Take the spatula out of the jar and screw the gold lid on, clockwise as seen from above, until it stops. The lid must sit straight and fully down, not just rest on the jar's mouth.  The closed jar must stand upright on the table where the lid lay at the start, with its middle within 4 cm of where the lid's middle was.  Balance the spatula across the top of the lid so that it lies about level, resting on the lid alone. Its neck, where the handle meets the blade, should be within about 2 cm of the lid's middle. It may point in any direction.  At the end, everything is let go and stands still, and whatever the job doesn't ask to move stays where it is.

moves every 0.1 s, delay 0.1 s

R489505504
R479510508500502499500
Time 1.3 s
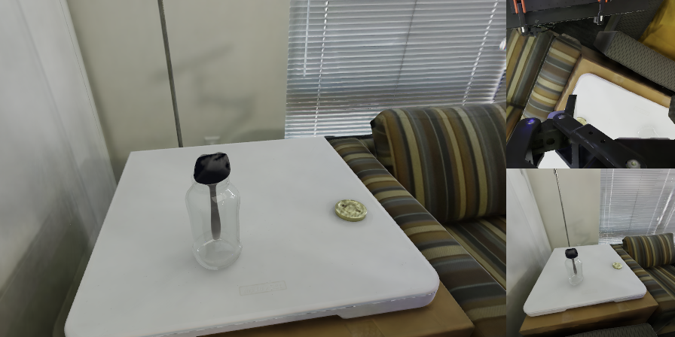C531 R587486315496600493417492445088e676426239

R459520515499503498500
R442527520498505498500
R429532525497506497500
R421534529496507496500
R416534531496508496500
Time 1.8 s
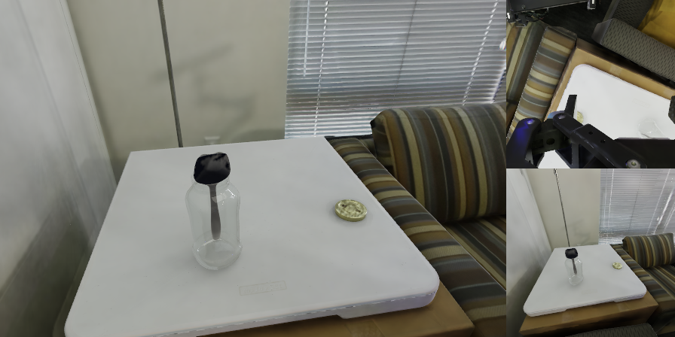C531 R571495321497600494415494448088e664420249

R413534532496508496500
R412534533496508496500
R413534534496508496500
R414534536497508496500
R415534538498507496500
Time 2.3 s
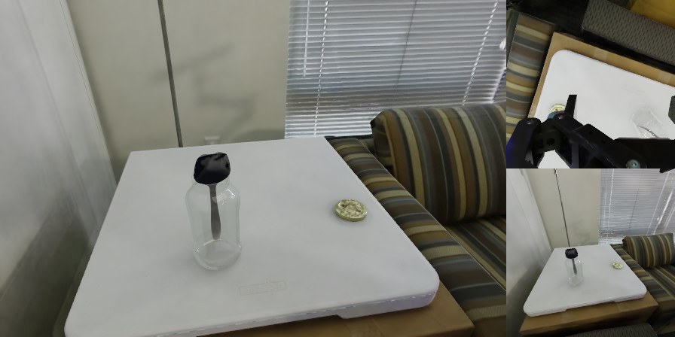C531 R542509330500600490410495456088e640414272

R415534538498507496500
R414534538498508496500
R413534537498508496500
R412535537498508496500
R417534534498507496500
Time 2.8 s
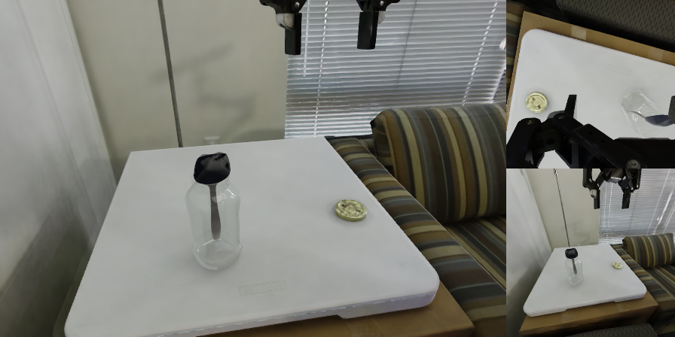C531 R514522342502599488407497463088e615424294

R422532533498507495500
R433526530498506495500
R442521527499506496500
R456514523500505496500
R466509519500504497500
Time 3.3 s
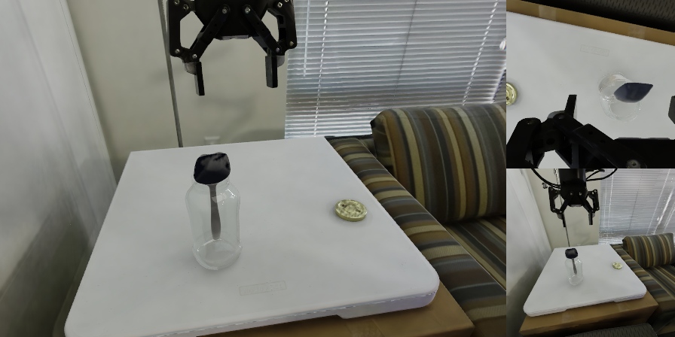C531 R491534349504599485405499469088e596441307

R479503514501503497500
R487499510501502498500
R494496508501502498500
R498495506502502498500
R500494505502502498500
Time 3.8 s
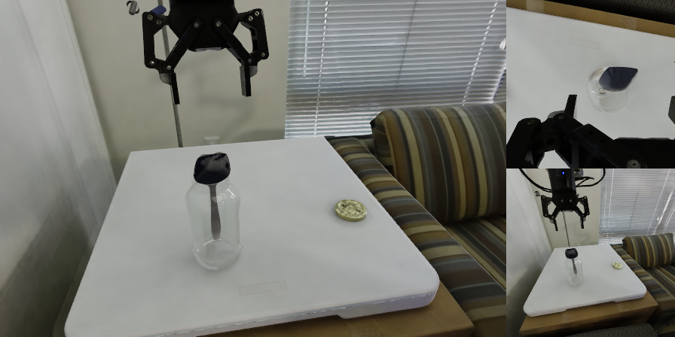C531 R486536352504599484405499470088e590450310

R501495504502501498500
R500497503
R500499502
hold
hold
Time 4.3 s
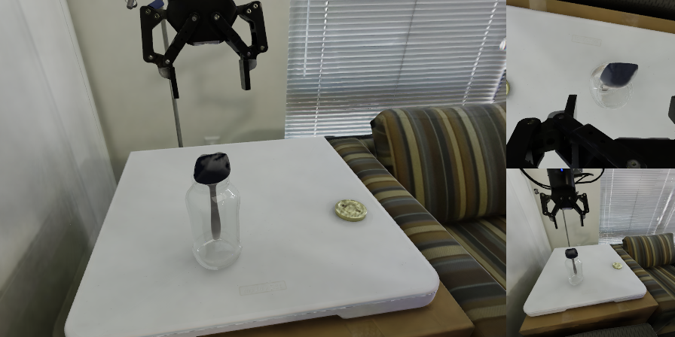C531 R486534353506599486404501471088e589450310

hold
hold
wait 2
R498511499499501500492
R496523497499502500492
R493540495499502500494
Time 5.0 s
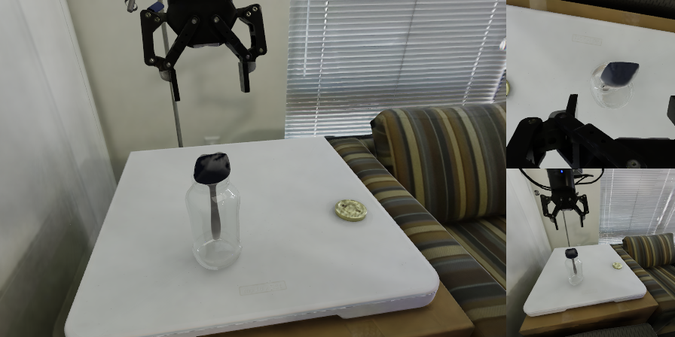C531 R486536353506599485404502471079e588452310

R490553494499503501500
R490558493499503502500
R493557493500502502500
R496546494
R499535495
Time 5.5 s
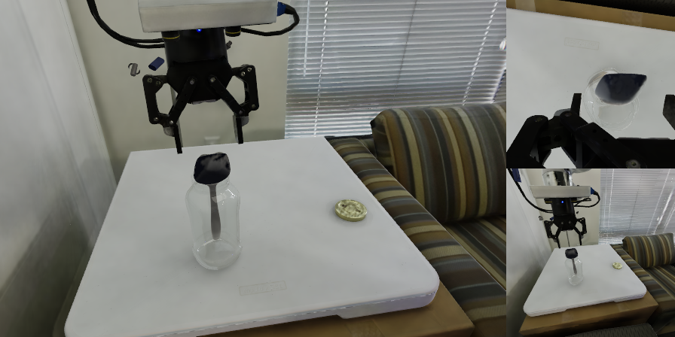C531 R484556350507598484404502473080e585458312

R500523496
R501516496
R501509497
R501505498
R500502499
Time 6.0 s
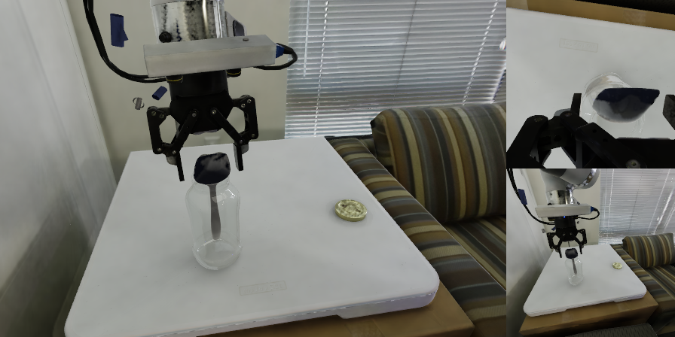C531 R483562349507598484404502473080e584461312

hold
R501501498500501501460
R502500498500501501460
R503498498500501500460
R503496498499500500460
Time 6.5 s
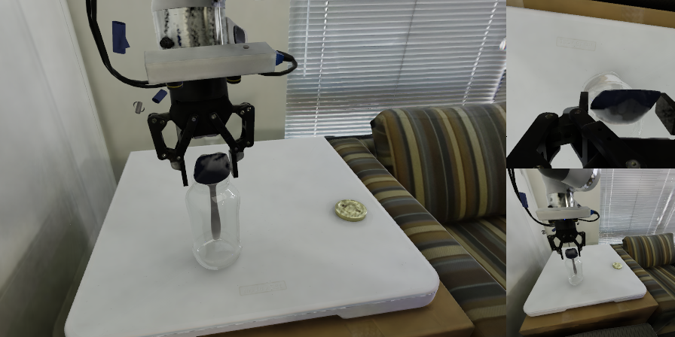C531 R483564350505599484403501474059e584460312

R502495498499500500460
R501496498499500500460
R501498499499500500460
R500500499499500500460
R500500500
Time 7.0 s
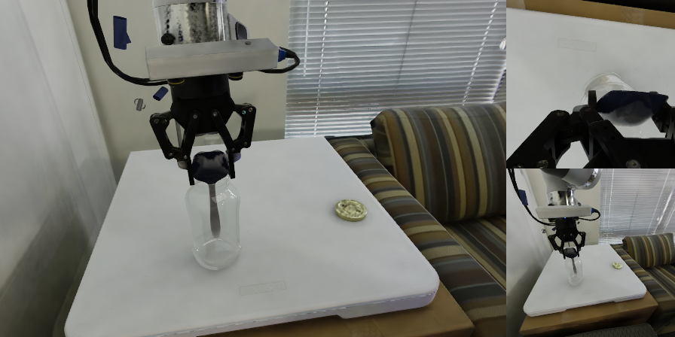C531 R484563349505599484403501474054e584459312

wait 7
R500490498
R500480496
R501461494
R501445492
R502431489
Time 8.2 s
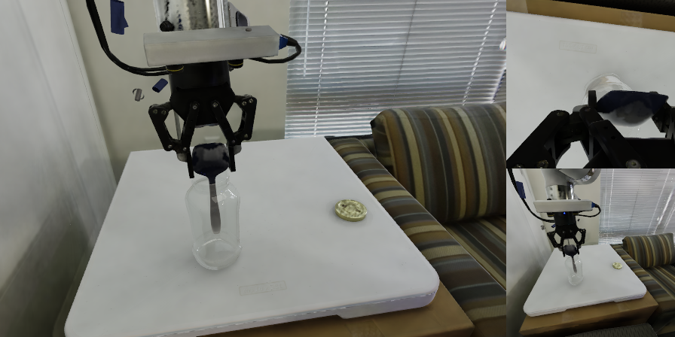C531 R484555349505599484403501475054e586455310

R502424486
R502421485
R502422485
R504424487502501500490
R505426488504502501490
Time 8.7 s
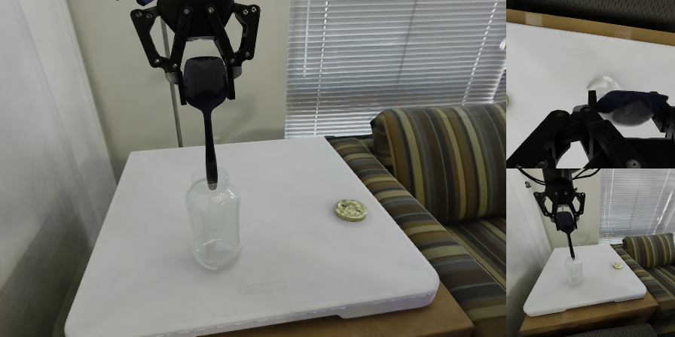C531 R486526345505599484404500473054e591445306

R514460499512502503490
R515485503513502503490
R528516514522502504490
R538543522528502506490
R546559526533502507490
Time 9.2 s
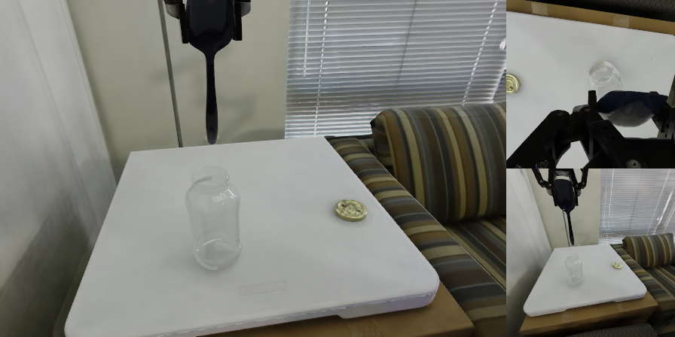C531 R489518348499600501403499474054e599435300

R552567522533501507490
R552569518531501507490
R546570512526500507490
R538570508522499508490
R529571505517498507490
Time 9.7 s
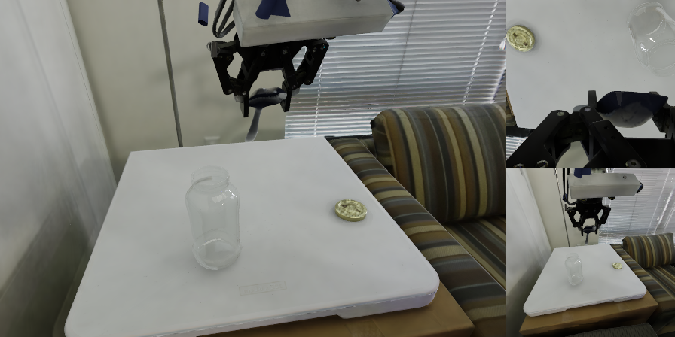C531 R506545360494592539403503477054e603429295

R522574504514498507490
R515578504511498506490
R510582504510498506490
R506581503509497505490
R503579503508497504490
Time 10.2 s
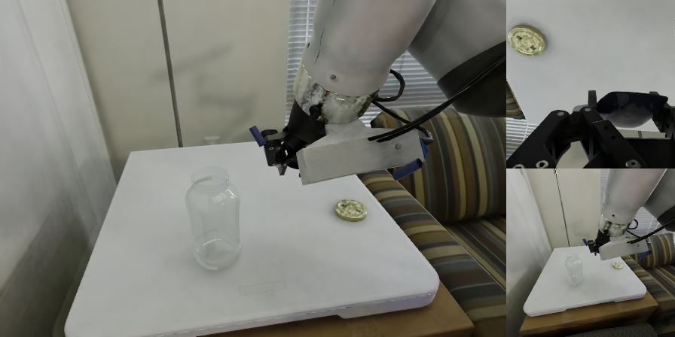C531 R518572364489583554402502478054e594436294

R495570500506497503490
R490563496504497503490
R486557492502496503490
R486554489500496503490
R487547489499496502490
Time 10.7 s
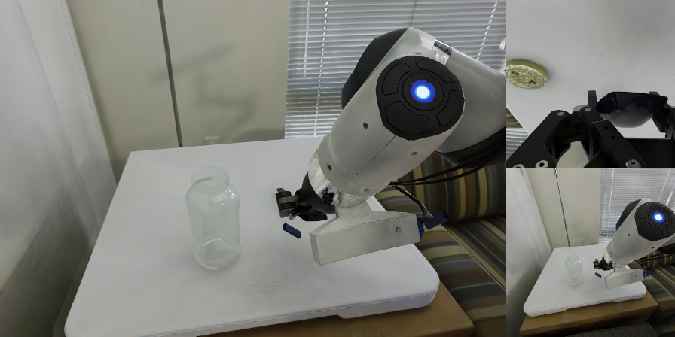C531 R521593365488579560402502479054e581450292

R489541490498496501490
R490535492498496501490
R491531492498496501490
R491524491497496501490
R491519490497496501490
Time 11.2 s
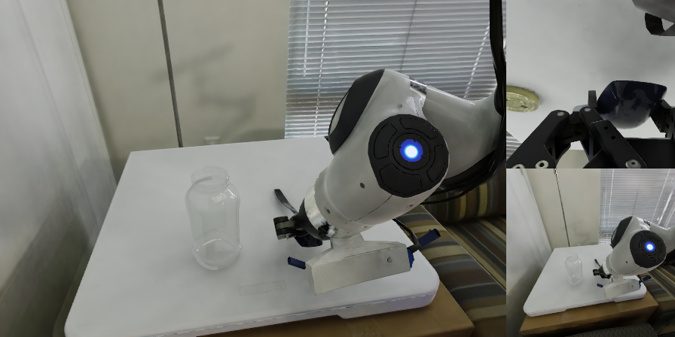C531 R520602365488578561402502479054e577457292

R492515490497496501490
R492513489497496501490
R493513489497497501490
R493513489496497501490
R494512490497497501490
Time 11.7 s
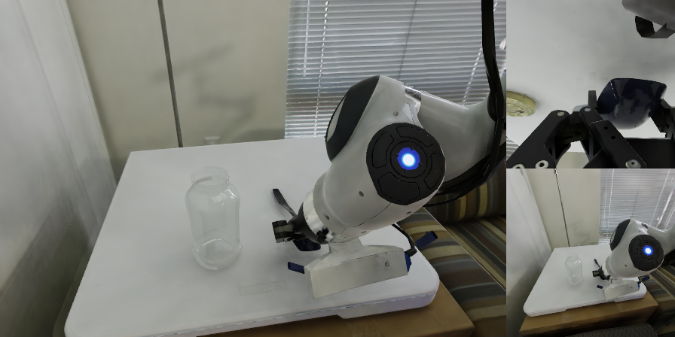C531 R519603364487579560403501478054e576459292

R495509492498498501490
R497506495
R498502497
hold
R500498500
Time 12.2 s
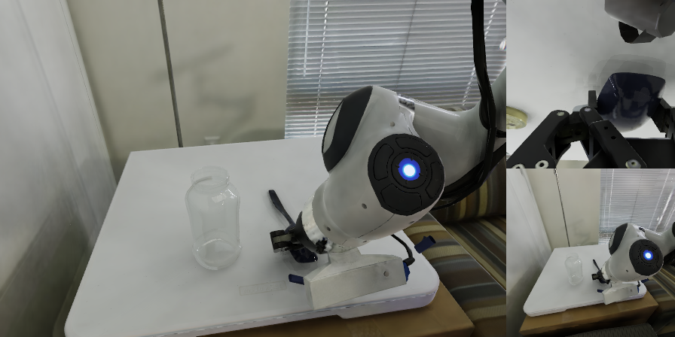C531 R518606362485580559403500475054e575461292

R501498501
R502498502
R502498502
R502498502
R502498502
R502498502
R502498502
R502498502500500500520
R501498501500500500520
R501498500500500500520
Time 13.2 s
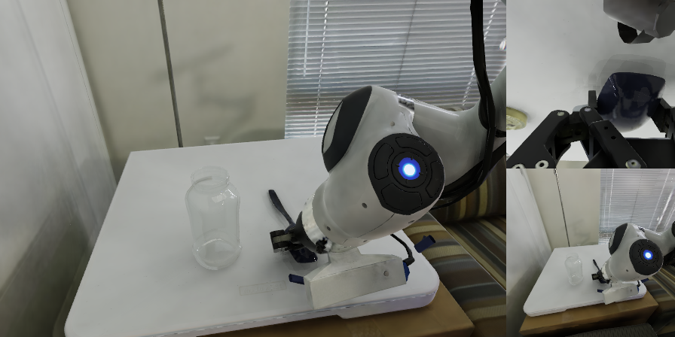C531 R518606362485580559403500476059e575461293

R500498499500500500514
R500498499500500500506
R500498499
hold
hold
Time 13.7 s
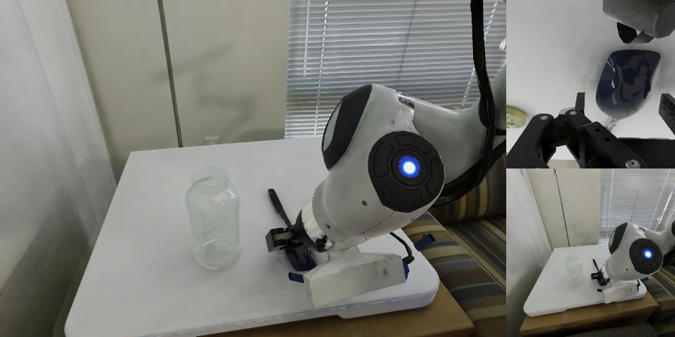C531 R518605362485580559403499476073e575461293

hold
R502500499
R502500499
R502500499
R502490495500500499514
R503479492500500499514
R508467494497499498512
R515458498494499497500
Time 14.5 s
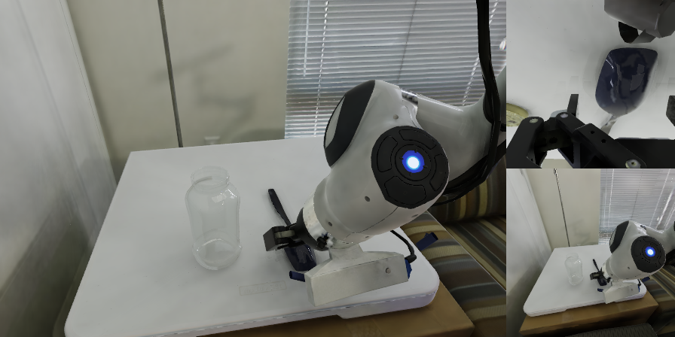C531 R518602361485580558403499476088e577457294

R526460510487499495500
R527469514487499496500
R531476521484499496500
R527482519486498497500
R528489520484498496500
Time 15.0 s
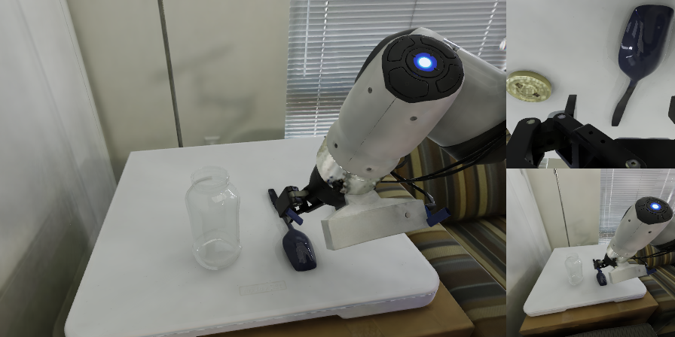C531 R526591367489588546403500476088e588447302

R526492518484497496500
R531495523481497495500
R529495522483497495500
R534495527481497494500
R539494531478497493500
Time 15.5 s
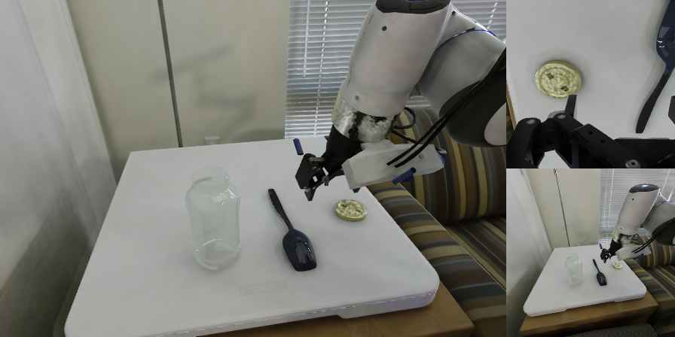C531 R536588376493596526404500474088e605442318

R536495529478497493500
R530494529479497495500
R519498522484498497500
R509503514487499498500
R500509506490500499500
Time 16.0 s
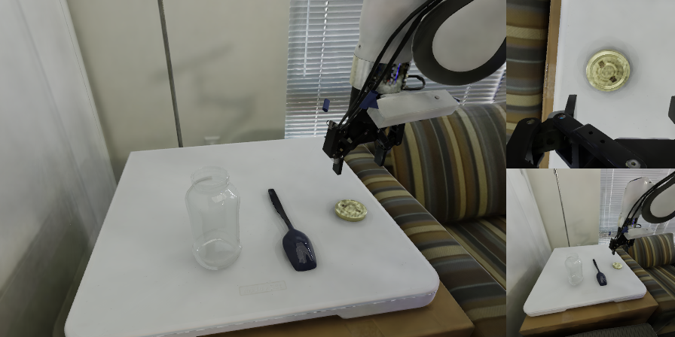C531 R550582386500600506404502471088e620441328

R495512502493500500500
R493513501495500500500
R494512501496501500500
R495511502496501500500
R495510502496501500500
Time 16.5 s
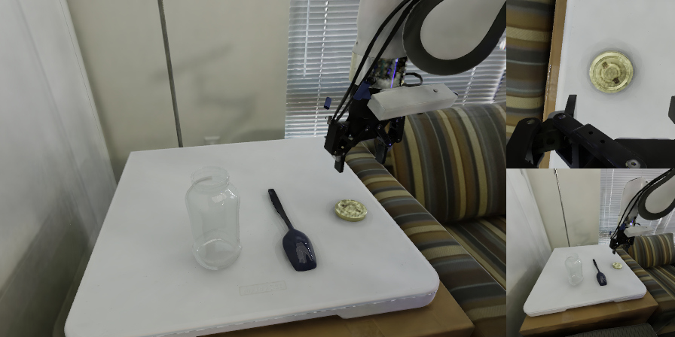C531 R550582386501600503405501470088e621443330

R495509502497501501500
R496507502
R498505501
hold
hold
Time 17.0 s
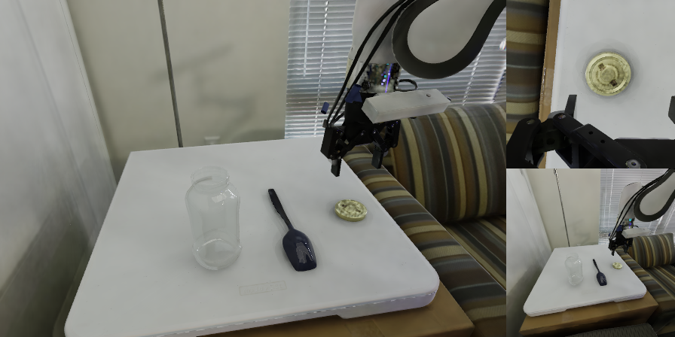C531 R549585387500600499404499471088e621445332

R501498500
R501497499
R501498499
R501498499
R501498499
R501498499
R501498499
R501498499
R502508500
R503519500
R503536501
R503552501
R500558503
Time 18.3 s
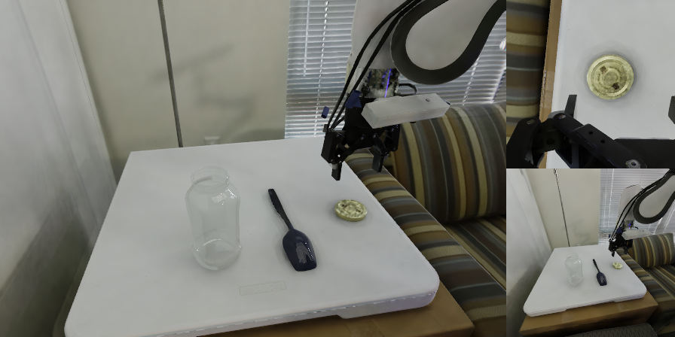C531 R550590386501600499404500471088e619448333

R498559505
R496550508
R494540509
R494531509
R494525509
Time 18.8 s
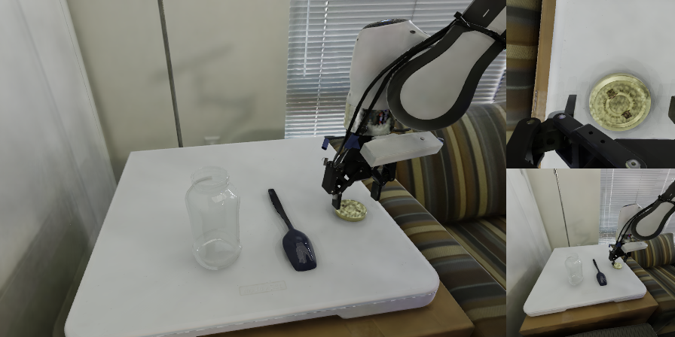C531 R551605385500600497405500470088e615456337

R495518508
R496514508
R497511507
R497510507
R498510506503501500460
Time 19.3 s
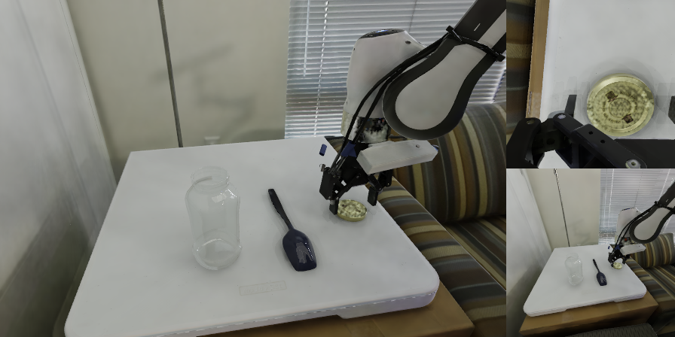C531 R550607386500600498405500470088e614459338

R498510506502501500460
R498510504502501500460
R498507503501501500460
R498504502501501500460
R499504501500501500460
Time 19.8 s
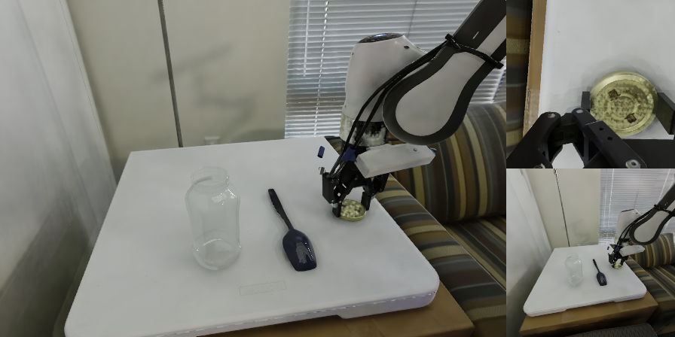C531 R550609387501600500405500470065e614460339

R500504500500501500460
R500504500500500500460
R500504499
R500504499
R501504499
R501504499
R501504499
R501504499
R501504499
R501504499
R501504499
R501504499
R501504499
R501504499
R501504499
R501504499
R501504499
R501504499
R501504499
R500492499
R498480498
R492467496499498500490
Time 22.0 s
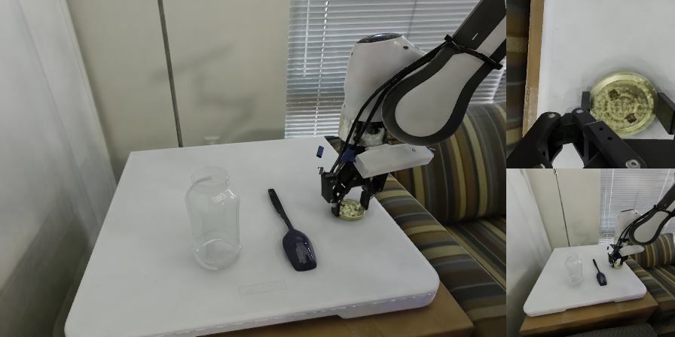C531 R549609388500600500404500471065e613459338

R486455493499497500490
R474440486499494500490
R467430480498492499490
R462424475497489498490
R460422473497488497490
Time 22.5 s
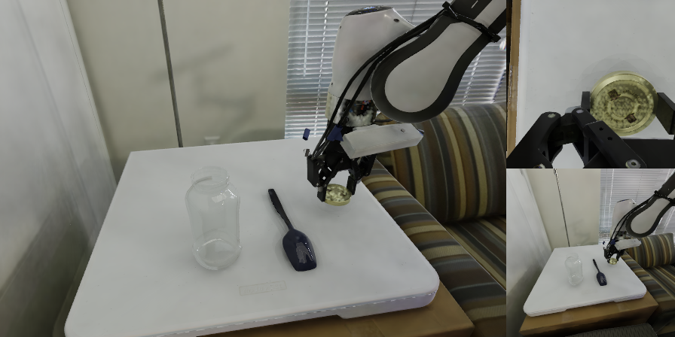C531 R537594386498600502406499466065e612454334

R459423473497487497490
R460424473497486497490
R460426474497486498490
R460427474497486498490
R457431474497485498490
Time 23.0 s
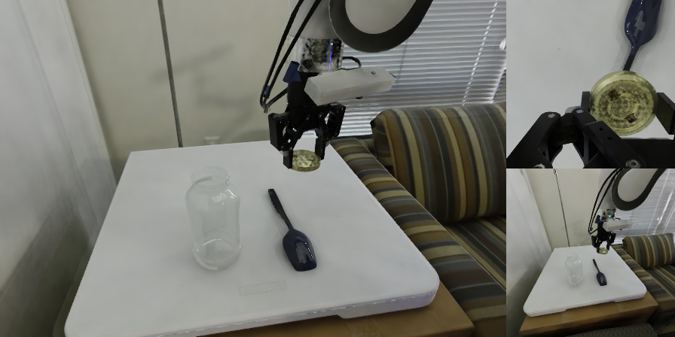C531 R518570379498600503411500454065e609446326

R454434472497484498490
R447445470496483498490
R441455468496482498490
R437469468496482498490
R434481469495482499490
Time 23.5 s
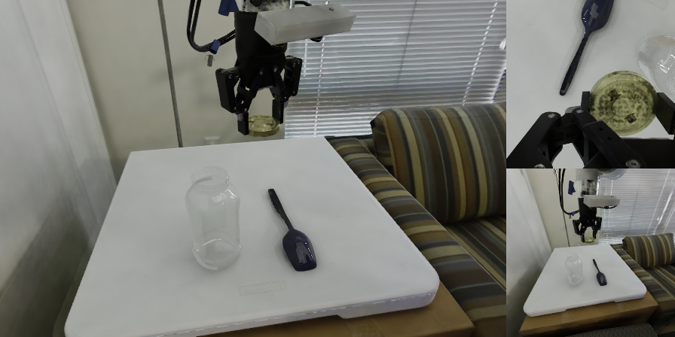C531 R497551370499600504420502440065e601447321

R441491475495483499490
R449496481495485499490
R463497490496488498490
R474496495497490498490
R486493499498492499490
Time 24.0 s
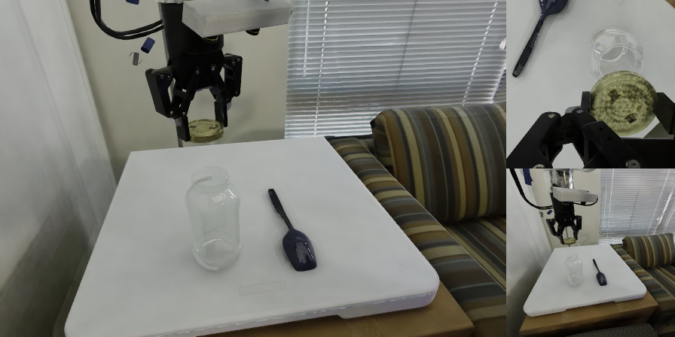C531 R478551362499600502428501430065e590458318

R494491500498493499490
R500490500498494499490
R503489499498495498490
R504488498498495498490
R504489497498495498490
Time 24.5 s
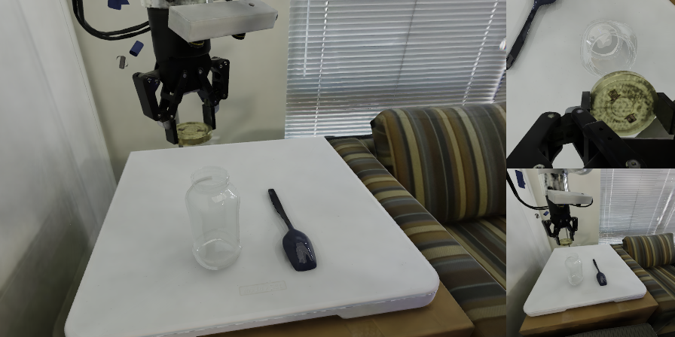C531 R476551363499600502430501429065e587463318

R503490497498496499490
R502493496498497499490
R502496495
R501498495
R500499496
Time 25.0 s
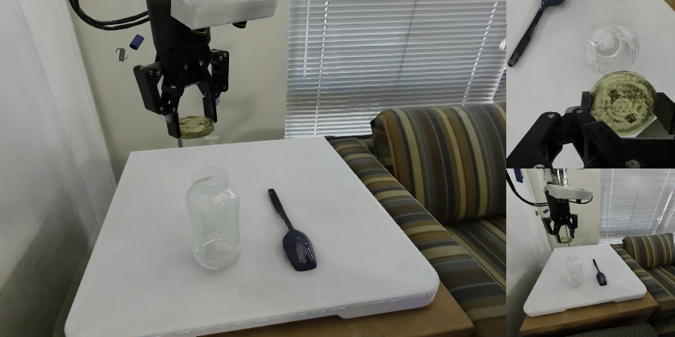C531 R477549362501600501433501426065e587463318

R501499498
hold
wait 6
R507508496
R512518491500499500490
R516529487
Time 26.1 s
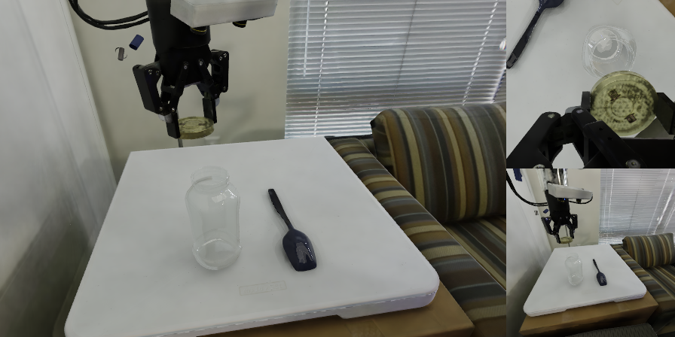C531 R477550361501600499433500426065e587462318

R517537485500498501490
R514538489
R510536493
R506528497
R503523500503501502490
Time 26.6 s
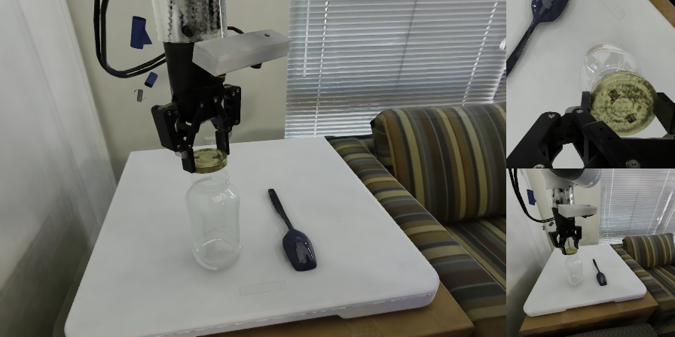C531 R482562357502600497435499424065e589461319

R500520503503501502490
R499519504503501502490
R499519505503501501490
R499521504503501501490
R499521503503501501490
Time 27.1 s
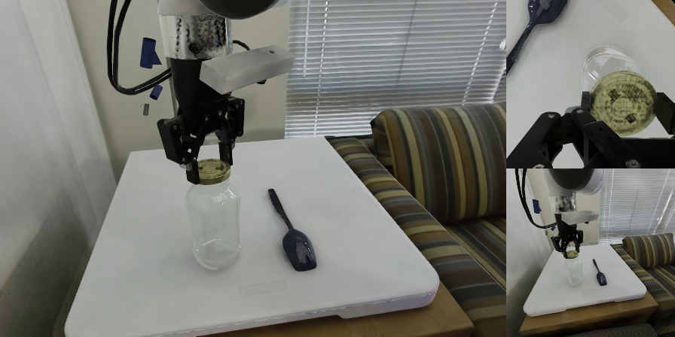C531 R482565357501600498435499424065e589461320

R499520501
R498517501
R497513503503501501490
R496509504503513501490
R496509504503525500490
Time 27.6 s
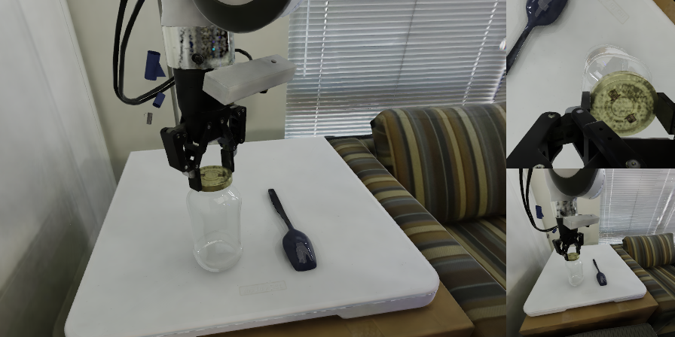C531 R483568357500600497433498425065e589462320

R496509502503543500490
R496509501502555499490
R496509501502563499490
R497509501502567499490
R497509501502569499490
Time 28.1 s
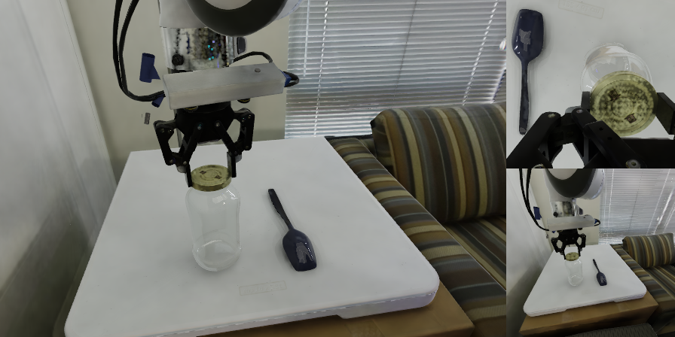C531 R482568357500600498402500480065e587461317

R497509502502569500490
R498509502502569500490
R498509503502569499490
R499509503501569499490
R499509503501569499490
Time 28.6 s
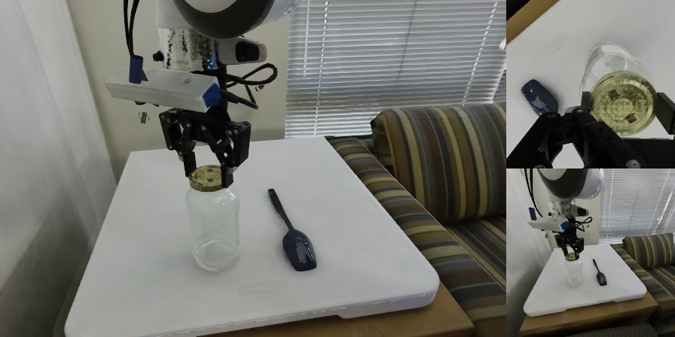C531 R481568357500600499422501562065e584460312

R499509503501561499490
R500509502501554499490
R500509500501536499490
R499509499501521499490
R499509498501510499490
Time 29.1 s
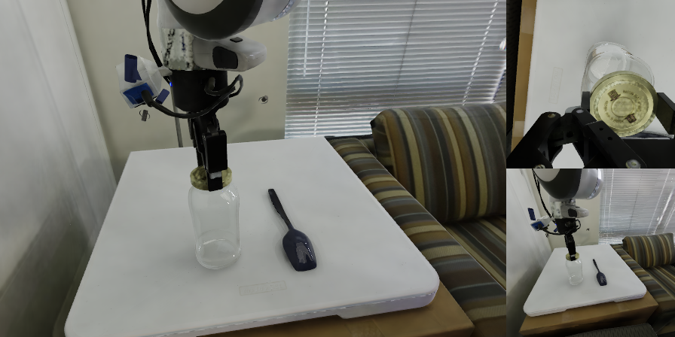C531 R481568359500600499469500595065e582460309

R499509498500506499490
R499509498500504499490
R499509498500503499490
R499509498
R499509498
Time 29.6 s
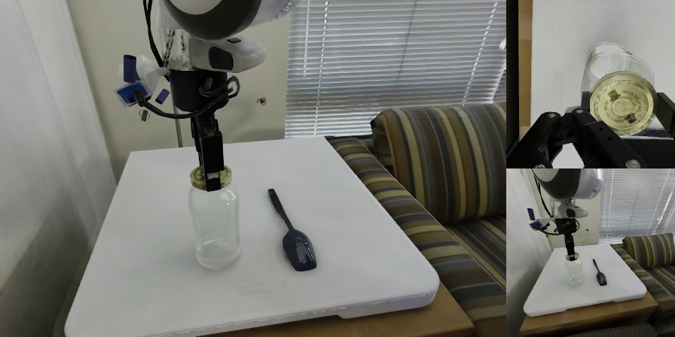C531 R481568359500600500473500596065e582460308

R499509498
R499509498
R499509498
R499509498
R499509498
R499499498
R499489498
R499477498
R500466499
R506458502
R513453506
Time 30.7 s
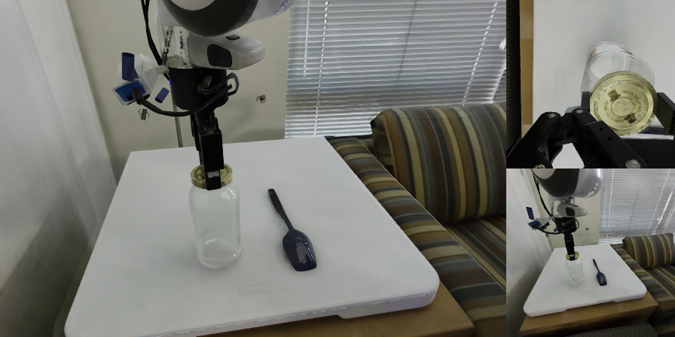C531 R481566359501600500474501597065e582458308

R528459511
R543469515
R556479517
R562484520
R563485520499497502490
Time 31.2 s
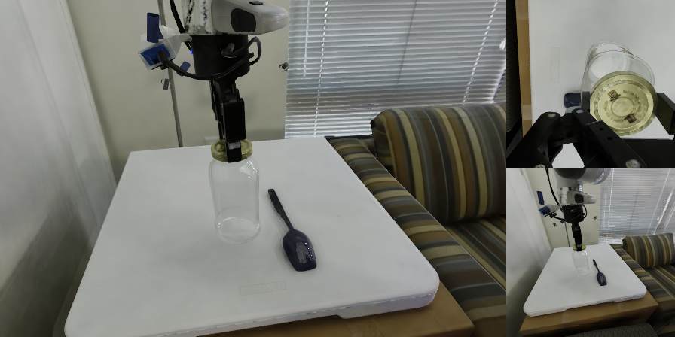C531 R494559366503600500477501597065e588450308

R563485518500497503490
R562484516500497503490
R561483515500496503490
R561483514500496503490
R560483515500496503490
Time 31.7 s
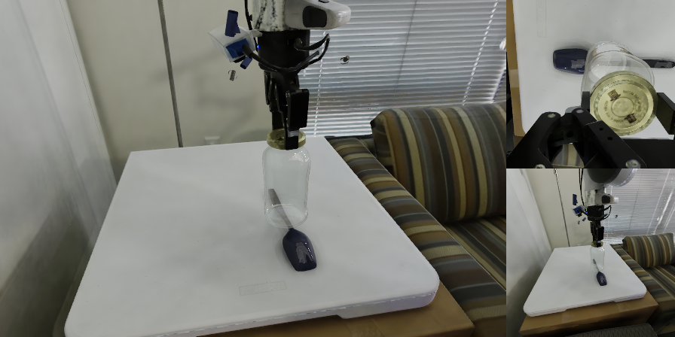C531 R516559376504600500478501598065e598441309

R559483516500496504490
R558483516500496504490
R555484516500496504490
R553484515501496503490
R545486513501496503490
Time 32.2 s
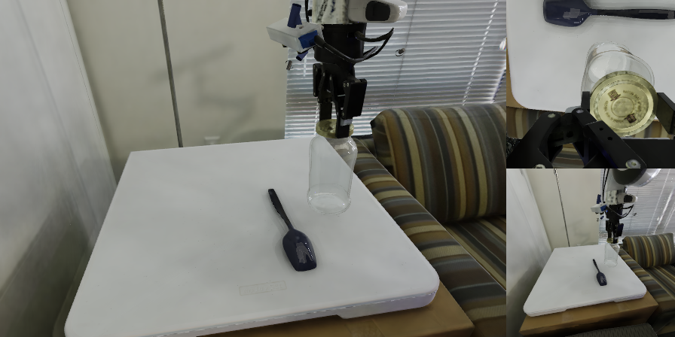C531 R538559384503600499478502598065e606434310

R538488510501495503490
R525495506501495503490
R515501503501495504490
R506506500501496504490
R500509499501496503490
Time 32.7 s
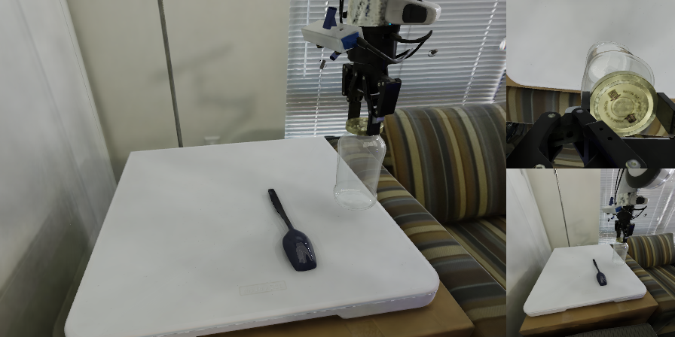C531 R550562387503600499478502597065e610432311

R497510500501496503490
R495510502501496503490
R494509503501496503490
R494506503501496503490
R494504504501496503490
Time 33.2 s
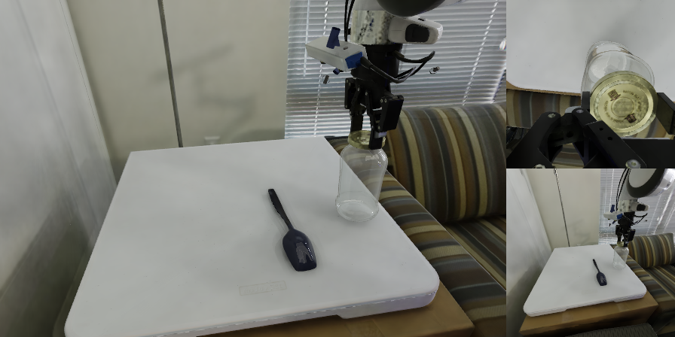C531 R550568387503600499478502598065e609433312

R493503504501496503490
R494503503501501503490
R494504503501506502490
R495504503501510502490
R495504503502513502490
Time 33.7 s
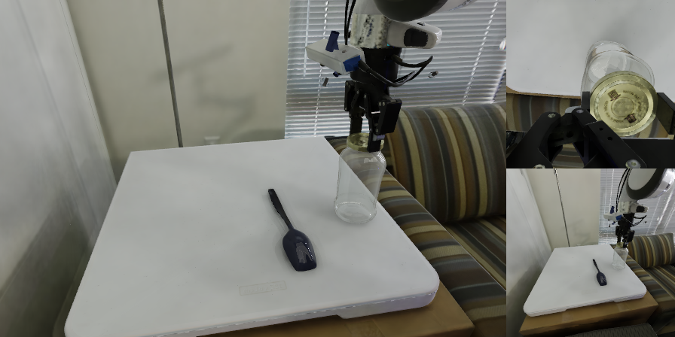C531 R550568387501600498483502599065e609434312

R494504502502510501490
R495504502502506501490
R495504501
R496504501
R496504501
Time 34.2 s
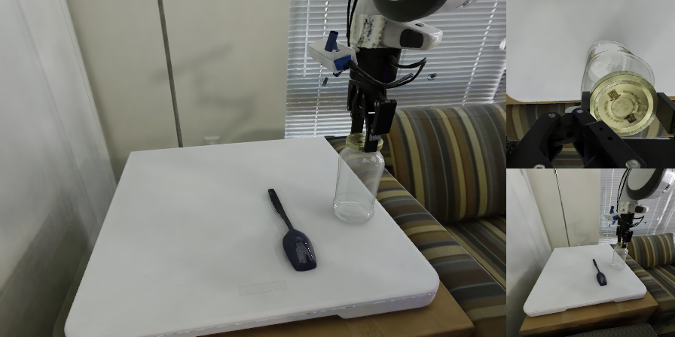C531 R550568387501600499492501600065e609434312

R496504501
R496504501
R497504501
R497504501
R498504500
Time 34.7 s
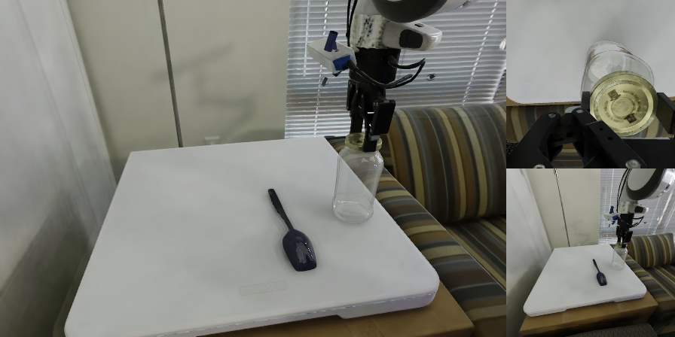C531 R549568388501600500492500600065e608434312

R498504500
R498504500
R498504500
R498504500
R498504500
R498504500
R498504500
R499503500500501500523
R500502500500503500523
R500502500500503500523
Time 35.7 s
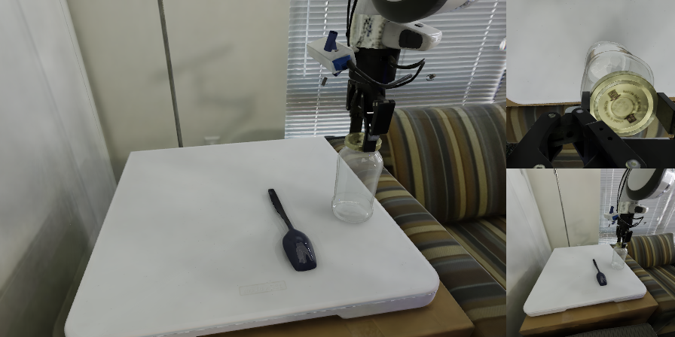C531 R549569388500600500493500600070e608434312

R500500500500502500517
R500485500500501500508
R500470500
R493458499500491500500
R487450497499481500500
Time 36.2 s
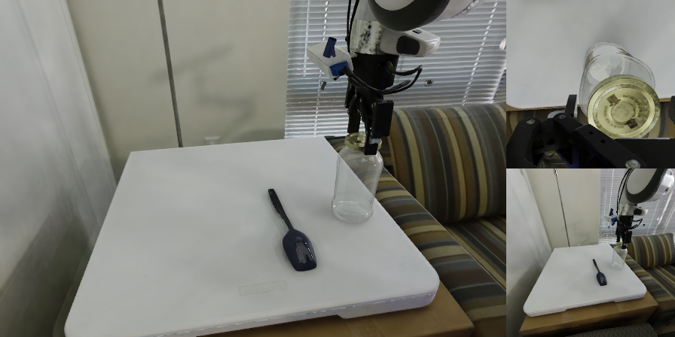C531 R548568388500600501494499600088e608435312

R475458494499462499500
R467469494499446498500
R461485493499436498460
R458497495499432497460
R457511500499431497460
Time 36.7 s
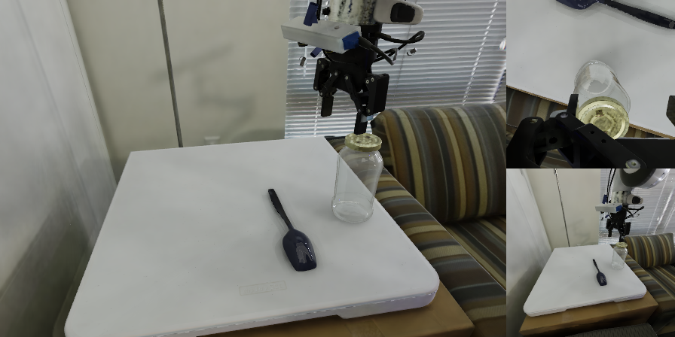C531 R535559384498600502439498579076e607435311

R457520504499430497469
R459528506498433498478
R460532507498436498487
R465529508498444498500
R469524509499452498500
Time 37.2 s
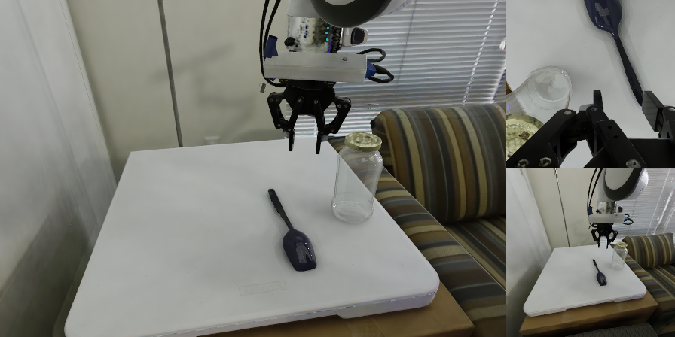C531 R519571382499600501401499511044e601444317

R477515510499463498500
R483507510499471499500
R491499510499481499500
R497493510499488499500
R501490509499493498500
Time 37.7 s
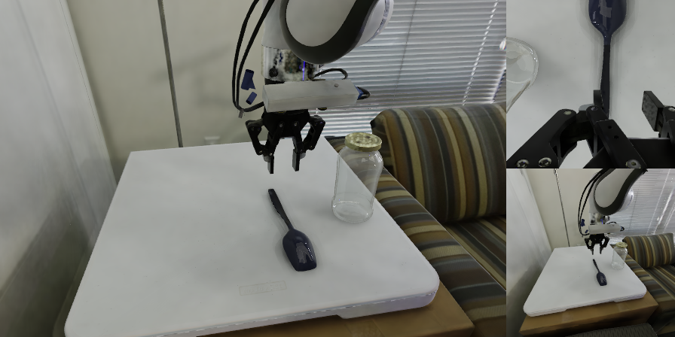C531 R512578382499600501402499480044e597452321

R502489508499495498500
R503489507499496498500
R502491506499497499500
R502495504
R502499501
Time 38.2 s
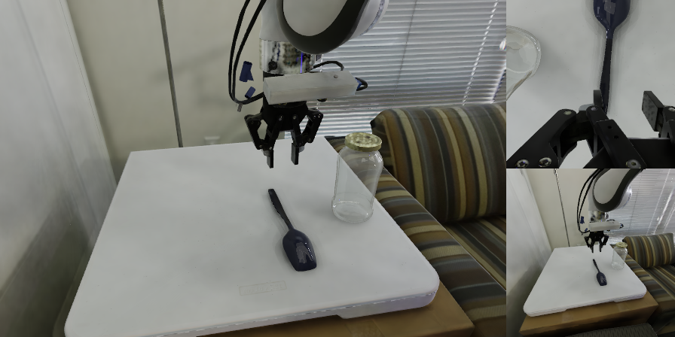C531 R513575384500600500403500476044e597453323

hold
R500502498
R499501498
hold
hold
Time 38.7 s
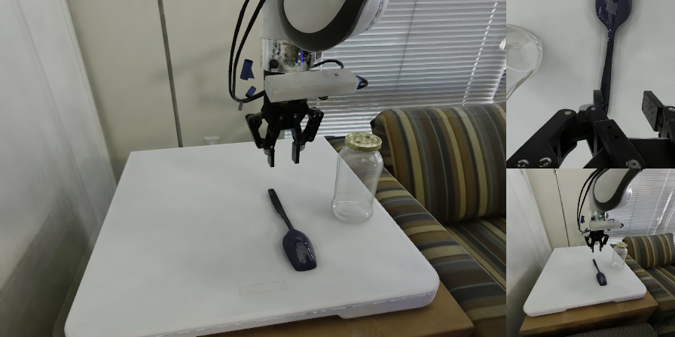C531 R513576384500600499403500475044e597454324

hold
R500513499
R501526498501502500500
R501547497
R500563497502504500500
R499568498502504500500
R498567501503505500500
R495553504503504501500
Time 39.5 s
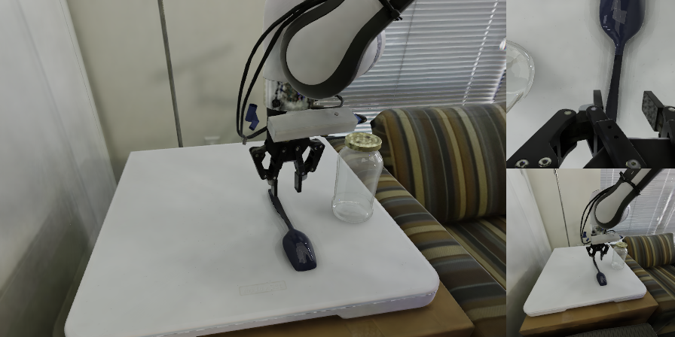C531 R515596381501600497403500476044e594462326

R494540507503504501500
R494527509504503501500
R495519509504503501500
R495511508504503500500
R496505507504503500500
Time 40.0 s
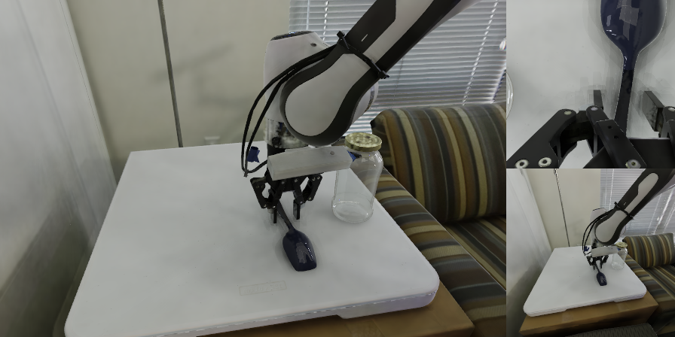C531 R514608381500600497403500477044e592471328

R496502507504503500500
R497501506503502500500
R498501506503502500460
R499501506503502500460
R499501504503502500460
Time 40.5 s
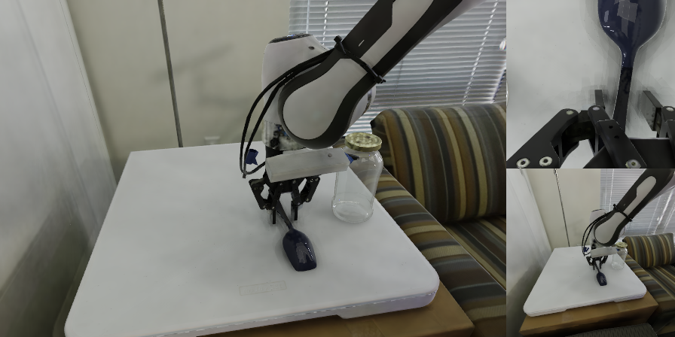C531 R514608382500600498402500478033e591472328

R499501502502502500467
R499501501501501500476
R500501500500501500486
R501501501500500500487
R501501501500500500488
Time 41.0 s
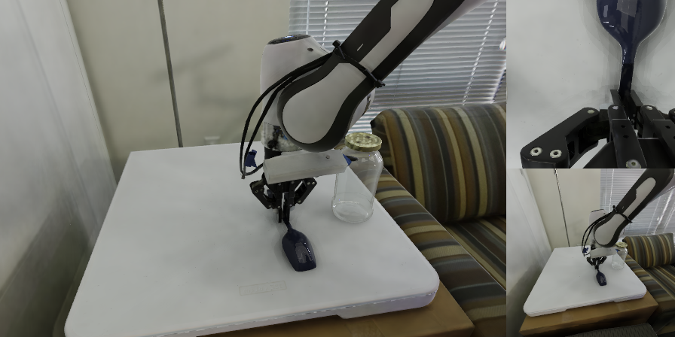C531 R513608382501600500402501479012e590472327

R501501501500500500488
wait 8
R501489500
R501477500
R505462502
R508448502
R517431503
R528419501
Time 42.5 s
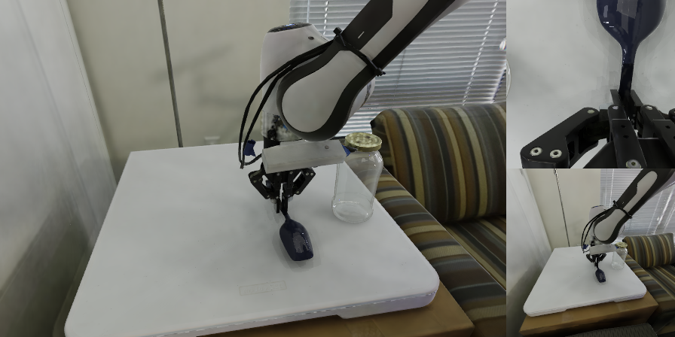C531 R512600387499600503402500480012e592467326

R535411500497499499490
R539407497496498499490
R545410496495497499490
R549414495495497499490
R556427498495497500490
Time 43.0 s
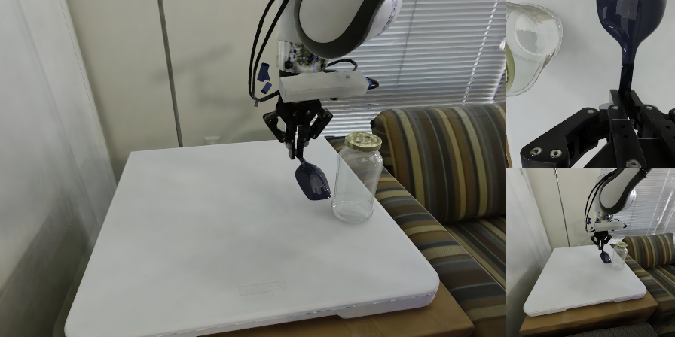C531 R523571395500600505402501482012e601450323

R561439500495497500490
R560456500494497500490
R556468499495497500490
R544479495495496501490
R533485491495496501490
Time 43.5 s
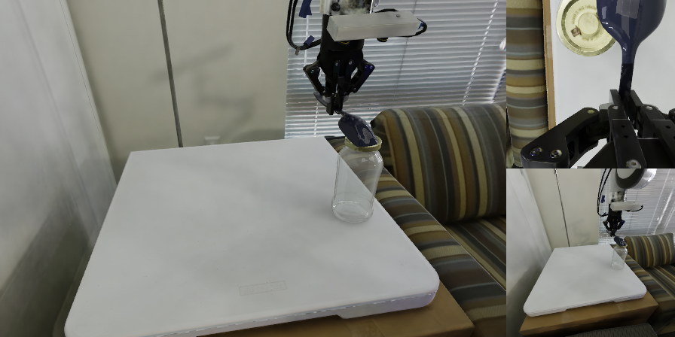C531 R542557404501600504402502483012e612439321

R520488485496496501490
R510489483496497501490
R504489481496497501490
R503489482497497501490
R503489482497497501490
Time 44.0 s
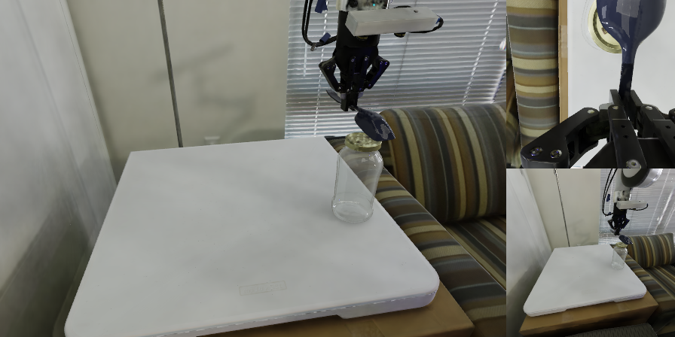C531 R547557405501600503402502482012e615437320

R502489482497497501490
R502489484497497501490
R502491489498498501490
R503495494
R502499498
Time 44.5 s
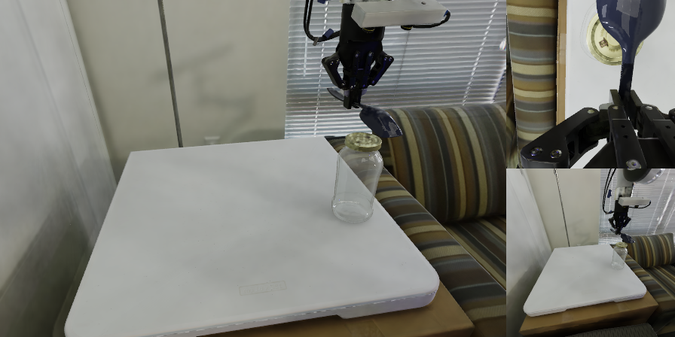C531 R547553400500600501402500479012e616435318

R502502501
R500503503
R499503503
R497502503
R497502502
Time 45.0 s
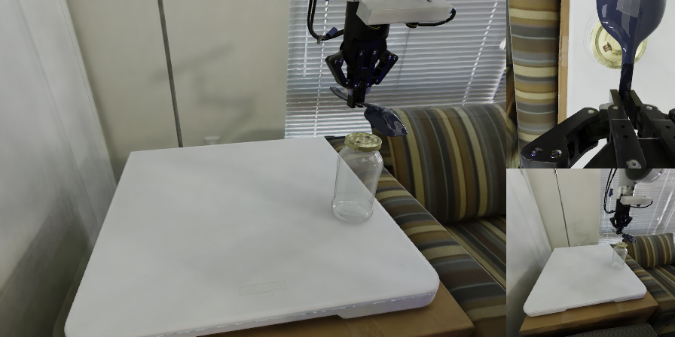C531 R548553400500600500402500479012e617434318

R497502502
R497502503
R498502503
R498502503
R497501503
R497501504
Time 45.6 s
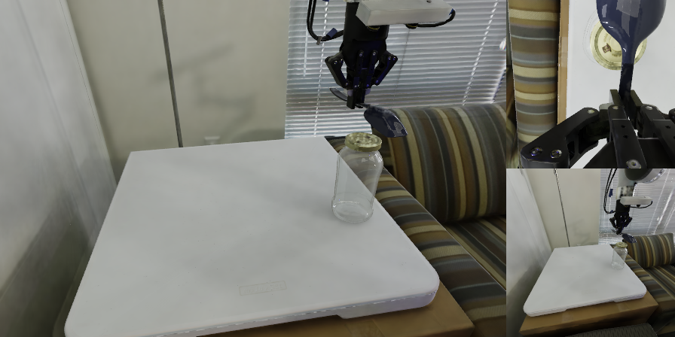C531 R548554399500600500402500479012e616434318

R497500503
R498500502
hold
hold
hold
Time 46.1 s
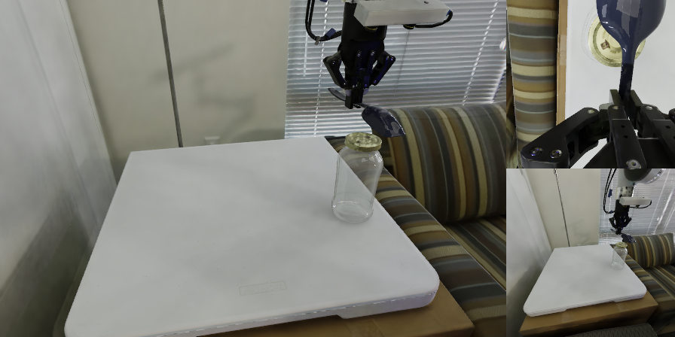C531 R547554400500600500402500479012e616435319

hold
R500510500
R500519500
R500528500
R501533500
R501530500
R502525500
R503517501
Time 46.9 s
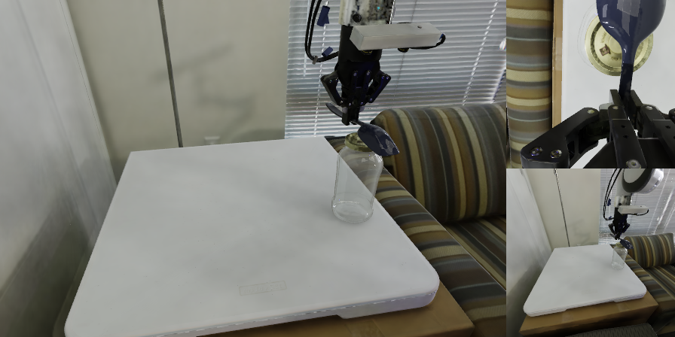C531 R546564400499600499402499479012e614438322

R503512501
R503506502
R504503502
R504501502
R504500502
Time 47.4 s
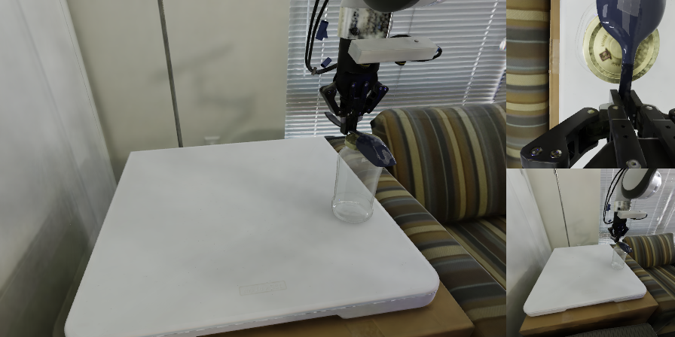C531 R546567400499600499402498480012e613440323

R504500502
R504500502
R504500501
R504500501
R502500499
R502500498
R501500498
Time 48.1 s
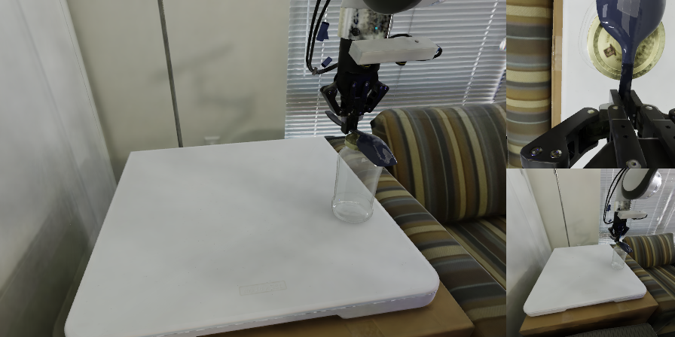C531 R547567401500600500402500479012e613440323

R502500498
R502499498
R502499498
R502499498
R502499498
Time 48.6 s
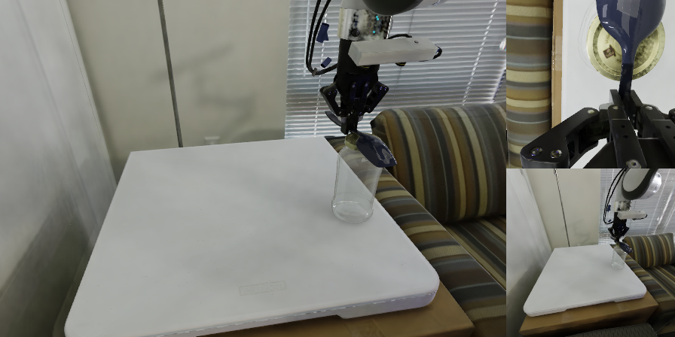C531 R547567400500600500402500479012e613440323

R501499498
R501499498
hold
hold
hold
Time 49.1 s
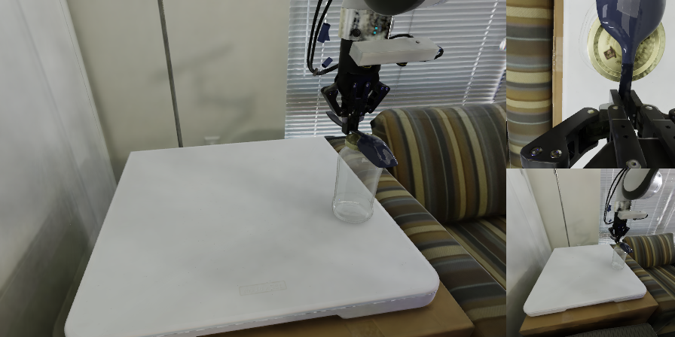C531 R547567400500600500402500479012e613440323

R500500500499500500528
R500500501499500500528
R500500501499500500527
R500499501499500500519
R500499501499500500511
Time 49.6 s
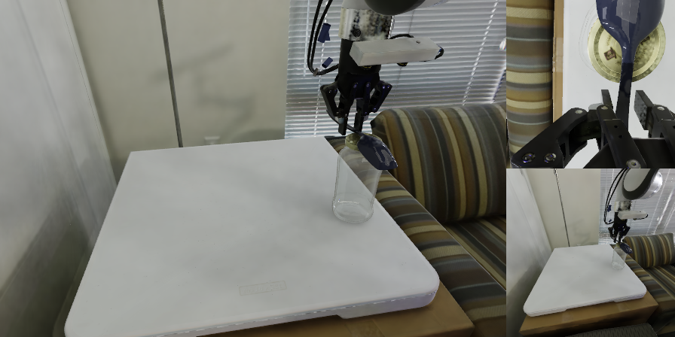C531 R547567400500600500402500479038e613440323

R500500501
hold
hold
hold
R499499502
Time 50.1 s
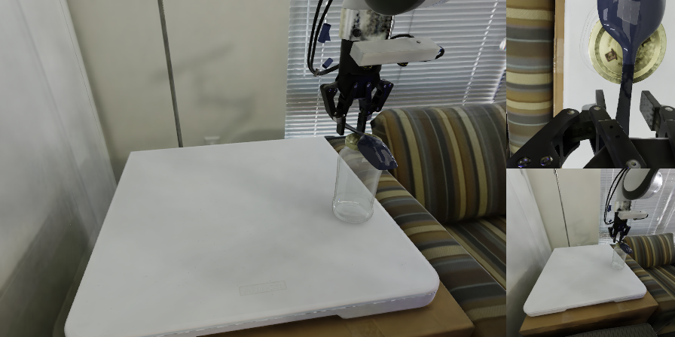C531 R548567400500600500402500480040e613440323

R498499501
R498500501
R498501500
R498492500
R498483499
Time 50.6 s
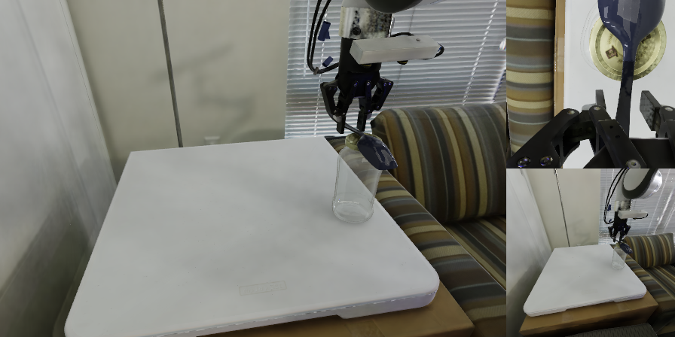C531 R548567400500600500402500480040e614439322

R498473499500500500540
R499465498500499500540
R499451497500499501540
R499441495500499501536
R499440495500499501528
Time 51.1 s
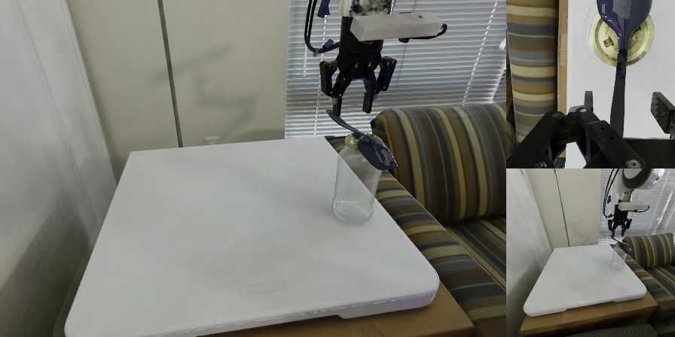C531 R547555402501600500402501481068e615436319

R500443494500499501519
R500456494499498501511
R500469495
R499484496
R499494497
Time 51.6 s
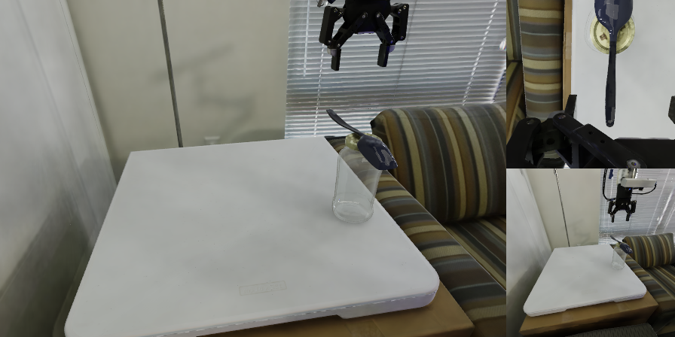C531 R548537401501600500402501481088e618430314

R499500497
R498501497
R498501497
R498501497
R499501498
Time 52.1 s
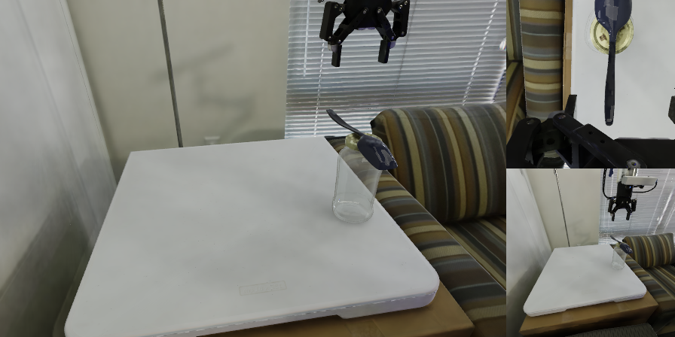C531 R547537401501600500402501480088e619430313

hold
hold
hold
hold
hold
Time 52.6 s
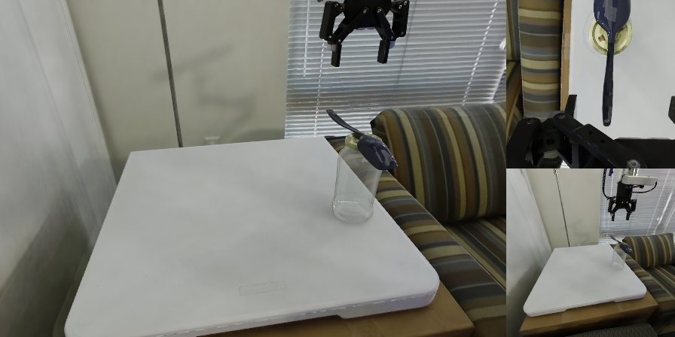C531 R547537400500600499402500479088e619430313

hold
hold
hold
hold
hold
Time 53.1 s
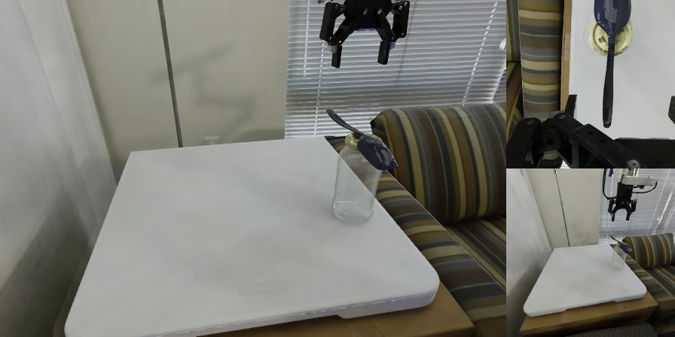C531 R547537400500600499402500479088e619430313

hold
hold
hold
hold
hold
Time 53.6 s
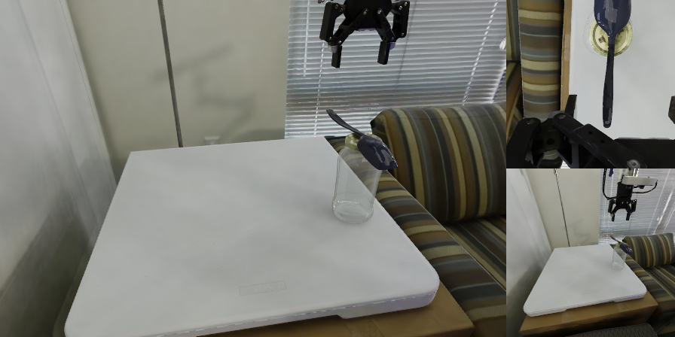C531 R547537400500600499402500479088e619430313

done
